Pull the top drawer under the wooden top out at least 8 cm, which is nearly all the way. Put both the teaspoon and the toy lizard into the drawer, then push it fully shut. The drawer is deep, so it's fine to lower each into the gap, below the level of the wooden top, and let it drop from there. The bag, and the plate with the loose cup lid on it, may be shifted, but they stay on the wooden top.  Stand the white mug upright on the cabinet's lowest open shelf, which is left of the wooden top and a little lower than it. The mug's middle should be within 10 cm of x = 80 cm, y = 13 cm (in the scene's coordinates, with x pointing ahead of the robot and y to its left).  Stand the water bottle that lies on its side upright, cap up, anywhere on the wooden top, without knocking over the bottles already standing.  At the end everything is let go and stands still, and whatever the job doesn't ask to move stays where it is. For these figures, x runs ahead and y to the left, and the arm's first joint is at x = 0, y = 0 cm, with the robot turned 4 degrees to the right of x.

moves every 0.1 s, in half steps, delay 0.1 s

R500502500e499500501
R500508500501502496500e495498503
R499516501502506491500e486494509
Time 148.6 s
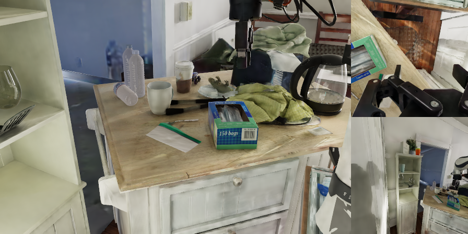C527 R542562433504597476469478407088e629479371

R497526503505510483500e478490516
R496536504508512475500e466484523
R493548507511514470500e452480530
R492556509515518465500e441476533
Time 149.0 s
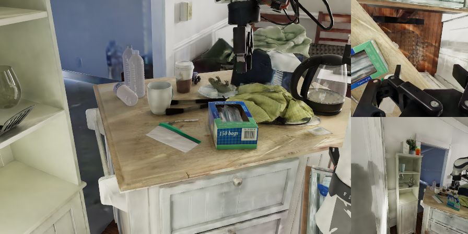C527 R543566432511597477463482409088e626477372

R491564510519520461500e432476538
R492570512523520456500e422476540
R492576512527522454500e412476542
R491580510533522454500e403478543
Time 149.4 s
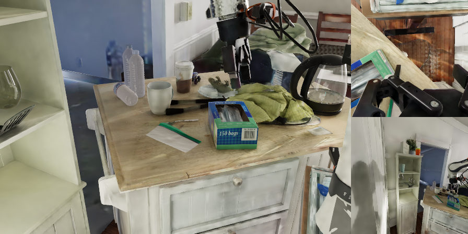C527 R542575432527595483452498412088e618475377

R491582510537522455500e395482541
R491584510540520455500e389486538
R491586510546518457500e382490537
R491588510550516459500e376496535
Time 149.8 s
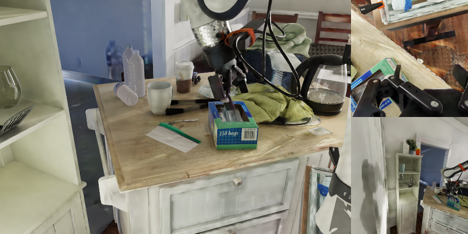C527 R542587432546589496446525419088e605473382

R491590508553514461500e370502529
R488590505557510465500e367508524
R487590502559506469500e365516517
R486590501559502475500e366522510
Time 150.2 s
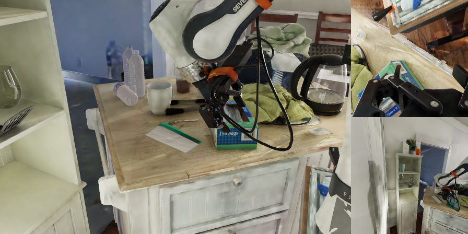C527 R541598432560579513448550431088e591473385

R489592498560500481500e367530505
R488592495560496486500e371536501
R490592494559494491500e375542494
R491590489555490495500e379546486
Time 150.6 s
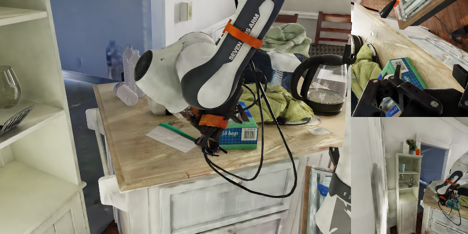C527 R540612430567565537455575451088e572477385

R492588488552488498500e384550480
R495586488548486503500e391554476
R498586485546484506500e398556474
R499582483540482509500e406558470
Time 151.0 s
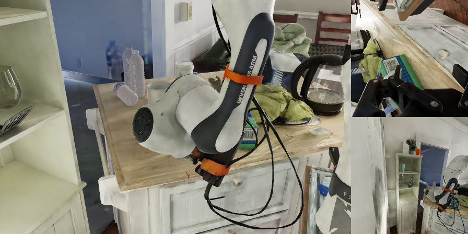C527 R540622427564555554457584466088e559482383

R500580482536482510500e415558470
R503576481532482512500e423558469
R506570481529484512500e431556469
R507564483523484513500e440554471
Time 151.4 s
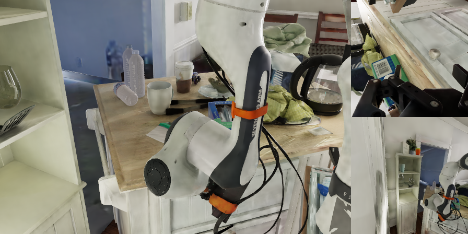C527 R540633424556547568455586477088e548489378

R508558485519486512500e447550472
R506550487516486512500e457544476
R506542490513488509500e465538480
R505534491509490508500e472530483
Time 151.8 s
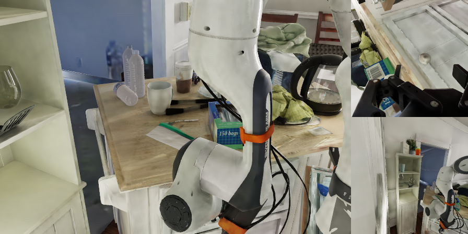C527 R542641421548543577452586483088e541496374

R502524494506494505500e481522488
R499516499504496504500e487514494
R496510502
R493506502
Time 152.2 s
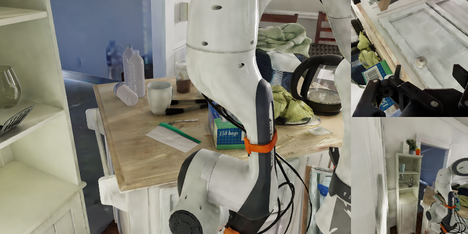C527 R543644420546542578451585484088e538498373

R493506502
R493506502
R494506500
R497506500
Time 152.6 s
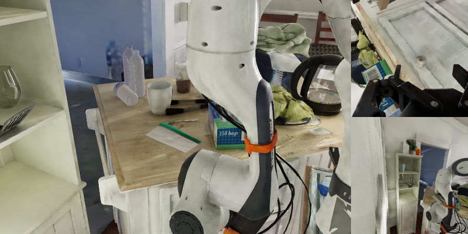C527 R543644420545542579450585484088e538499373

R497504500
hold
hold
hold
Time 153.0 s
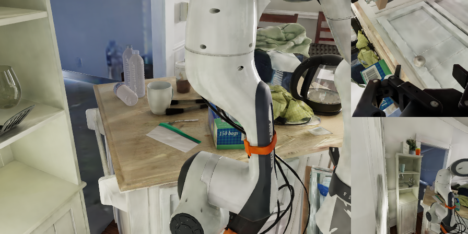C527 R542645420545541579450585484088e538499372

hold
hold
R509506524500500500482
R516514546500500500482
R521520564500502500471
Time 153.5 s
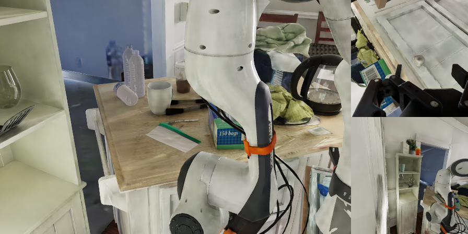C527 R542645422543541580450585483076e537500373

R529524573499504499481
R528522568497504500486
R526520561497502500495
R521516548
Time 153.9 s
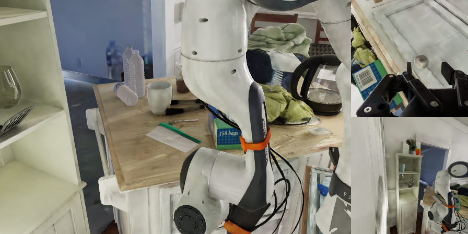C527 R544648431544541580450585484054e535502377

R520514541
R516510530
R514508526
R512506516499502501460
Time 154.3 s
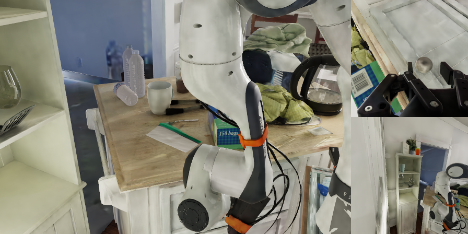C527 R546650437544541580450585484052e533504379

R509504511499502501460
R507502507499502501460
R506500505499502501460
R503504503496502502469
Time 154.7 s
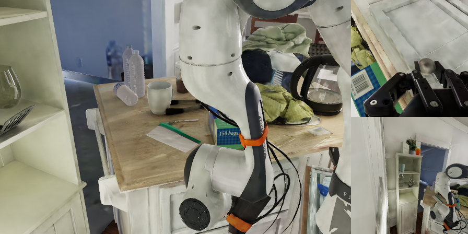C527 R547650438544540580451586485031e533504379

R503504503496502502469
R503504503496502502469
R503504503
R503504503
R503504503
R503504503
R510504480
R517504456
R524504433
R533504412
R536504396
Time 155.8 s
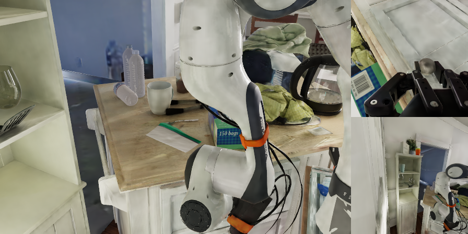C527 R547650436544540580451586485030e533504378

R538504390
R537504397
R532504406
R529504419
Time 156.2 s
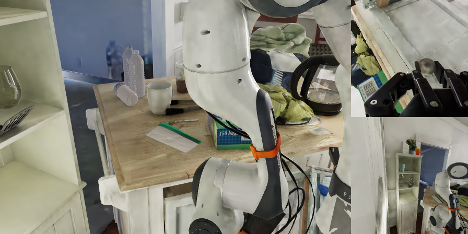C527 R552650422544540581451586485030e534504373

R525504429
R522504442
R518504449
R515504462
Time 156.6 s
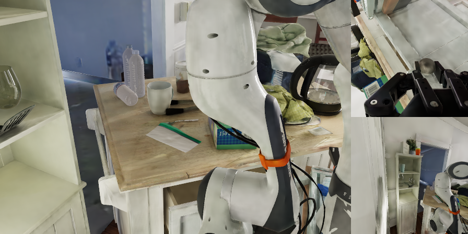C527 R554650416544540581451586485030e534504370

R511504470
R511504475496502502524
R510504477496502502524
R510504477496502502524
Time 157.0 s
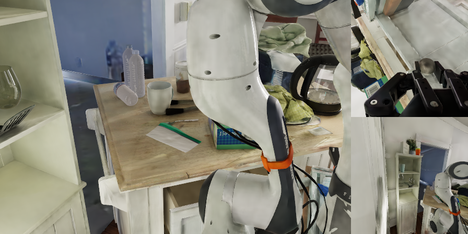C527 R554650414544540581450585484034e534504369

R510500482497504500517
R512496492500504500508
R508494499
R506494502
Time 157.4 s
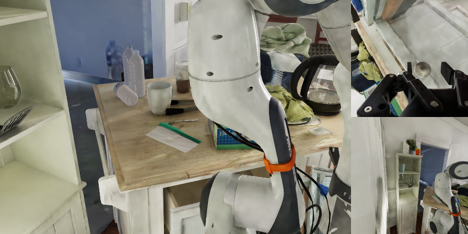C527 R555651411544542579450585483055e534504368

R503496503
R502496504
R499496504
R499496504
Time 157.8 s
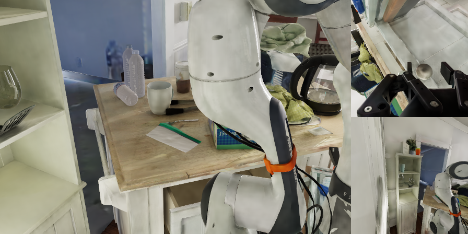C527 R556651411545541579450585484054e535503368

R497496503
R484478488496502504500
R473458473491506508500
R461436471487508512500
R456420474484506512500
R458410487481506513500
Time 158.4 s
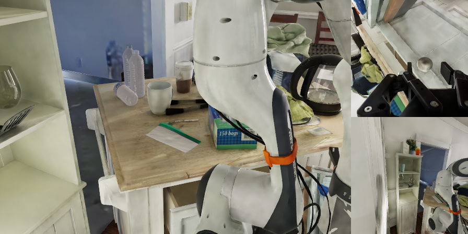C527 R551645408546546576444581484054e541496370

R463406499479508511500
R466404508481508510500
R468404512482508511500
R470404516482508511495
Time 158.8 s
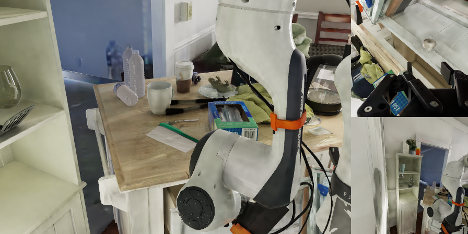C527 R545633408545556569437575480054e556484374

R471404517484506510495
R477402523485506508495
R479402527486508509500
R484402531486508509500
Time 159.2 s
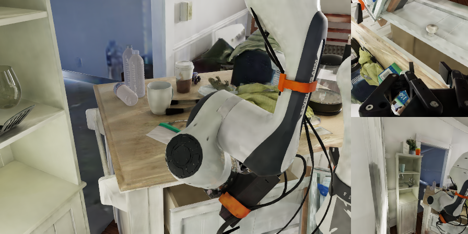C527 R540623409544564563432570477049e571477377

R487402533486508509500
R490402536484508510500
R491402537484508510500
R491404537484508510500
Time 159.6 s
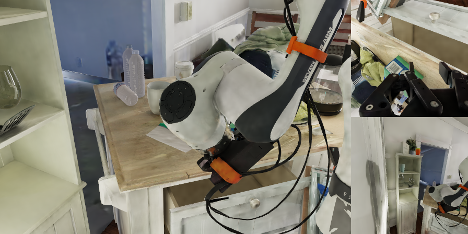C527 R536610413542571556426563476048e588473379

R492404536486508509500
R497430527490504505500
R501454520
R504476511
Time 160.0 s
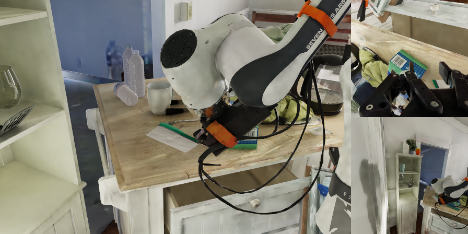C527 R534598417539577550421556475048e603472380

R508490509500500494500
R508494509499500492500
R505496510500500494500
R502496507
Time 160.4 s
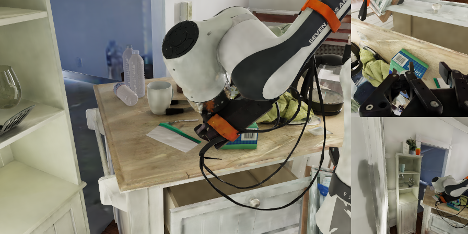C527 R535597417539578549421556474048e606472381

R497496503
R496496502
R494498500
R493498499
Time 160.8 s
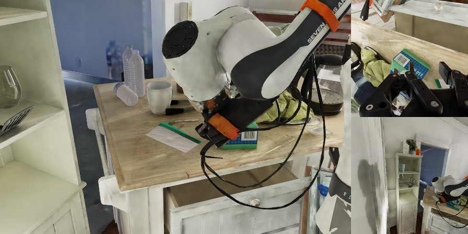C527 R535596418540577549422557474048e605472380

R494498500
R496498499
hold
hold
hold
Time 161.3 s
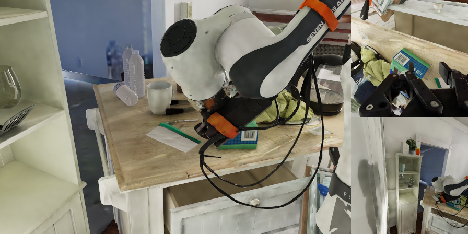C527 R535596418540577549422557474048e605472380

hold
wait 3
R496500502e493500499
R484498510496502499500e483498501
R466498521490502499500e467498501
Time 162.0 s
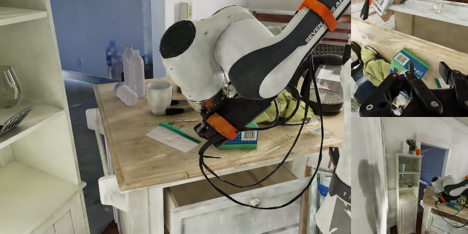C527 R534596418540577549422557474048e604472380

R441498536484500500500e448498505
R417498558477500501500e427498510
R396502582473498503500e408502517
R384504611471498506500e391506529
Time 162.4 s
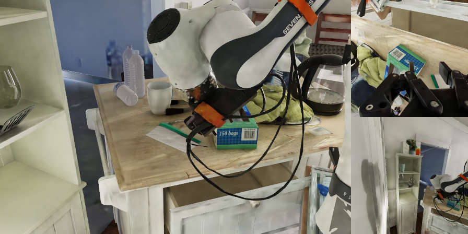C527 R526594424540581542422555469048e597472381

R376506644471498509500e378512542
R375508678472496510500e370522556
R381510710477494511500e367532572
R395510743481490513500e369542588
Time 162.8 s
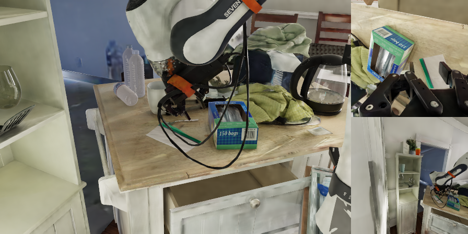C527 R512593443536588531420547462048e586473386

R412512772485488514500e376552601
R439512702491490510500e410544578
R457512715495490512500e420552587
R473508733501486511500e431558594
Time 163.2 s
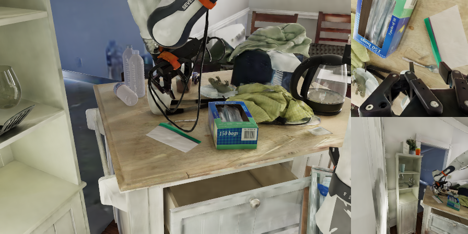C527 R502595481529592524419538455048e570480400

R496500774505482512500e439570609
R504498717506486508500e454556585
R526500728509486505500e462564592
R540500730512482505500e469570595
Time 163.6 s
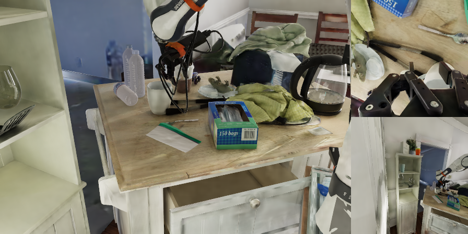C527 R506596514524594526420534450048e564488413

R558496749516480503500e478580603
R583494757518480500500e488584607
R593494739520480499500e496586601
R585492709520480496500e501580589
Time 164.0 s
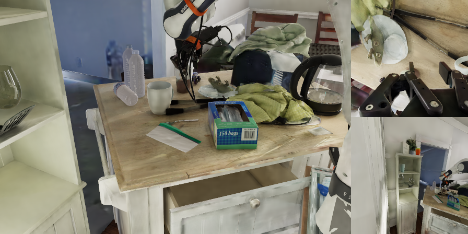C527 R520597548520592532424536446048e562497427

R570488671520482496500e503570572
R548484633517486496500e501558554
R524480593514488496500e498542536
R504478559513492498500e494526519
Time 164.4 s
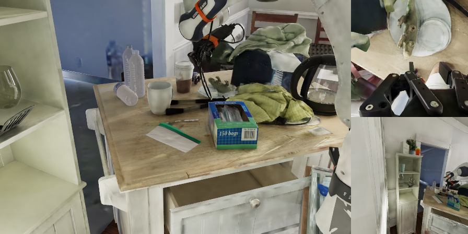C527 R532599568520590538428540443048e564505436

R490476539510494498500
R487474526508494499500
R489474522508496499500
R491474519508496499500
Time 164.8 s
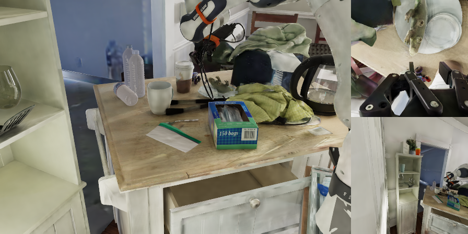C527 R532599570520590539429540442048e564508438

R493476517507496501500
R494478516506496500500
R496486510
R498492506
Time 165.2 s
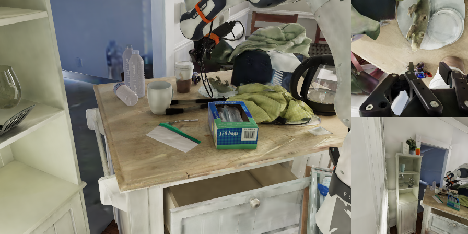C527 R531597572519589541430541442048e564508438

hold
hold
hold
hold
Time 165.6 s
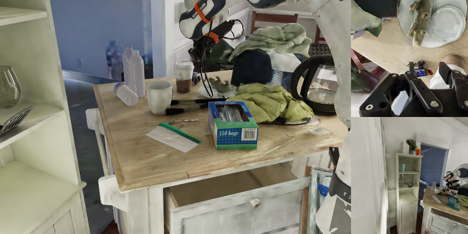C527 R531596572519589542430542442048e563508438

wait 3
R509524511499500499500
R518548522496500496500
R528570532493502493508
R532584542491502492508
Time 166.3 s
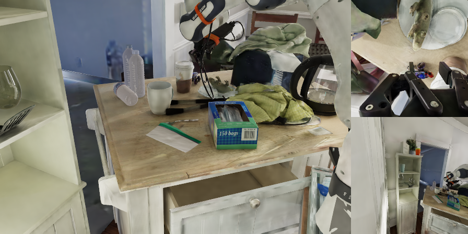C527 R532600574520589541431542442049e563512440

R533586545490502491509
R530582545491502492500
R522574541494500495500
R518566537494500498500
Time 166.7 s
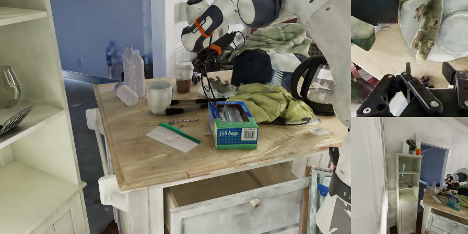C527 R537613579524589538433543440059e563522446

R513556530
R512546526
R508534521
R507526517
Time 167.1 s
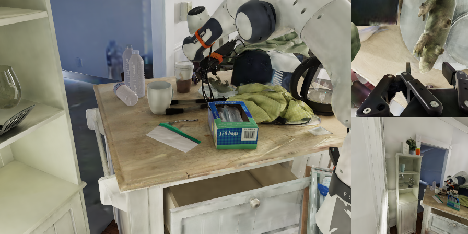C527 R539621583525589537434544439059e563530450

R505514510
R503506505
hold
hold
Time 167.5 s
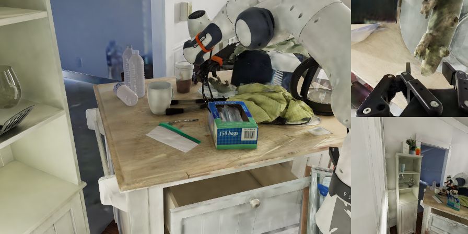C527 R540623585525589538434544439059e564534451

R501498499496504502460
R503500497496504502460
R504500498497502503460
R503500500499502501460
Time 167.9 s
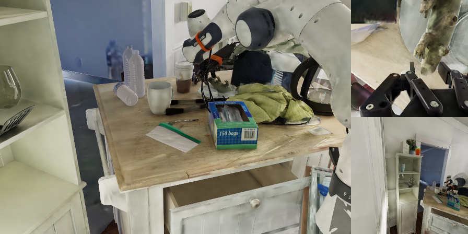C527 R540623584525590536433543439042e564534452

R503500500500500500463
R501500499499500499468
R499500499499500499468
R500500500501500499468
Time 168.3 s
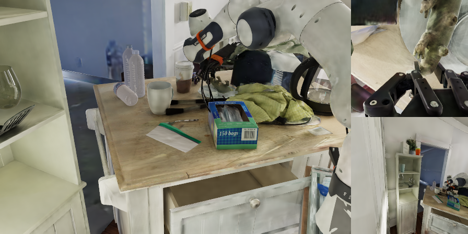C527 R540623584524590535432542440032e565534452

hold
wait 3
R498474496
R494450489
R491430476
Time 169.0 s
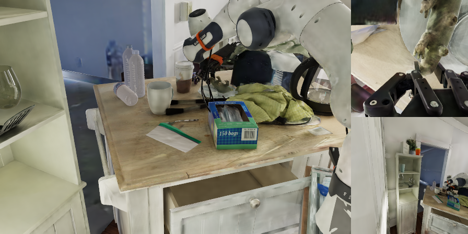C527 R540623585525590536433542439032e565534452

R489414464
R492412442
R497418425
R503426412494504498490
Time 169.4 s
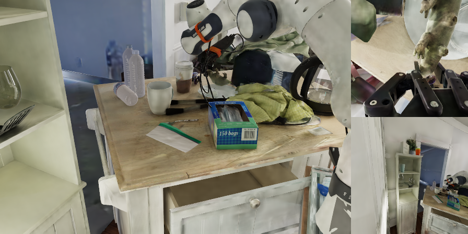C527 R536611583523589538433543439032e564526448

R507430405496504499490
R509432402496506499490
R511434400496506499490
R513452418497506500490
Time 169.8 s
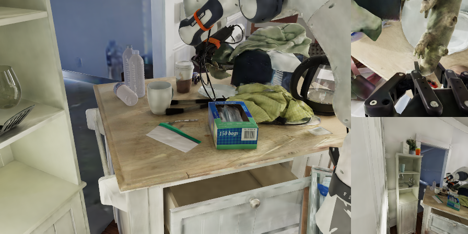C527 R534603575524590537434543438032e563516443

R517470438
R521486455
R521496468
R518498473
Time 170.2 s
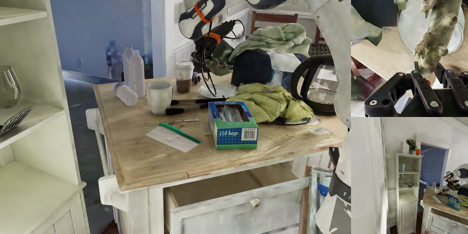C527 R534599569524590536433542438032e564509439

R514496478
R511496478
R510500480
R508504485
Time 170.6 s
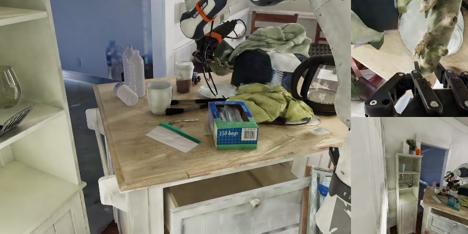C527 R535597568524590536432542440032e564507437

R505508491
R503508500
R500504503
R498502506
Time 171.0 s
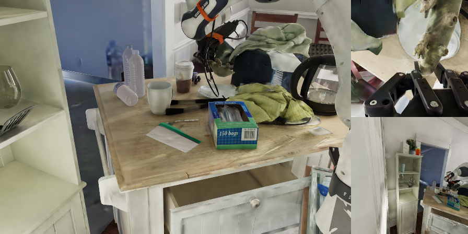C527 R536598566524590535432542440032e564505436

R498500506
R498500506
R498500506
R498500506
R498500506
R498500506
R498500506
R489500477499494499490
R481502449499486499490
R477502432499484499490
R477502405496482499490
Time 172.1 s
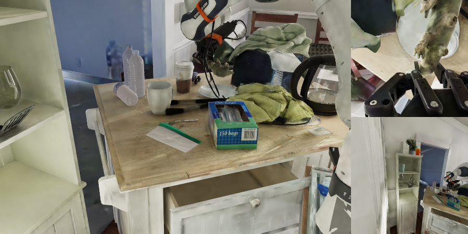C527 R534598565524590537434543438032e564504435

R480498389496480499490
R486494392496482499490
R487494385494482500490
R488496380494480500490
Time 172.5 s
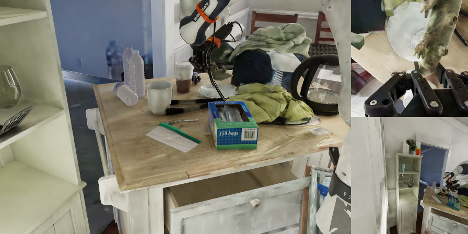C527 R529599553522590539442544431032e564497428

R492498389494482500490
R490498384494482500490
R487498382494480500490
R487498387496482502490
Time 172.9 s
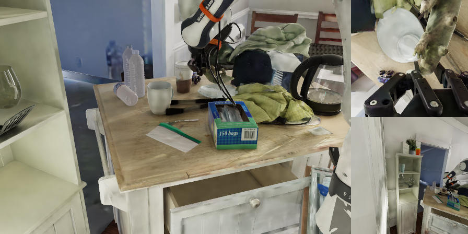C527 R526599542520590539448544426032e566491422

R486498383496482502490
R484498382494482500490
R486498389494482500490
R483498386496482502490
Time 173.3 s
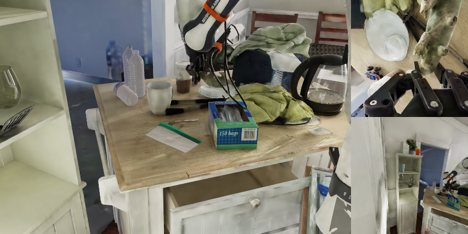C527 R522599528517590540457543421032e569486414

R483498383496480502490
R487498390496482502490
R486498386494482500490
R486498383494480500490
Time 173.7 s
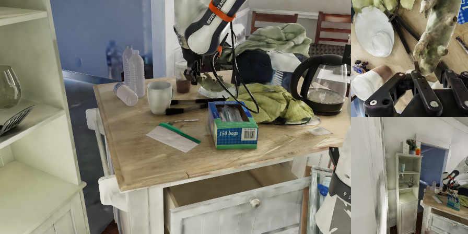C527 R518599516514590540465543417032e572482408

R486498392496482502490
R486498389497482500490
R486498386497480500490
R488498393497482500490
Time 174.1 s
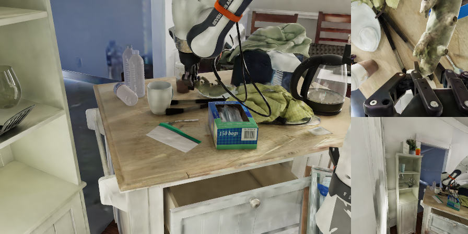C527 R514599503511591541473542413032e576479403

R487498390496482502490
R486498389496480502490
R489498397497482500490
R488498393496482499490
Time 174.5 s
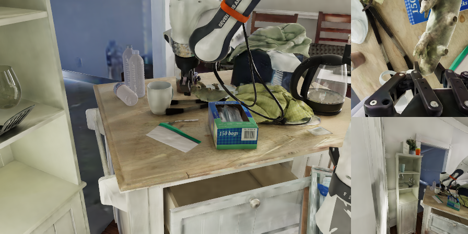C527 R510599492508591540481541411032e578477399

R487500390496480499490
R492500397496482499490
R495502394497480497490
R496502393497480497490
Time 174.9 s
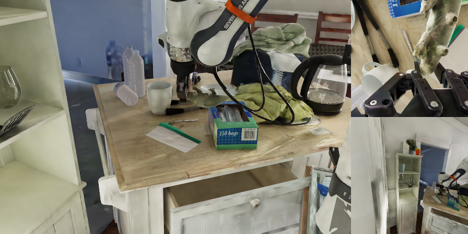C527 R506599478504592540490540409032e582475394

R498504400499480499490
R500508394499480499490
R502512392497480500490
R505512400497482500490
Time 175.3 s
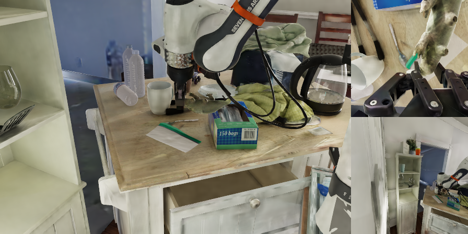C527 R503600467502592539499539408032e584474390

R509518399496480499490
R512520396497480497490
R514522403499480499490
R518526401499480499490
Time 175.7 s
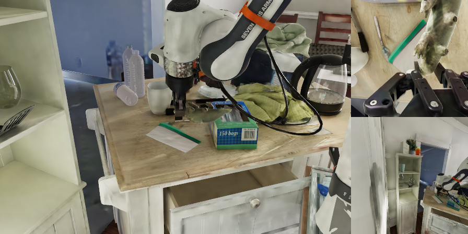C527 R502603454499593538508538408032e587473387

R522530399499480499490
R524530409499482499490
R528534408497480500490
R530538406497480500490
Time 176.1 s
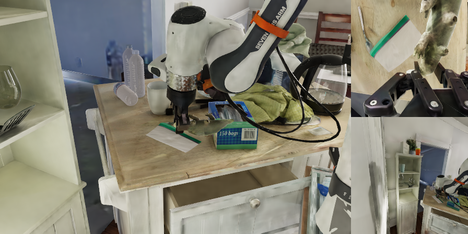C527 R502608440496593537519537409032e588473385

R531536413499482499490
R533542412499482499490
R531544410499482499490
R529542419499484499490
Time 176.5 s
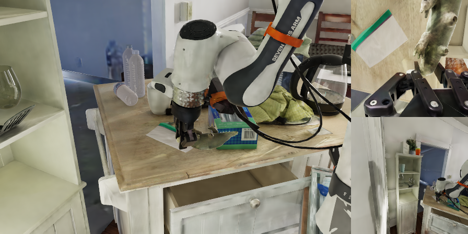C527 R504613430493593536527536411032e588473383

R528558429497486497490
R524572436497488497490
R521570452496492499490
R518584465494496498490
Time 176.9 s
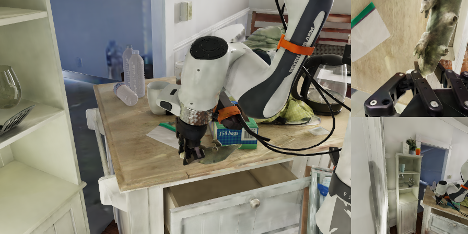C527 R506621420490593536534537414032e584473384

R514590478494498498490
R506592487
R499592489
R496584489493502499490
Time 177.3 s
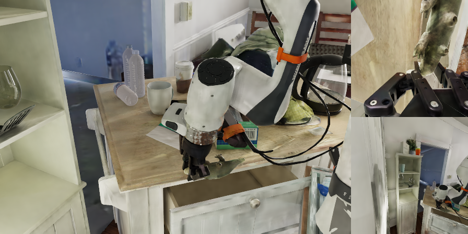C527 R509631418490593536536537414032e575476390

R495576490493502499490
R497562492
R499550492
R501534493
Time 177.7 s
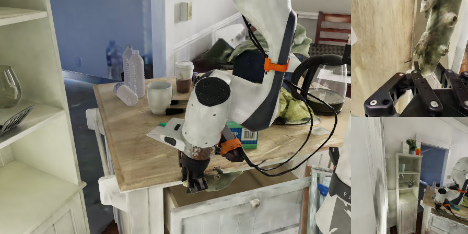C527 R508640418491593535535536414032e566480395

R504522493
R505512491497500500514
R508508488497500500512
R508506488497500500512
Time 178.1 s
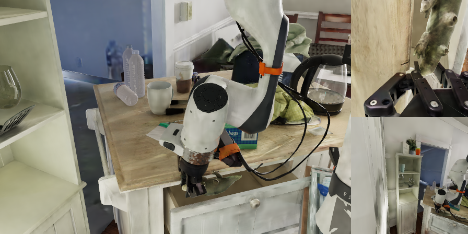C527 R507642418491593535535536413032e563482397

R508506488497500500511
R508470491
R506434490
R511402494
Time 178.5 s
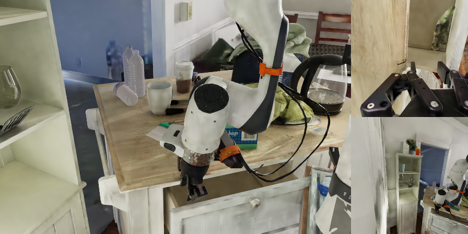C527 R507641417491594533534534412043e566481395

R517378499
R527370518
R535374536
R546386548
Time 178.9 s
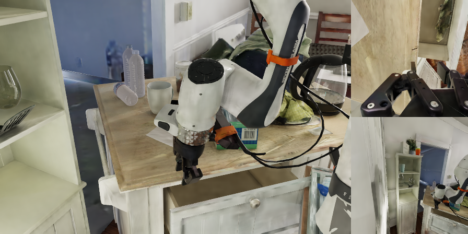C527 R504625419490594533533534412043e578475388

R552396556
R550404558
R547408552
R540436527
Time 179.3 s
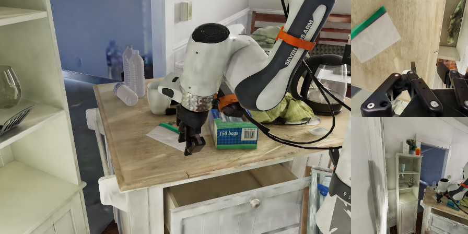C527 R507610430490593535533536413043e593472381

R534466504
R530492487497496495500
R527506481497498495500
R526510483497498495500
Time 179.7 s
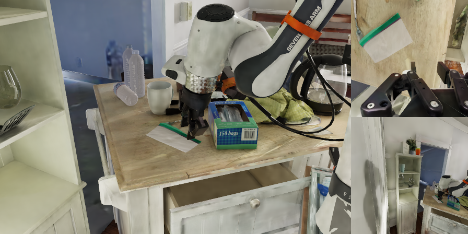C527 R508605433489593535534537413043e600472379

R523508486497498495500
R521506489
R514500493
R508498497
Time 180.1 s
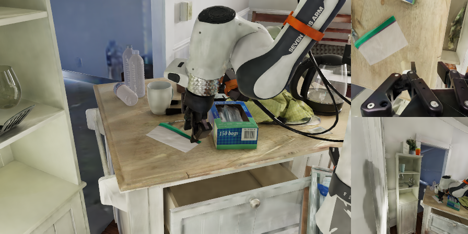C527 R511606431491594534535535413043e601472378

hold
hold
hold
hold
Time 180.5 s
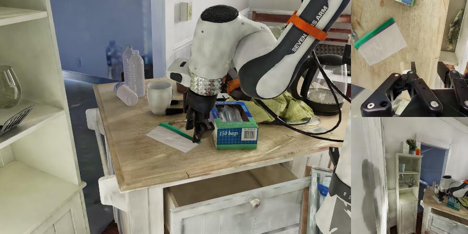C527 R511605431491594534535535413043e603472378

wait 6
R484498512498506506500e483500507
R446492546494522519500e452498519
R393480603487544539500e408502544
R344472674484568561500e361510582
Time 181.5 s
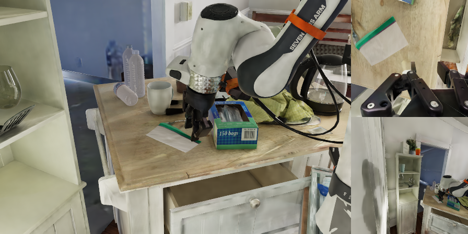C527 R509604433488594533529535411043e601472379

R318474745481586576500e329526627
R358494695484566558500e356528615
R370504732483572565500e360548646
R392500765484580576500e382568668
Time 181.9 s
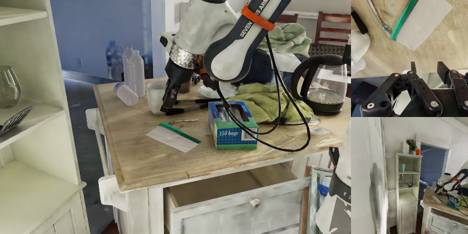C527 R488597464468589534481529406043e585475392

R416494714487564563500e418558638
R443490740489566567500e440570653
R463490721490562566500e459574643
R472488680492552557500e475564616
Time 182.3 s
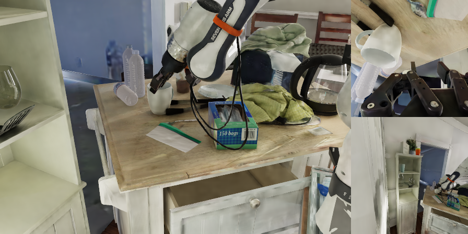C527 R483595495457579543447516417043e575481408

R475494616494532540500e484548582
R469496556497516524500
R467492519497506516500
R472488505498502511500
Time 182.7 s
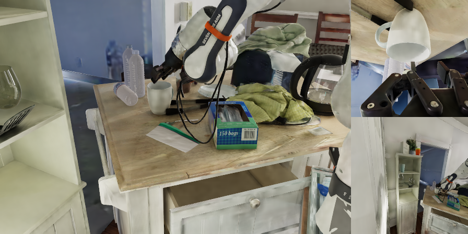C527 R483596513452573549431504427043e572487419

R476488503499502510500
R482490505501502508500
R488494505499500507500
R492498503
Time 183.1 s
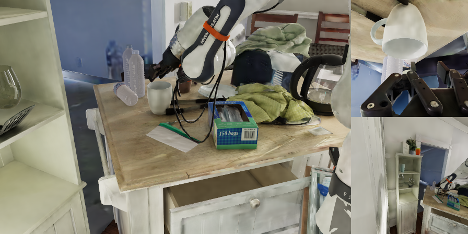C527 R480594513450572549431501428043e572487419

R495500503
hold
hold
hold
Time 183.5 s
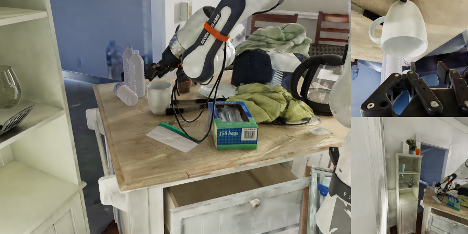C527 R480594514449571549431499428043e572488421

hold
hold
hold
hold
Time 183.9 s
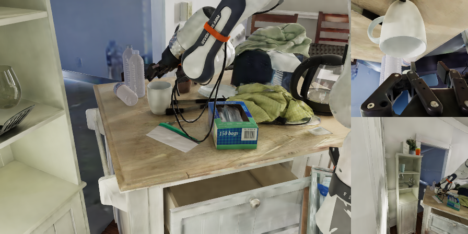C527 R479594514449571548431500428043e572488422

hold
R492524506
R479548511
R473566516
R469576520
R475572523
R480562522
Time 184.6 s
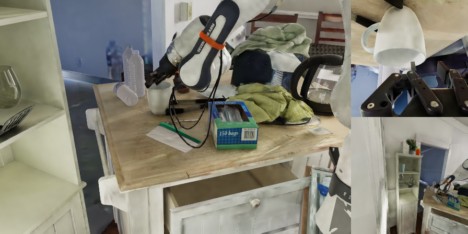C527 R477602514448571547431498427043e568492425

R487548521
R491536519505502497500
R494520516505502497500
R497508513505500497500
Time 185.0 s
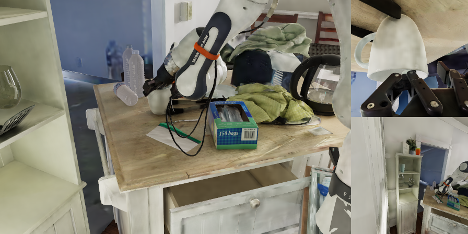C527 R475610516448571547431497428043e564498429

R499502510505500497460
R502502510505500497460
R503502508505500497460
R503504505505500497469
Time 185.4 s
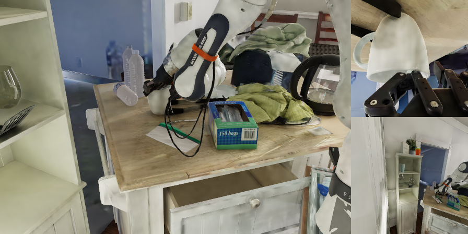C527 R474610517448571548431498428022e563498429

R500506503503500497478
R499506499501500499487
R500508497500500497489
R501508499499500499489
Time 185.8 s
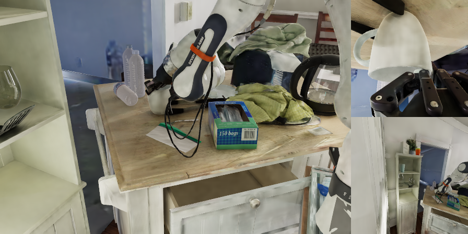C527 R474610517449570549431500428011e562498428

R501508499499500499489
R501506499
R501506499
R501506499
R501506499
R500482497
R498456496
R493434486
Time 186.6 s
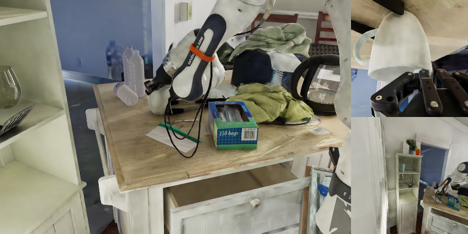C527 R474610517449571549431501428011e562498428

R488414474
R482410457
R478412446
R482422442
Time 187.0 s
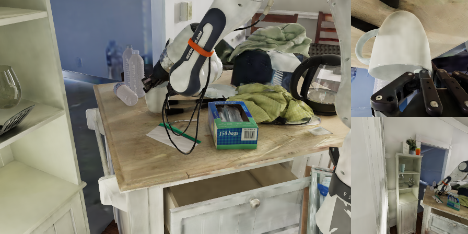C527 R471605514450572548431500427010e562496425

R496436456
R503440463
R510444474
R510444477
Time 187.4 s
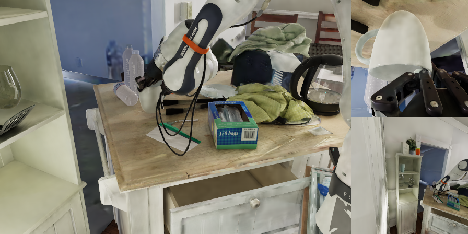C527 R468603508450572547432500427010e560493420

R507442477
R504442477
R504442477
R504442477
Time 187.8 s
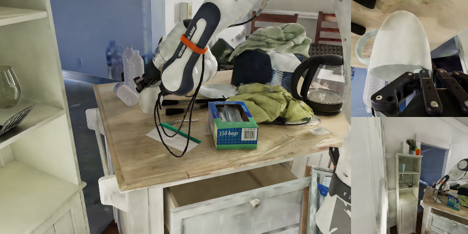C527 R467603505450572547431500427010e559492417

R506442481
R509444487
R512446492
R514448496
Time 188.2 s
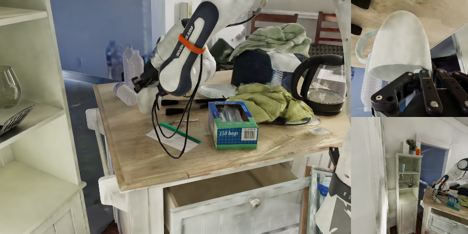C527 R466602503450572547431500427010e559491416

R515448498
R511450496
R507458495
R501470496
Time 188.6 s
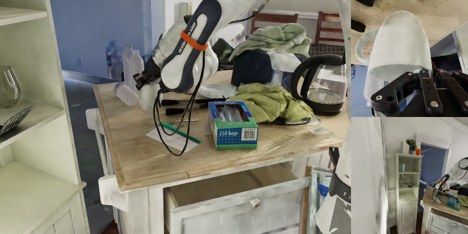C527 R467598503450572549431500428010e561490414

R500486497
hold
R497506503
R496508504
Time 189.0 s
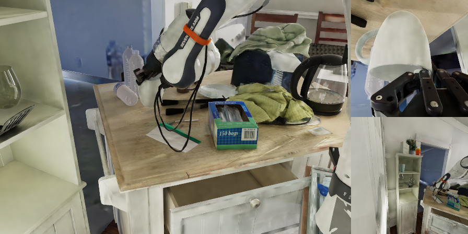C527 R468595502449571549431500428010e563487412

R495506506
R495506506
R495506506
R495506506
R495504506
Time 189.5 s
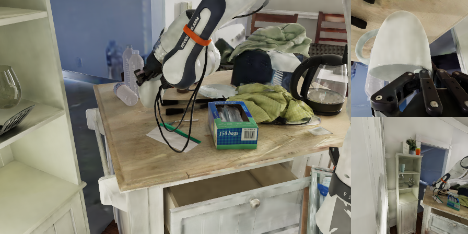C527 R468595502450571549431500428010e562487412

R493500507
R493498507
R493496507
R496496504
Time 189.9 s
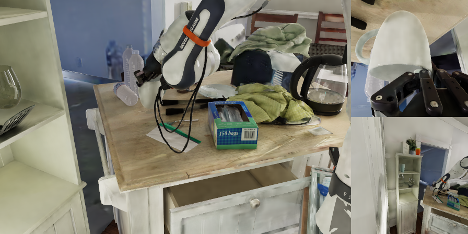C527 R468596502450572549431500428010e562488412

R497498503
hold
hold
hold
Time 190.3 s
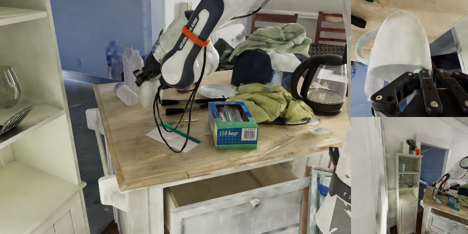C527 R467595503449571549431500428010e562488413

hold
R491500471501496501490
R485502441500490500490
R485504441500490500490
R485506420499488499490
R484504409499486499490
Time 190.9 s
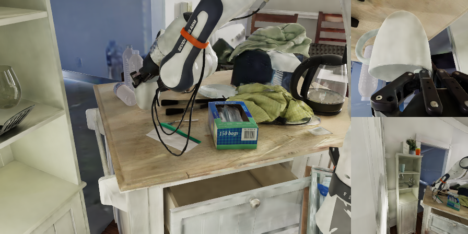C527 R464596499447570548433500426010e561488412

R494502422499488499490
R493498411499486499490
R494496407500486497490
R501492421501488499490
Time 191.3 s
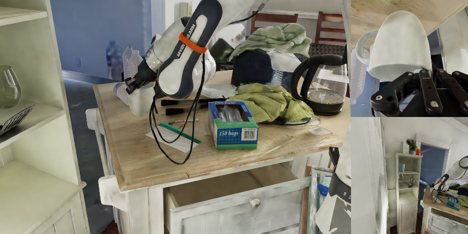C527 R460598488444570544438499422010e560488409

R499492411500486497490
R498492405500486497490
R504492423500488497490
R499492414500488497490
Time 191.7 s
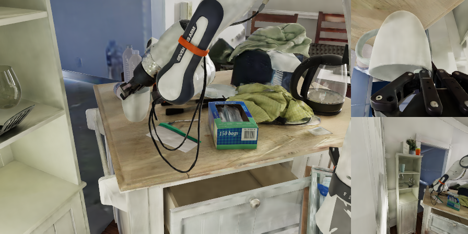C527 R457598479442570541442499419010e559487407

R497494407501486499490
R502494422501488499490
R499496414500486497490
R498496408500486497490
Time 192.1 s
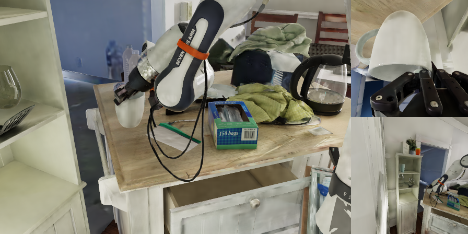C527 R454599468440570538447499415010e559486404

R502492425500488497490
R500492415501486499490
R498492408501486499490
R504492426501488499490
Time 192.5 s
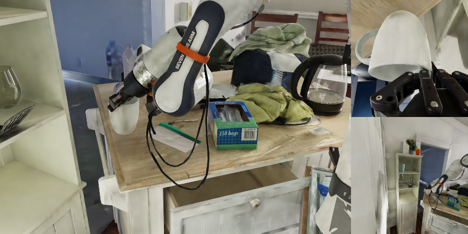C527 R451599459438570534452499413010e558486401

R500494415500488497490
R499494411500486497490
R504494426500488497490
R501496418501486499490
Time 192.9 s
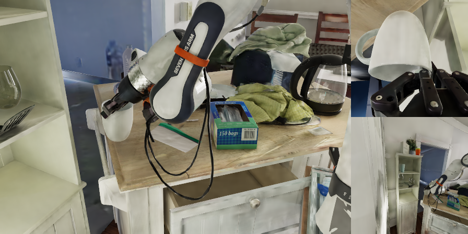C527 R448600448436570530456499410010e557485398

R497498412501486499490
R503496428501488499490
R496500419501488499490
R495504415501486499490
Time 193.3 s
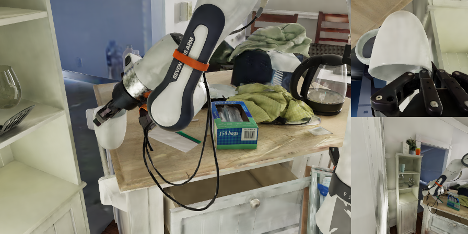C527 R445600438434570527462499408010e556485395

R499502432503488497490
R495508424501488499490
R491514420501486499490
R493512435501488499490
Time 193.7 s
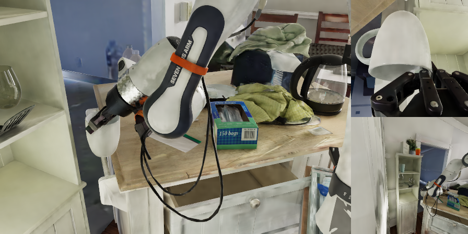C527 R442601428433570523467499406010e555485392

R488518428501488499490
R482522423501488499490
R485518439501490499490
R476520431501488499490
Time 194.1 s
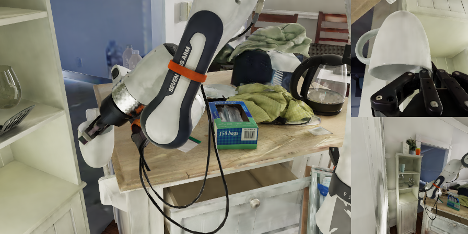C527 R440604418432571520471499404010e553486390

R470522428503488500490
R475518443503490500490
R470522434501490501490
R466526427501488501490
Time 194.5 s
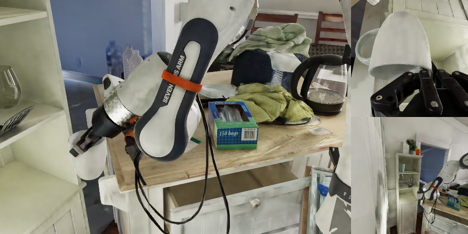C527 R437606409432571516476499403010e550488387

R472520444501490501490
R465524437503490500490
R459528435503488500490
R466522448503490500490
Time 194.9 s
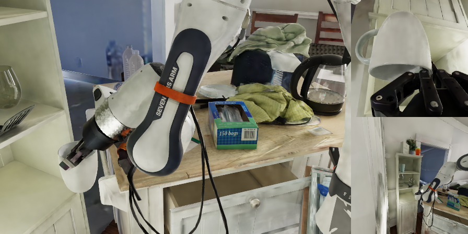C527 R432610400431571513480499402010e545491385

R454532449501490501490
R446540455501490501490
R454532467501492501490
R441538482501492501490
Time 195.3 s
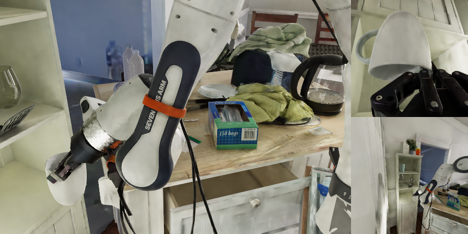C527 R427614393430571511484500401010e541496383

R430542497501494501490
R441532501
R430532510
R422532519501494499490
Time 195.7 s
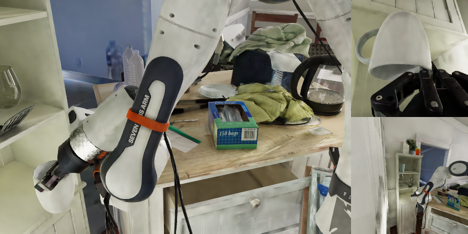C527 R419619393429570510485500401010e535502383

R436522518500494497490
R431516524501494499490
R427514529501494499490
R425512527501494499490
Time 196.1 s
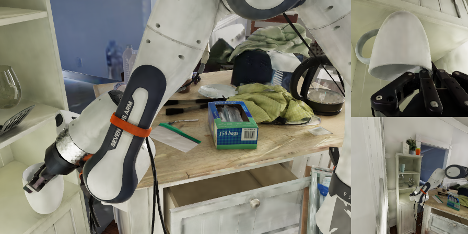C527 R409623397429570510486499401010e530509385

R424512526501494499490
R437522520501494499490
R451532513503494497490
R469536505503494497490
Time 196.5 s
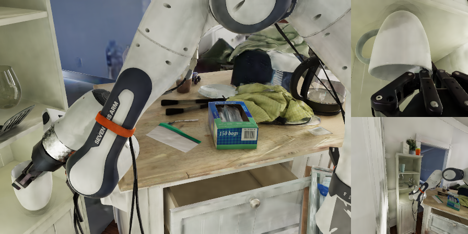C527 R401624401429570510486499401010e527514387

R480534498
R488524495
R493516496
R497516495500496497521
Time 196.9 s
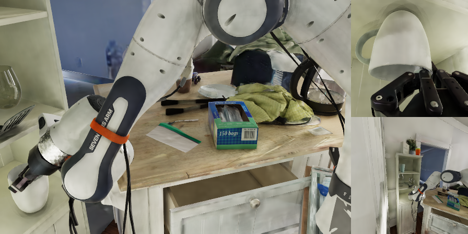C527 R398627401429570510486500401010e525518388

R500516494501496496522
R500516494501496496521
R502516494501496496513
R502516494
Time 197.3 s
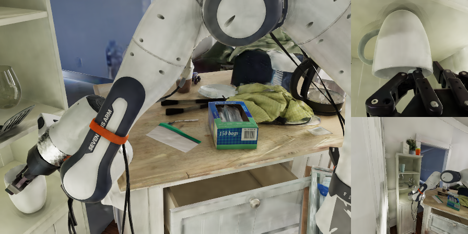C527 R398627401429569510487500401029e525518388

R503512497
R501508499
R501504499
R503504497
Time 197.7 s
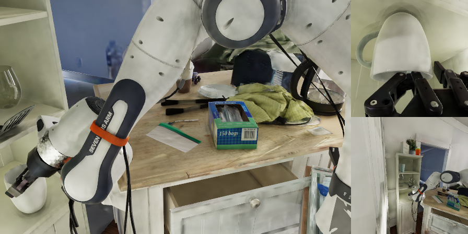C527 R398628401430570509488501401032e525519388

R503502497
R503502497
R503502497
R517478496
R531452495
R553436491
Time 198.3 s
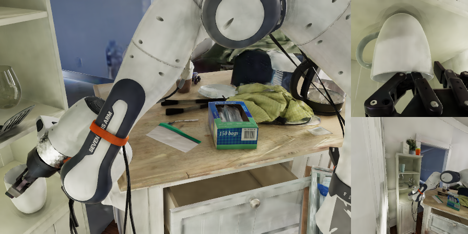C527 R398628401430571509488501401032e525518388

R576424490
R597428487
R611436486
R621446484
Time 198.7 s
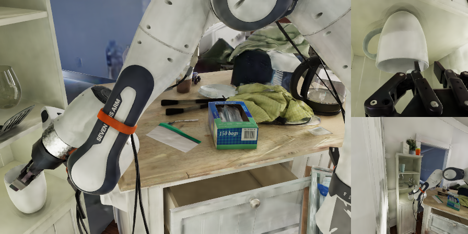C527 R404622400430571509489502401032e529511387

R625452482
R621456484
R611456486
R596458488
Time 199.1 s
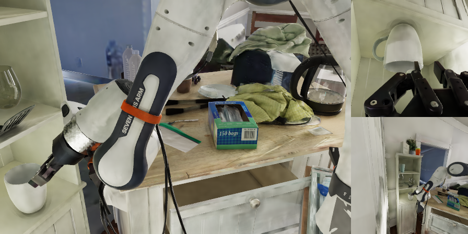C527 R417618398430571509488502401032e535502387

R573464493
R562466493
R553468494
R551470494
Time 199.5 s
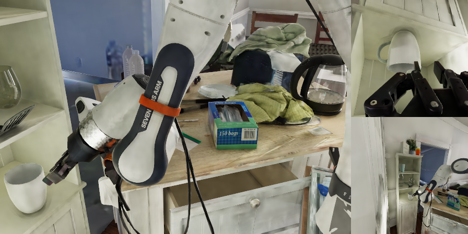C527 R425616397431572509488501401032e540497387

R548470494
R545472494
R542472495
R542472495
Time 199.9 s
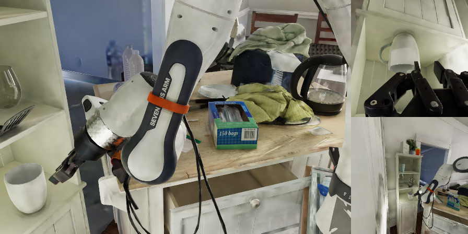C527 R429615397431572509488501401032e542495387

R539472495
R534474495
R528476498
R523476499
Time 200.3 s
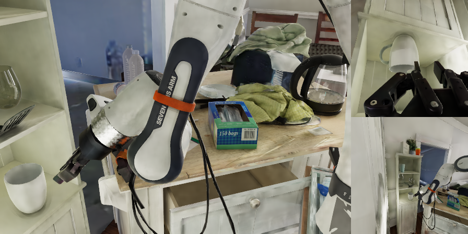C527 R431614397431572509488501401032e543494387

R520478499
R520478499
R520478499
R518482497
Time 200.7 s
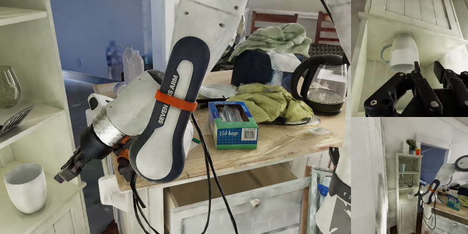C527 R432613396431571509488501401032e544493387

R514486499
R508492499
hold
hold
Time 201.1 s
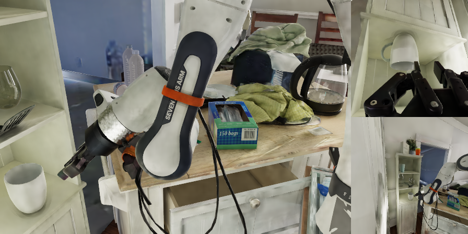C527 R435611396430571509488501401032e546491387

R496504502
R494504500
R494504500
R494504500
R494504500
R494504500
R494504500
R494504500
R496506507e496504504
R497508527504500496500e498502509
R501512559508502491500e501502514
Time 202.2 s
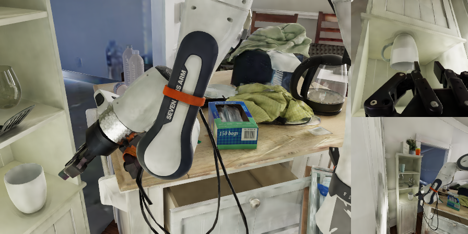C527 R435611397430571509488501401032e546491388

R508518597513502485500e504500522
R518522633518502476500e509498529
R530526665521500470500e513496533
R544526686522500466500e516494536
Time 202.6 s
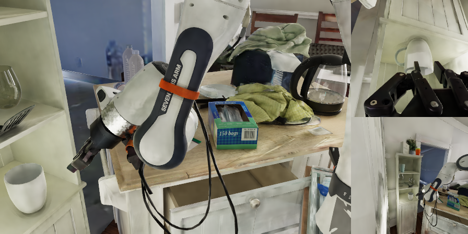C527 R437614410435575514487506401032e547491391

R562522699520498462500e522490538
R579518703519494458500e528488541
R598512704511492457500e534486540
R613506698506490457500e539484540
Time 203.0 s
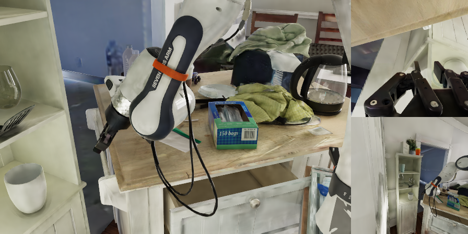C527 R446619440451584522489519402032e549491398

R625498685500486460500e542482540
R634492669495484463500e545482537
R641488651488480468500e546482535
R643482631484480473500e547484531
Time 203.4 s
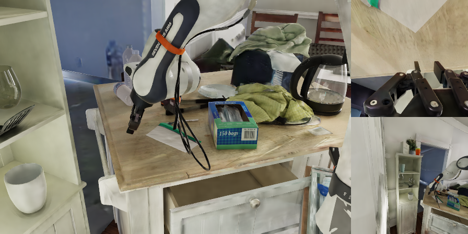C527 R469622474470593521499521402032e555489406

R639476612480478480500e547484528
R631470594478476486500e547484525
R621464575477476493500e545486521
R607460560477476499500e542486519
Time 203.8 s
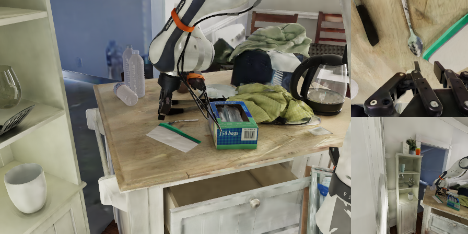C527 R492620493480597510510512401032e562488412

R594458545479478503500e539486513
R577460531481480507500e535488509
R558462519482482508500e529490507
R540466509486484509500e524492503
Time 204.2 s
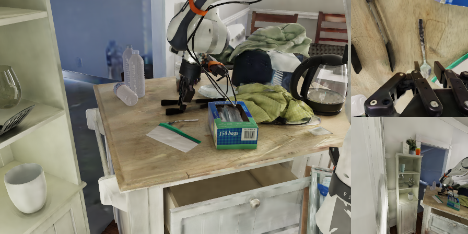C527 R508616501480598500518504402032e567487415

R520470502489488509500e517492499
R502476494493492507500e510494495
R492480488495494506500
R486482485495496506500
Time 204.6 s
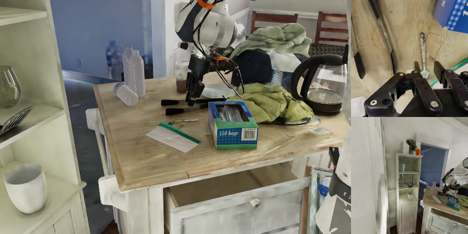C527 R512615503479598497521502402032e569486416

R486484485495496506500
R486484485495496506500
R488484487495496506500
R489484488498496506500
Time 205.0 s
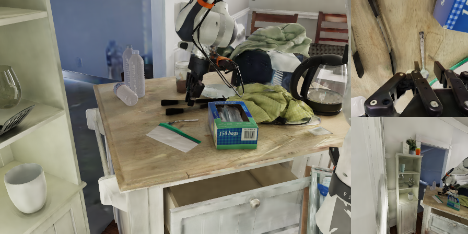C527 R511614502478597495522500403032e569486416

R494488492
R498492496
R503498497
R504502498
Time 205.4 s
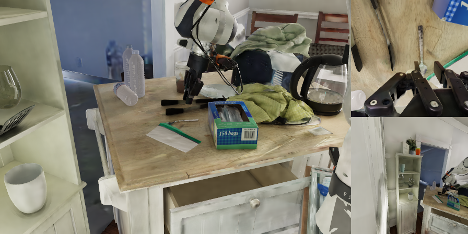C527 R510612502476597495524500403032e569486415

R504504498
R503504497
R503504497
R503504497
R501504499
hold
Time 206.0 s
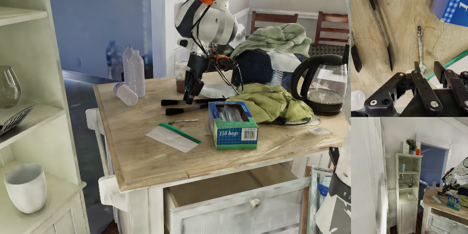C527 R510612501476597494524500403032e569486415

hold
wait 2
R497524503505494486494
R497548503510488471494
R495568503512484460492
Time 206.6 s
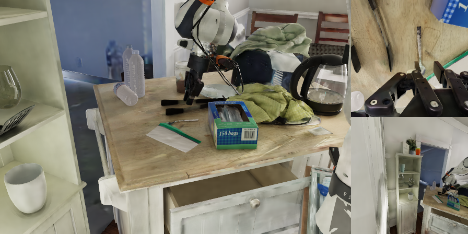C527 R511614500480598494527500404025e567487415

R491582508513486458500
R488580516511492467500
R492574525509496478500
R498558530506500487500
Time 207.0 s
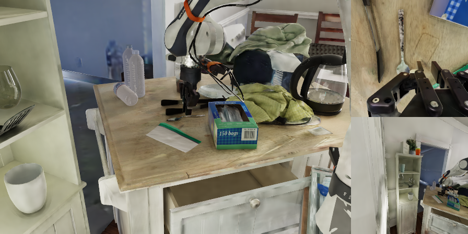C527 R509623497495600497533499406022e562489415

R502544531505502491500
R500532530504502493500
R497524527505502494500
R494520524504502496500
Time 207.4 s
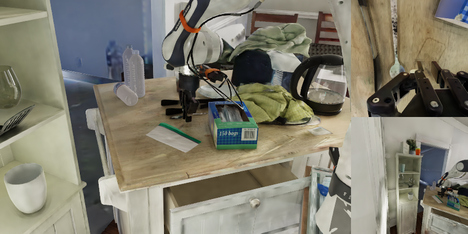C527 R510629499498600498534499406022e558493417

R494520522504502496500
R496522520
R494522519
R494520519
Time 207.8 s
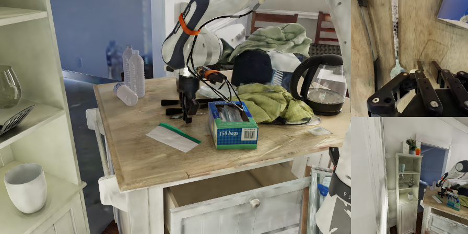C527 R510630499499600499534499406022e558494418

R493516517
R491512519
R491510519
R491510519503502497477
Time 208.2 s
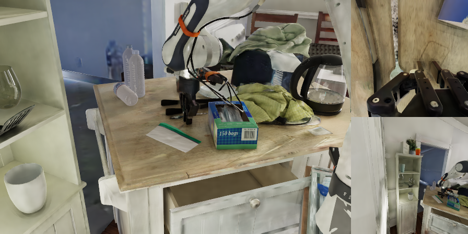C527 R510631499499600499534499406022e557494418

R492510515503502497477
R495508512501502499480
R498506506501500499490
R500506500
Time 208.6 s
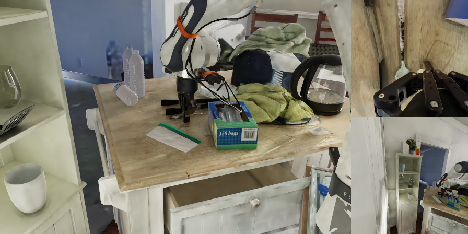C527 R509632501500600500533500406000e556496419

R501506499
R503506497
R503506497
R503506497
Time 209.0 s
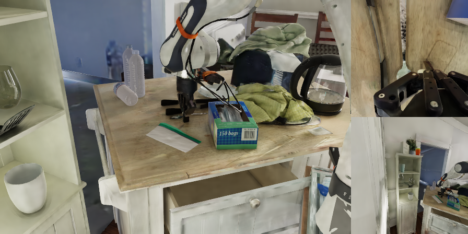C527 R509632502500600501533501406000e556496419

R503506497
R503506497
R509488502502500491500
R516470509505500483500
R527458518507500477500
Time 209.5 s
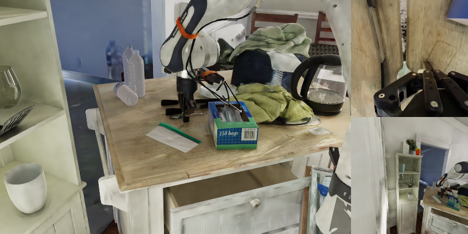C527 R510632502502600501533501406000e556496419

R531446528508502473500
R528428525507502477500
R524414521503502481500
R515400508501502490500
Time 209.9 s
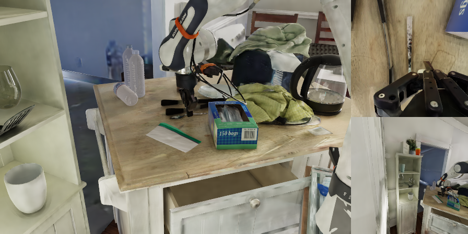C527 R513627506513599506534501406000e555495418

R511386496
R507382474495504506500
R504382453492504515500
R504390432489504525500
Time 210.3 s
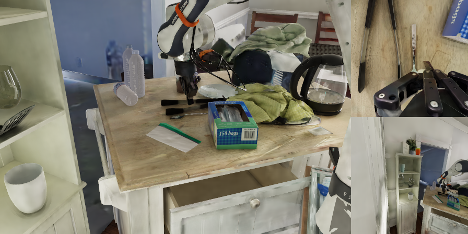C527 R513615508515599507533501406000e558492415

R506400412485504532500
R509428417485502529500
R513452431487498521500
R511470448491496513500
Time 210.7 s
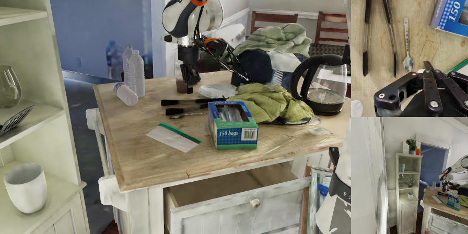C527 R513603502504600503530502404000e565485410

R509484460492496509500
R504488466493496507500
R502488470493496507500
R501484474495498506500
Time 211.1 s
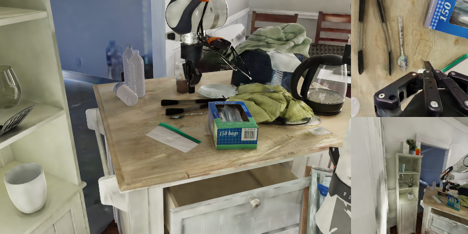C527 R514603500503600502530501405000e568483408

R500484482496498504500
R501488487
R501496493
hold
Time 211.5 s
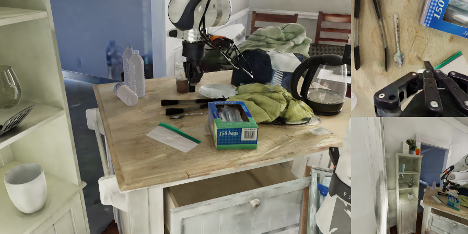C527 R514601497500600500531500405000e570482407

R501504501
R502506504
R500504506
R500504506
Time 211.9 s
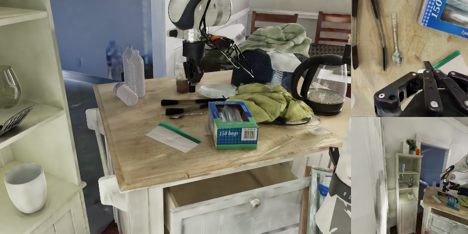C527 R514601496500600500531500405000e571481406

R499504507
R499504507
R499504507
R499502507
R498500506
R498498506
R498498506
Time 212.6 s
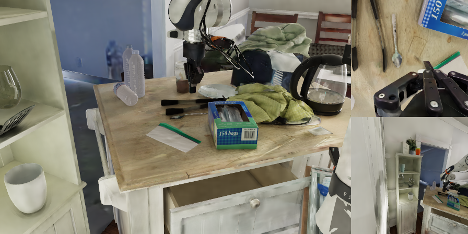C527 R514601497500600499531499405000e570482406

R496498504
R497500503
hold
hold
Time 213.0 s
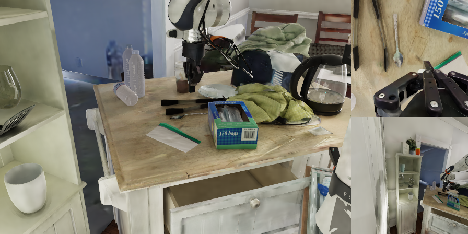C527 R514601497500600500531500405000e570482407

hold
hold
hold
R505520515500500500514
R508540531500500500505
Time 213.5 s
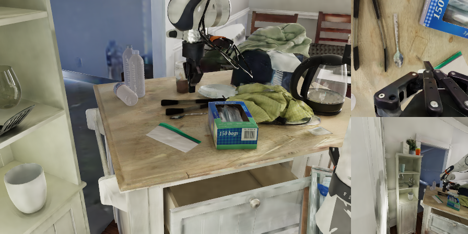C527 R514601497500600500531500405002e569482407

R511558547500500500508
R514570560
R513576567503496500509
R511578569504496501505
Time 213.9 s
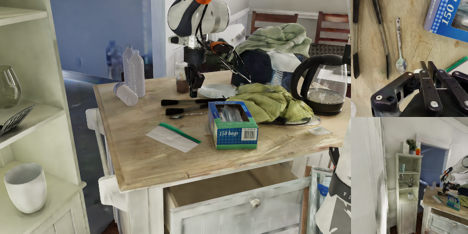C527 R516609503501600498531498405011e565486412

R506574566503496503508
R504570562
R501564554502496504505
R499560547
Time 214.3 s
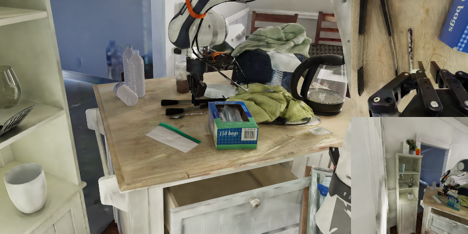C527 R519620510502600499531498405019e560492418

R495554536
R492550525
R491540516
R492532512
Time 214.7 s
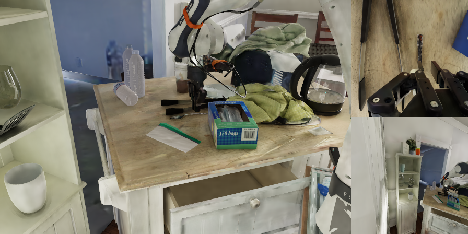C527 R519627513502600498532498405021e557497422

R492522512
R494516510
R494514510
R495514509
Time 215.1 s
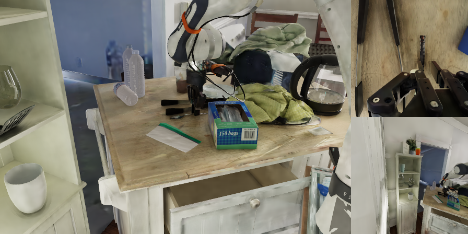C527 R519630513502600498532498405021e556499424

R495516509
R495516509
R495512509
R495508509
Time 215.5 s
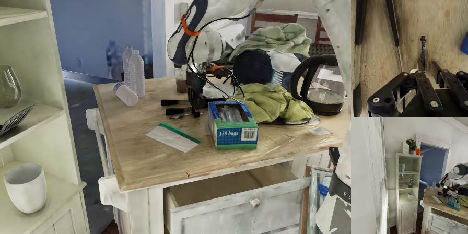C527 R519632513502600498532498405021e556500424

R495506509
R495506509
R498506506503500503479
R500506503501500501479
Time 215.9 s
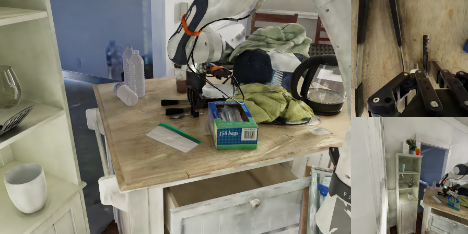C527 R518632515500600500532500405018e556500425

R500506500500500500481
R502502494500500500491
R502500494500500500493
R502500494500500500493
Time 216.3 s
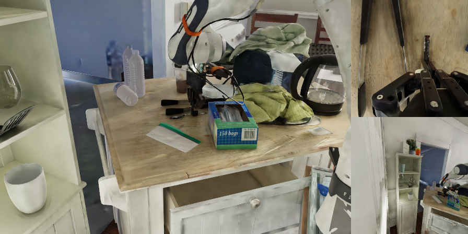C527 R518632515500600500532500405007e556500425

R502500494500500500493
R502500494
R502500494
R502500494
R502500494
R502482494
R502464494
R502446494
R502428494
R505410491
R511400488
R515394484
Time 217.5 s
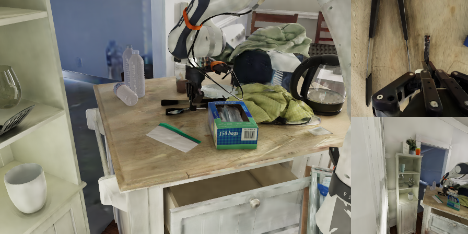C527 R516625516498600501533502406007e558497423

R516390479497502495493
R513394464498504493493
R512400450498506493493
R513410434498506493493
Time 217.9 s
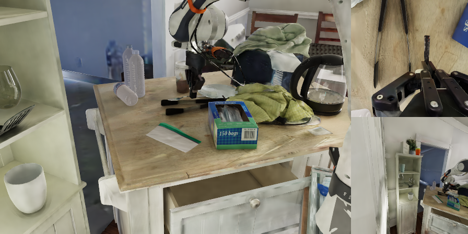C527 R516612515497600501533502406007e562491419

R512416423498506493493
R516438437498506493493
R520456453498504493493
R524474470498504493493
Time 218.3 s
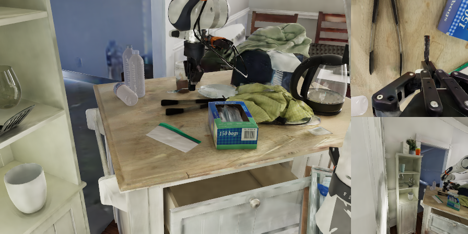C527 R514602507497600501533502406007e566486413

R526484483498504493493
R525486487498504493493
R521486489498504493493
R515484489498504496493
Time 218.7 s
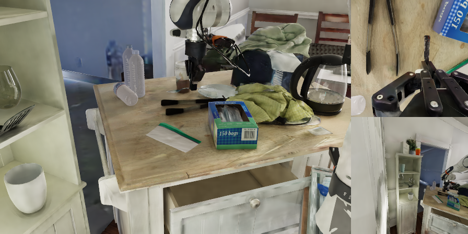C527 R516602506499600500532501405007e568484411

R508486491
R502492494
hold
hold
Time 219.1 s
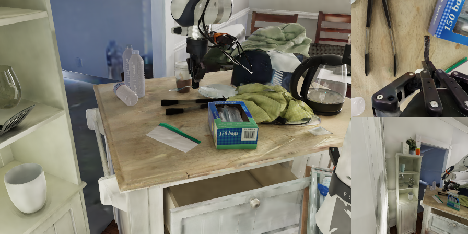C527 R517600505500600500531500405007e569483410

R500504503
R500504503
R499502504
R499502504
R499502504
R499502504
R499502504
R499502504
R500502476503500497493
R504504447505500497493
R505504419507500495493
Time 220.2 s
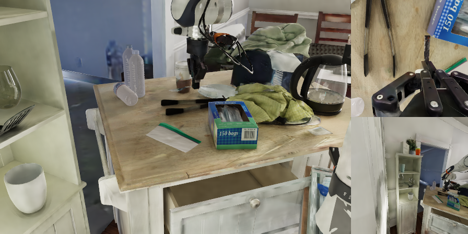C527 R518601503501600500531500405007e570482408

R505500400508500499493
R509494393508500499493
R513492391509500502493
R516492391509502502493
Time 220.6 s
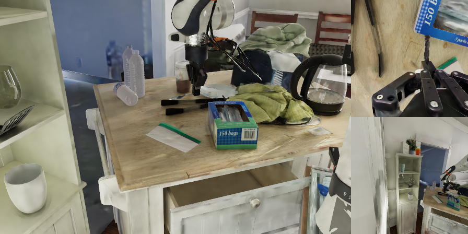C527 R518602492505600503531501405007e573480403

R514492390509502502493
R513494389509500502493
R510494389509500502493
R509494390510500504493
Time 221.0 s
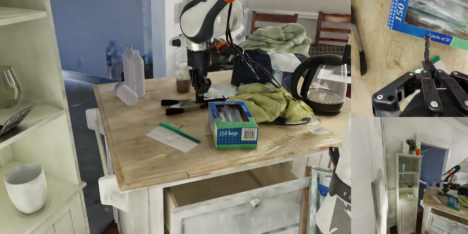C527 R520602478507600506531504405007e581475397

R509496390510500504493
R510498392511500502493
R510500392510500501493
R513504394510500501493
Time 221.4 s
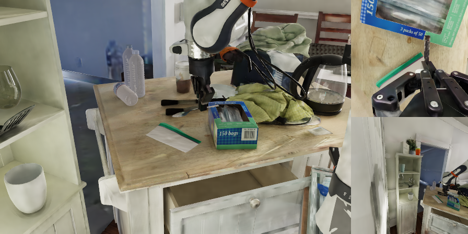C527 R521603462509599511531508405007e591473390

R515508396510500504493
R519514400511500502493
R522518399511500502493
R525524405511500502493
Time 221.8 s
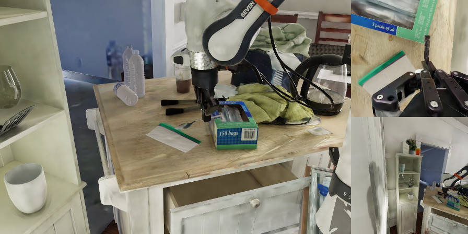C527 R524606448511598515531511406007e597472385

R528528408511502502493
R531534413513502501493
R533540417513502501493
R532548424511500499493
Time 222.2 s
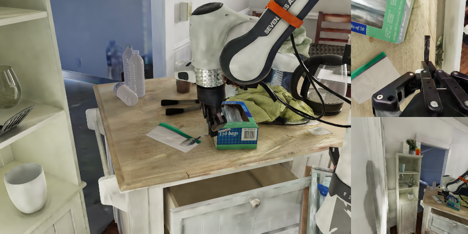C527 R528611435513597520531516406007e600472381

R531556431510500501493
R526568446509500502493
R520578459507502501493
R513590477
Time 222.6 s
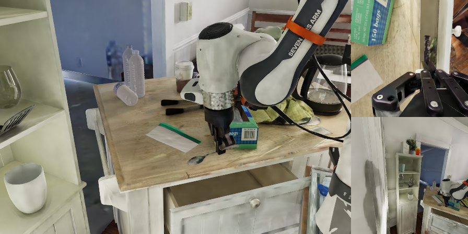C527 R532619426514596526531521407007e598472381

R505600486
R499600492
R495596493
R487584497
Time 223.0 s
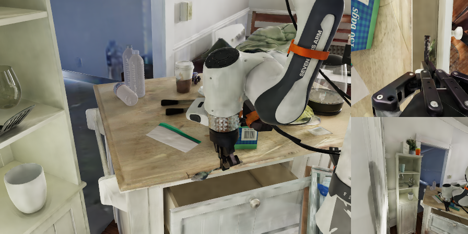C527 R535631425514595528531522408007e586473386

R483574498
R481560497
R483550498
R486536498496500502514
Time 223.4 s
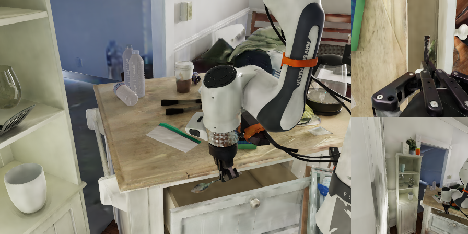C527 R534638425515595527531522407007e577476393

R487524499496500504511
R490516499496500504511
R492510501
R493508499
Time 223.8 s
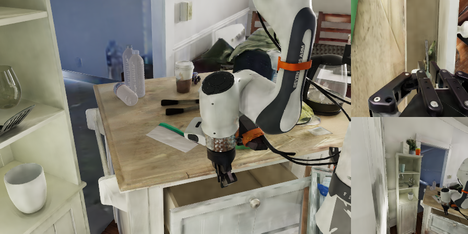C527 R533641425515595527531522407018e573477396

R491506498
R494506498
R496506499
R499504499
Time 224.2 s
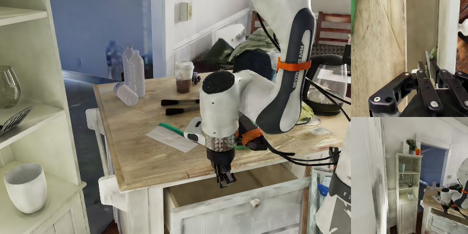C527 R533642424513596526530521407018e572478396

hold
hold
R502474494
R504448490
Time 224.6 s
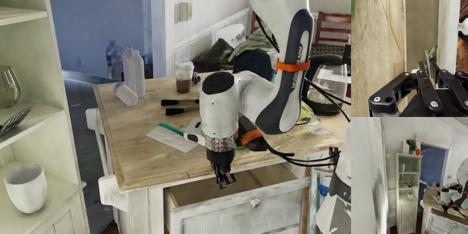C527 R532642424513596525530521407018e573478396

R500424482
R503406473
R501402463504496498500
R497406452505496497500
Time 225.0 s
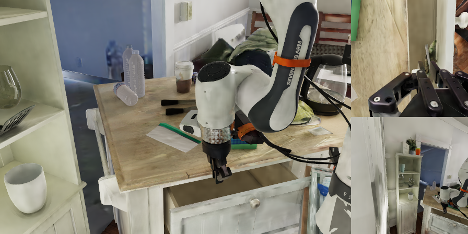C527 R529636423512596524528519406018e578475391

R492412445504496496500
R486420443502496494500
R499442456501496496500
R507462471
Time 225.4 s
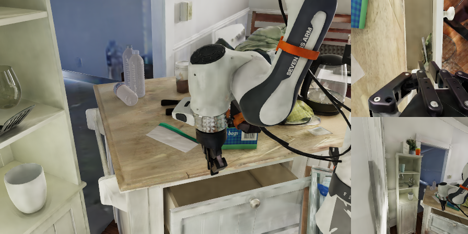C527 R524624417512596526529521407018e589473382

R516478485
R521490489497498495500
R523494489497498495500
R523494489498498493500
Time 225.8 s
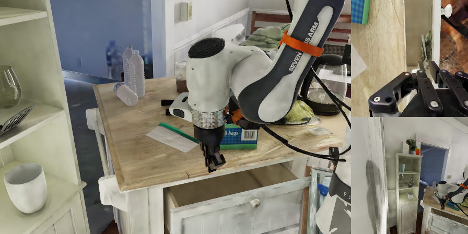C527 R523622416512596526529522407018e592472379

R518492489
R512492489
R505494494
R503496497
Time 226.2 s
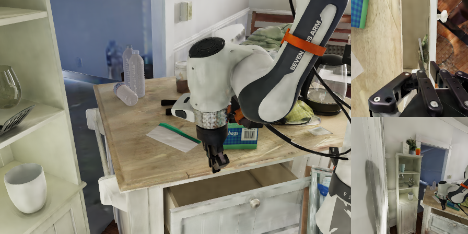C527 R526621414514596526530521407018e594472378

hold
hold
hold
hold
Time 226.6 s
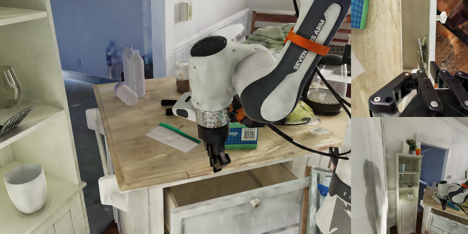C527 R526620414514596526531521407018e595472378

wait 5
R490520478500500500494
R483536456503500500494
R477554435507502498488
R470564425510500498494
R469576433520496496491
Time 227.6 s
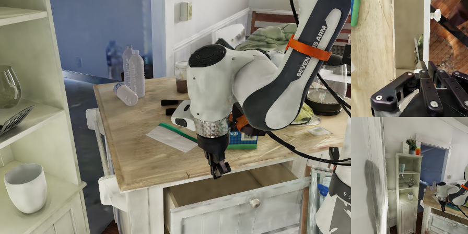C527 R526624408515595528531522408007e591472378

R469582441527490494500
R478586459535486491495
R485586471542482489500
R488582484545480489500
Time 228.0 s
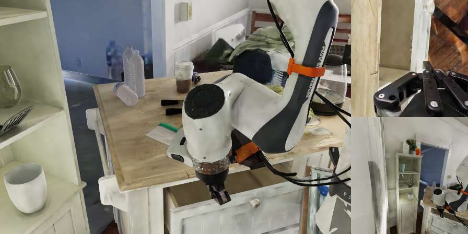C527 R525633400516589543539534414001e576475381

R490578491546478490500
R488576495549478490499
R491574498549478490499
R491576498549476490499
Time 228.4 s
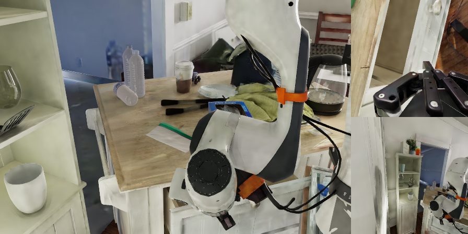C527 R526642399516574565551550430001e557483381

R491578498548476491499
R490580505548474491499
R492582512549474493499
R483576538543478493499
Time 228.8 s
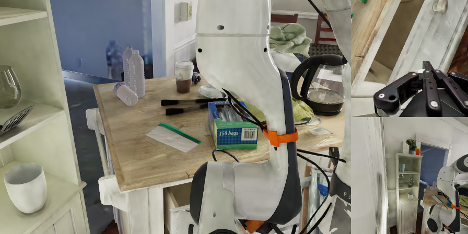C527 R527649399511556582563560451001e540497376

R475572561537482495499
R465558582525488498499
R459542595514494502499
R458526596507496504499
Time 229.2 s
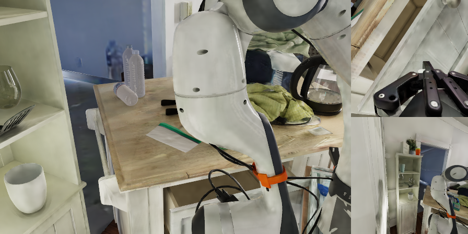C527 R526657405506540591570564468001e529512370

R458514593503498505499
R458508596
R458508599
R458508596
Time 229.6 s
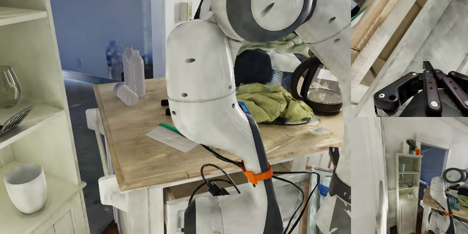C527 R522659416505537593569566470000e527515374

R460508593
R463508582
R466506574
R471506560
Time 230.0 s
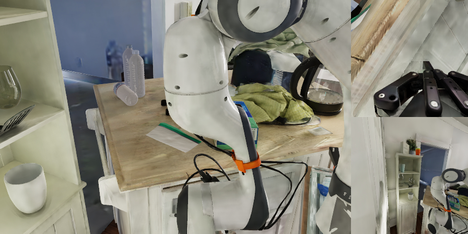C527 R518659429505536593568567470000e526515379

R475506550
R480506535
R481504531
R485498505
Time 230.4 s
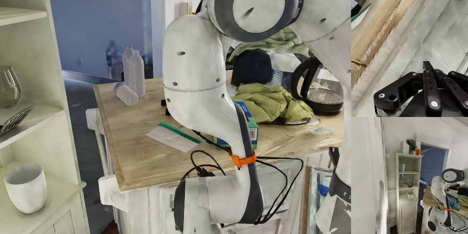C527 R517659431505537593568566470000e526515380

R489490477
R493480451496500504499
R497470425495502506499
R501452418490510518514
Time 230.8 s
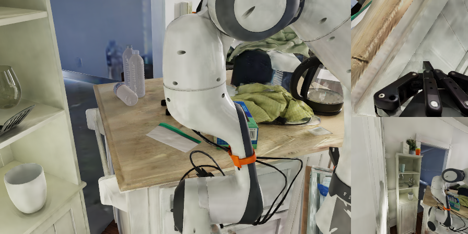C527 R516659429505538592568566469000e527514380

R504434423486516528506
R507424447483524538510
R509420465480528544500
R512420481477530547512
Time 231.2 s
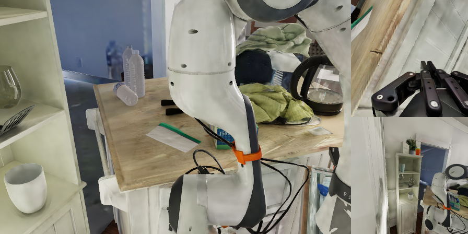C527 R514653419506544590557572461010e532506377

R512424487477532547507
R515426489475532547515
R513428488475532547509
R513428488476532548517
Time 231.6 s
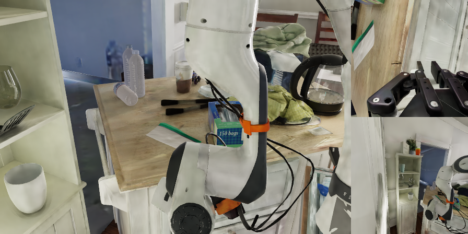C527 R512642418508556583531578445030e544493380

R512428487476532548509
R512428487477532547517
R512428487477532547509
R512430489477532547518
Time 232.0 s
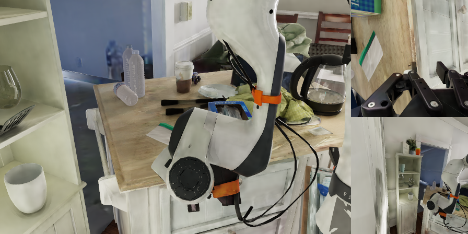C527 R510634417507564576508576435044e556484382

R512432489476530548510
R511432491476530548518
R512432492477532547510
R512432492476532545519
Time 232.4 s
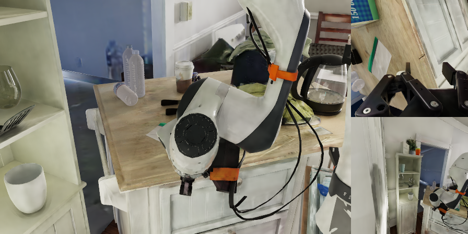C527 R508625417502573568482567428063e570477382

R511434491476532545510
R509436490476532548519
R509436490476532548510
R515456489482524535509
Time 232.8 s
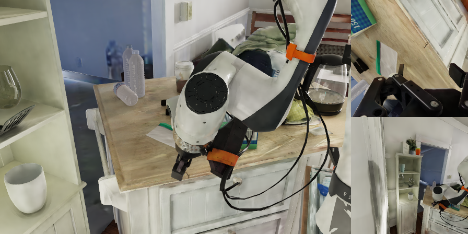C527 R506614417493580560455551427087e586473380

R518474489489514522500
R521492489494508510500
R519504487493506505500
R516508488495504503500
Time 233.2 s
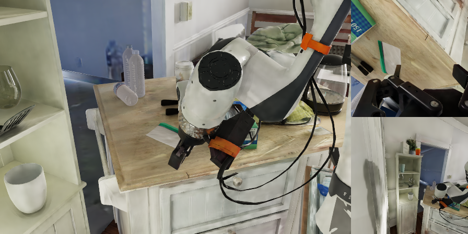C527 R506610417489581558448545428088e594472379

R513508488495504503500
R511506491
R508502494
R504500498
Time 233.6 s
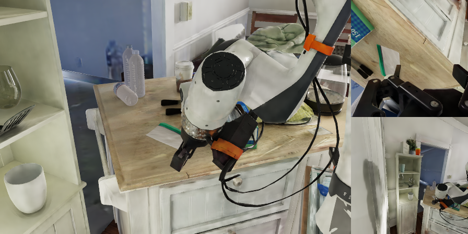C527 R508611416489582556446543428088e595472378

hold
hold
hold
hold
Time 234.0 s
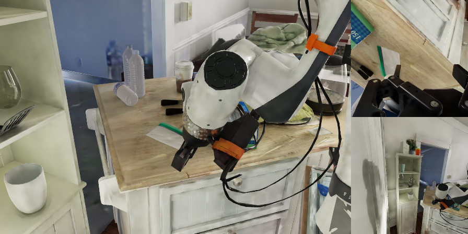C527 R508611416489582556445542428088e596472378

hold
R495500503e493500502
R482498511497504497500e483500504
R463494524494506498500e468502509
R437488538490510496500e449504516
R410486557487512497500e424506526
R387490576483516495500e399512539
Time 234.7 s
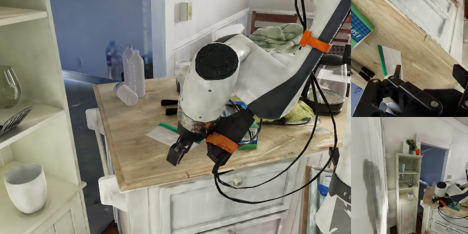C527 R504608419491584553440539430088e593472380

R370496596480518496500e377518552
R357502617474520496500e362528565
R349508638472520499500e355538577
R344512659470520503500e353550589
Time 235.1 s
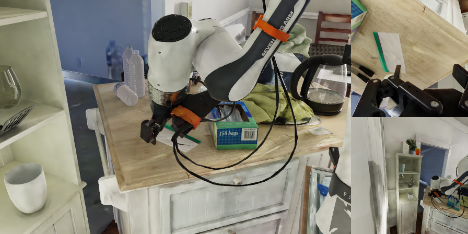C527 R488603434496590544431529433088e582474386

R345518678472518507500e356562603
R349522692471518512500e364574615
R357526702471516517500e375586624
R366528712473514522500e389596629
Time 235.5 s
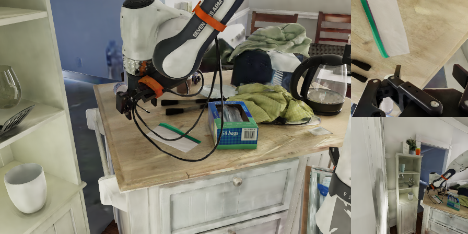C527 R473602459495594533423517439088e569479396

R382528721475512526500e405606632
R399528726479512530500e420612633
R418528723484510531500e436616630
R434528717488508532500e450618624
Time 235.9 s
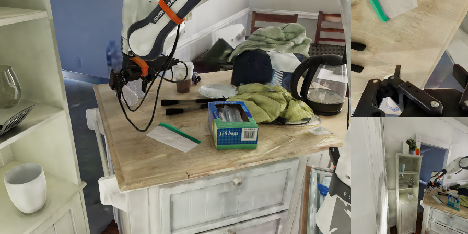C527 R462602492484596523416499446088e558490412

R450526701491506532500e463618614
R460524684493504532500e474614602
R468520661496502529500e482606590
R473518633499502526500e486596576
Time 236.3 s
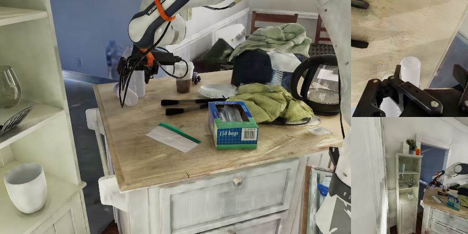C527 R461604526470593521414482453088e555504428

R472516601500500521500e490582560
R469514566500498516500e489564543
R464512532499496510500e489548528
R461510511499494507500
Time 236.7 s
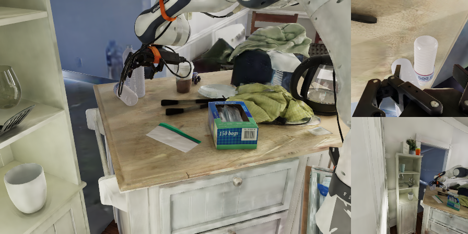C527 R463605540463590523414476455088e555511434

R460508500499494504500
R466508496497494503500
R470510498497494503500
R471510496497494503500
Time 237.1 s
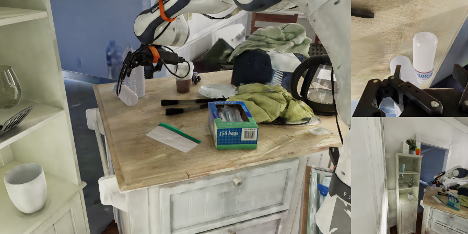C527 R461605540463590523414476455088e554512435

R477512496497494503500
R486508498
R494504500
hold
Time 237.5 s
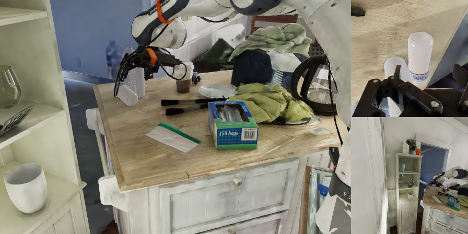C527 R458607540461589522416474453088e554515436

R501496499
R501496496
R501498496
R502500494
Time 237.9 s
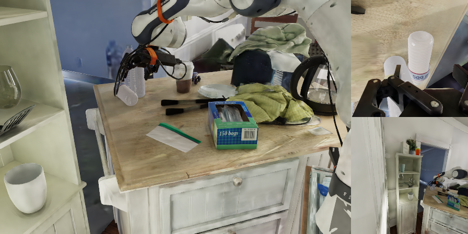C527 R458606540460589521416474453088e553516437

R504500496
R504500496
R504500496
R504500496
R492520503501500496500
R479540511502498491500
R469560520505496488500
R460572534509496487500
R457576542512498487500
R457576545511500488500
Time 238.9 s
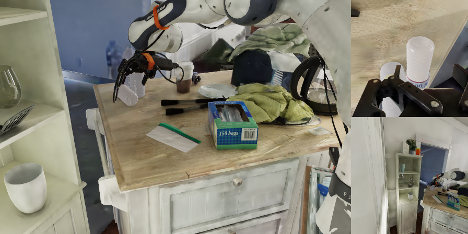C527 R455613540463591519417477450088e551522438

R462568543511502491500
R466558542508504494500
R473548540510504495500
R477540535508504497500
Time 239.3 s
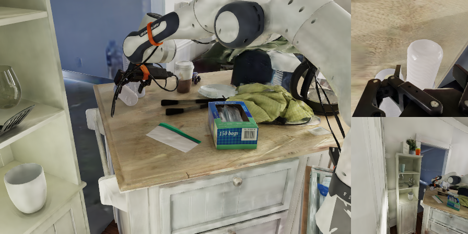C527 R451623543465592520417480449088e547534440

R481532531508504497500
R482526527507504495500
R486516522507504495500
R488508519507506495500
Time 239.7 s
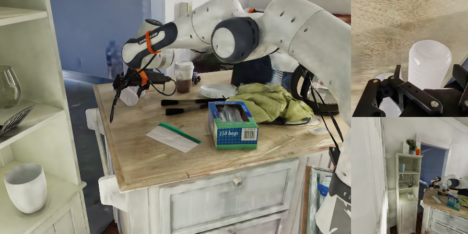C527 R449628545465592520417480448088e546542441

R493502517508506497460
R494500516507506495460
R495500514507504495460
R497502513507504495460
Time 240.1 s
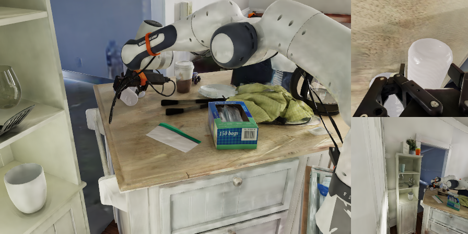C527 R448628546466592521417480449066e545546442

R496502510505504497460
R496502507504504498460
R500504506501502499460
R502504504500500500460
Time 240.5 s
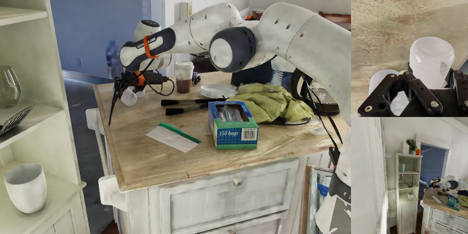C527 R447628547467591524415483449053e544547441

R503504503500500500460
R504504501
R504504501
R506504500
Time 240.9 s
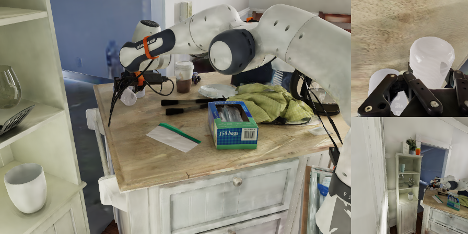C527 R447628547467591524415483450053e544548441

R506504500
R501480493501500501490
R496458483504500504490
R497442468507500504490
R497428449509500505490
R501420429507498504490
R510418416506498502490
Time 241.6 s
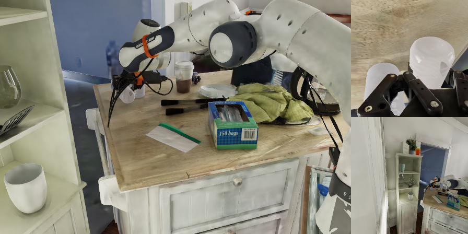C527 R444623546464588529416483449053e544540439

R520422408506500502490
R527424406506500502490
R531428405506502502490
R532428403506502502490
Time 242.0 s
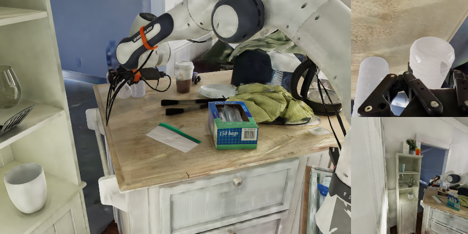C527 R443615539462586533417483447053e544527435

R530444420
R529458440
R527472457
R524480470
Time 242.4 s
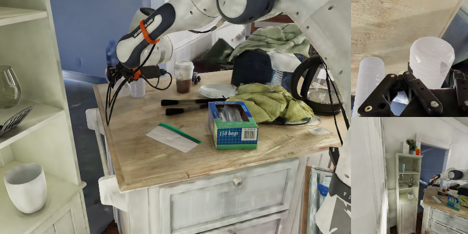C527 R445609531461585535417483447053e545516429

R518482476
R513482477
R510484477
R511494478
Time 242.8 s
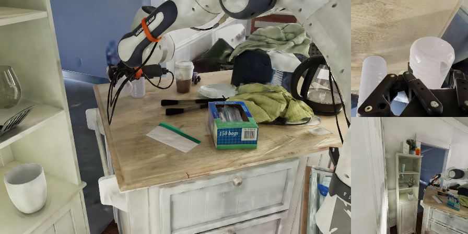C527 R446607530461585536417483448053e546513428

R510504482
R508510491
R504512498
R500508503
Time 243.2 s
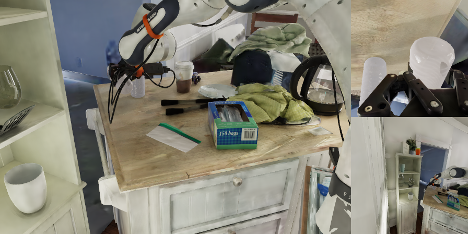C527 R448607527461585535416483448053e547510427

R496504504
R493500505
R493500505
R493500505
R493500505
R493500505
R493500505
R493500505
R493502505
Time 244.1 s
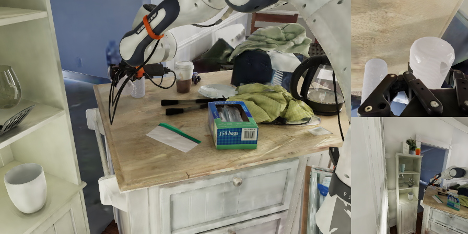C527 R448607527461585535416483448053e547510427

R495504503
R497506503
R499504501
hold
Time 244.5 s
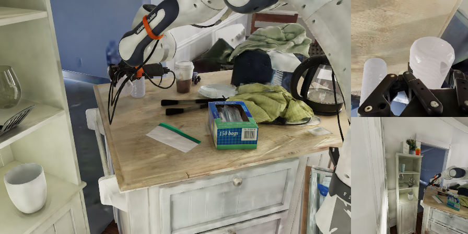C527 R447607528461585535416483448053e547511427

hold
hold
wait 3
R518494476506506487490
R535488454513512477490
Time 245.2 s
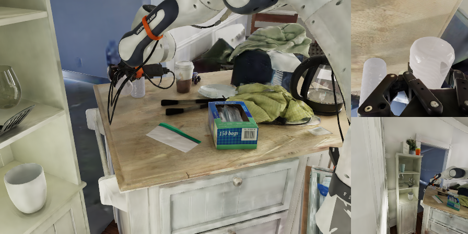C527 R447607528462585536416484448053e545511424

R552484429518518465490
R564478407519522461490
R577472400520526459490
R590470404520528459490
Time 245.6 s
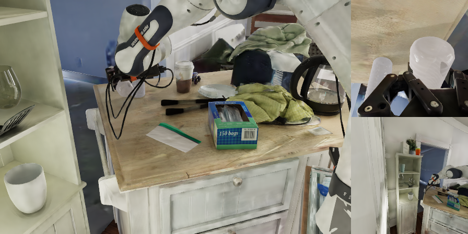C527 R450605519480586548411505454053e539508411

R599474409520530459490
R604478413520530459490
R601482416520530459490
R600484417520528462490
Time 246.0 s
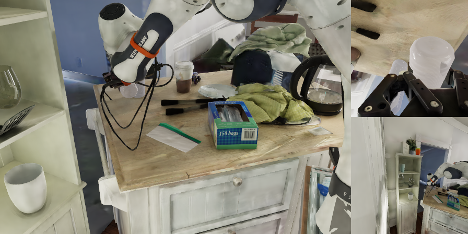C527 R458600506504581559410529467053e535503393

R594486418523526465490
R591486421526526467490
R586490421531524471490
R582492423534520477490
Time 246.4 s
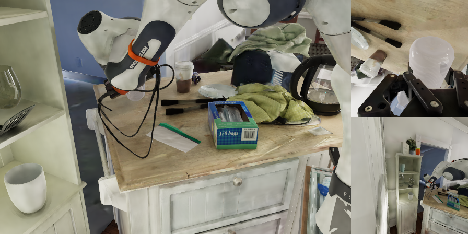C527 R466597492524571566413546481053e535502378

R573494423540516482490
R570494423542514486490
R564496421546510493490
R559496421549506498490
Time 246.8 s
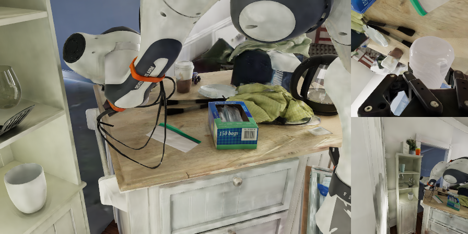C527 R470595480531558575415553494053e536504365

R551498425551500505490
R547498429553496512490
R540500437552490517490
R535500443552488519490
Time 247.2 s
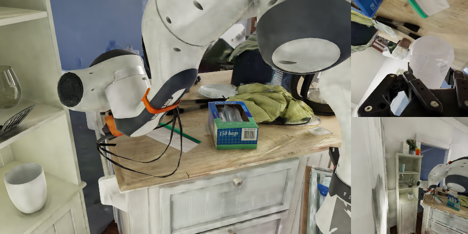C527 R472593466528540587413548505053e539508347

R527502452550484522490
R522504460550480525490
R518504465548478527490
R518502468548478527490
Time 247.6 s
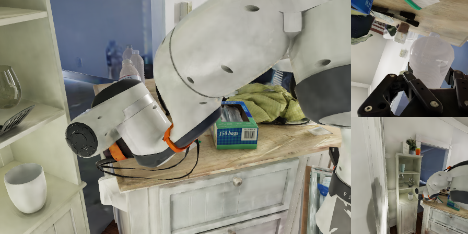C527 R470593452514519597406532507053e545519329

R515500468547478525490
R514498469547478525490
R511500470550478525490
R512502468550478525490
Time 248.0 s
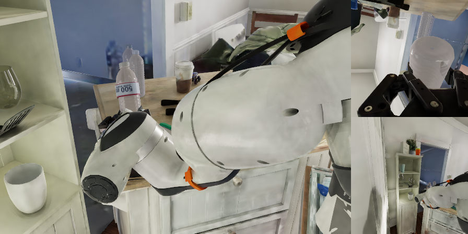C527 R469593444503502600402518502053e550532318

R515512465553480525490
R516520461553482525490
R517540462548488521490
R519556466542494516490e500604500
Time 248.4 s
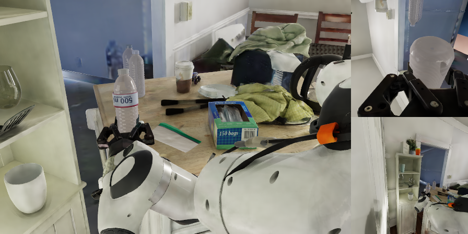C527 R467595435492480598400505493053e556549310

R523572480532502509490e478578516
R525576493522508506490
R522558509513510503490
R518550519509510502490
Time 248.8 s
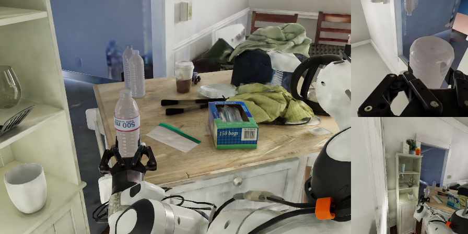C527 R468607426491465593400501490053e557562310

R519544524506510502490e454504531
R521544524504510501490e452496530
R520534526503508500490
R516526525501506499490
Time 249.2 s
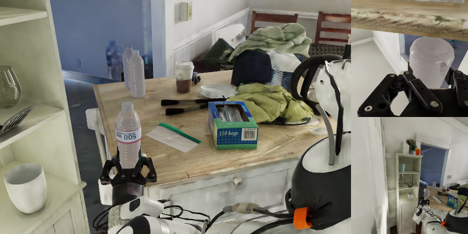C527 R469613426493463593400500493053e554566312

R516520522
R517518520
R518520522e465484522
R517514523e465480522
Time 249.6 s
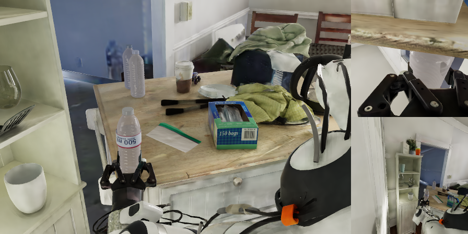C527 R468616426493464593400500493053e552566313

R517516523
R517516523
R517514520
R517508520
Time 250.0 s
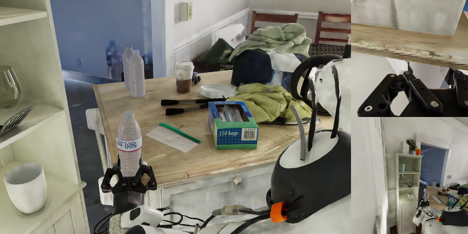C527 R469619427493463593400500493053e551567315

R517504520
R517504520
R517504520
R517504520
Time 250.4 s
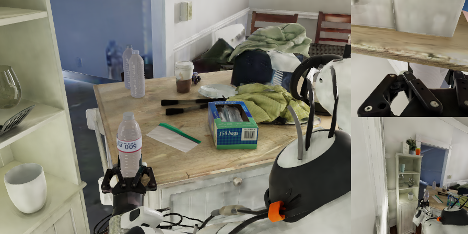C527 R469619427494463593400500493053e550567315

R515504519
R514504515
R509504508
R507504501
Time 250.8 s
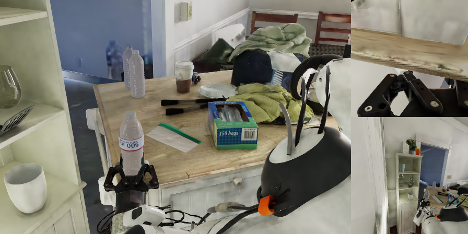C527 R470619429494461592400500494053e548566317

R506504500
R505504497
R505504497
R504504498
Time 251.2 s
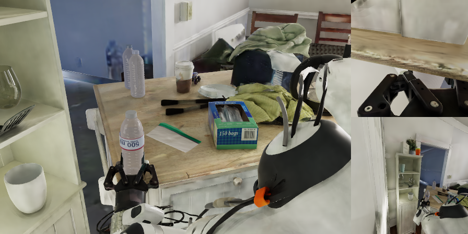C527 R470619429495462593400500495053e547564317

R504504498
R503504500
R503504500
R503504500
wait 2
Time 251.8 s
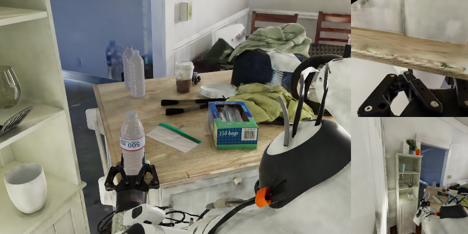C527 R471619429495462592400501495053e548564317

hold
hold
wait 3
R499502501500500500535
R499502501500500500535
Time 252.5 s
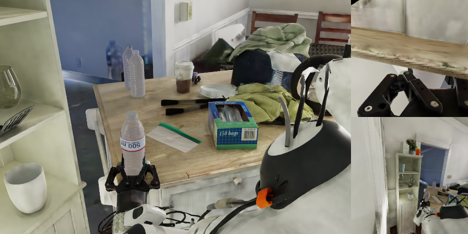C527 R471619429495462592400501495053e548564316

R499502501500500500535
R499494501503500503528
R496490502503500503519
R494490500503500503510
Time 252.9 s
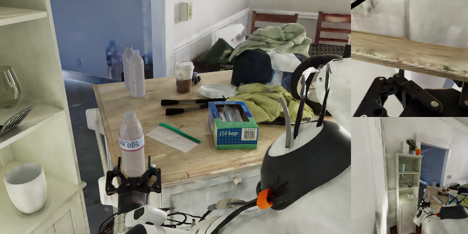C527 R471620429495464593400501495081e548564316

R494492500
R494492500
R494492500
R494492500
R494492500
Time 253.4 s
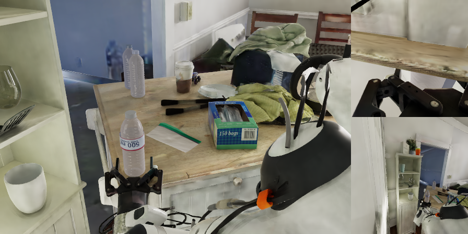C527 R471620429495463593400500494088e548565316

R496492499
R499494499
R501496499
R502494470
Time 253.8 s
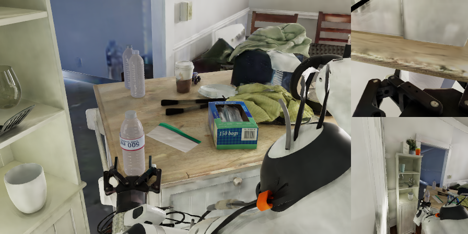C527 R470620429495463593400500494088e548565316

R505494443
R505494422
R509496414
R513496421497502495500
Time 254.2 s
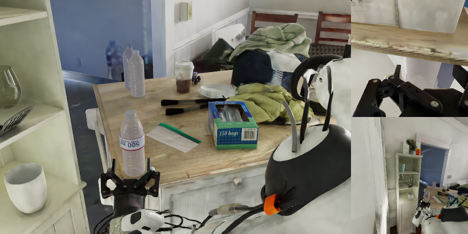C527 R470618423495461592400498493088e550565315

R515498447497504495500e509462490
R514498459495504493500e502462494
R512498468495504493500
R511498470495504493500
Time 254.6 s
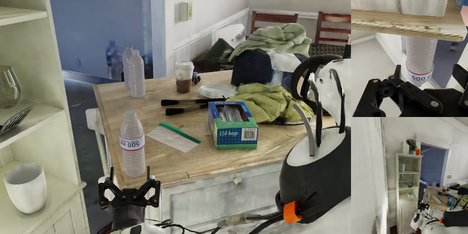C527 R470618415494460592400498493088e553564313

R509496468497504495500
R508496467497502495500
R509498468497502495500
R509498468495502493500
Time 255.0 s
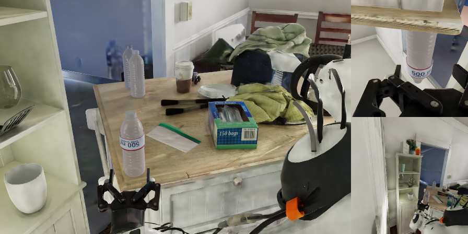C527 R471617412495461592400498494088e553563312

R510498471495502493500
R510498477495502493500
R510498482497504495500
R511500488497504495500
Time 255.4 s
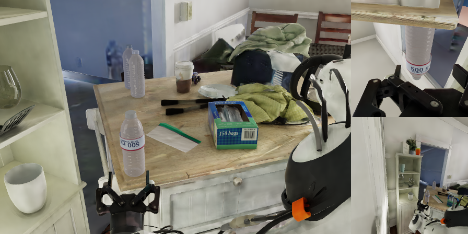C527 R470617410494461592400498493088e554562312

R509500490497504495500
R511502491496504496500
R511502491496502496500
R509502492496502496500
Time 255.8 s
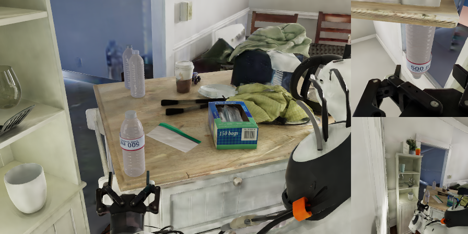C527 R471617409495461592400499494088e554562312

R507500495
R506498500
R504496504
R503498505
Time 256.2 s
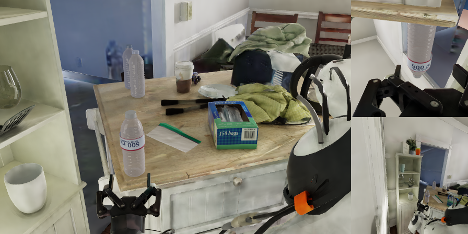C527 R472617407495462593400500495088e554560312

R500498506
R497500503
R494502500
R494502500
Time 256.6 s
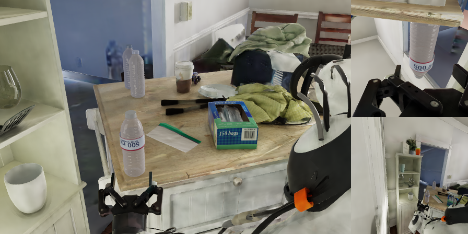C527 R472617408496462593400500495088e554559311

R494502500
R494502500
R496502502
R496502502
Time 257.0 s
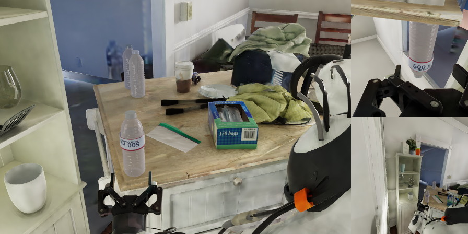C527 R472617408495462592400500495088e554559311

R497502500
hold
hold
hold
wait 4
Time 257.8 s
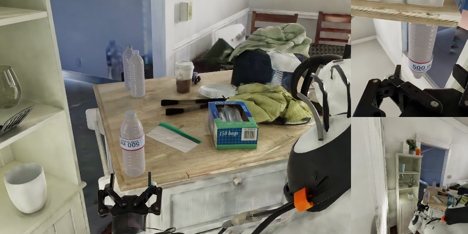C527 R472617408495462593400500495088e554559311

hold
hold
hold
hold
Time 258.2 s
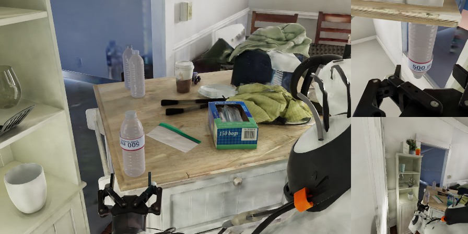C527 R472617408495462593400500494088e554559311

done
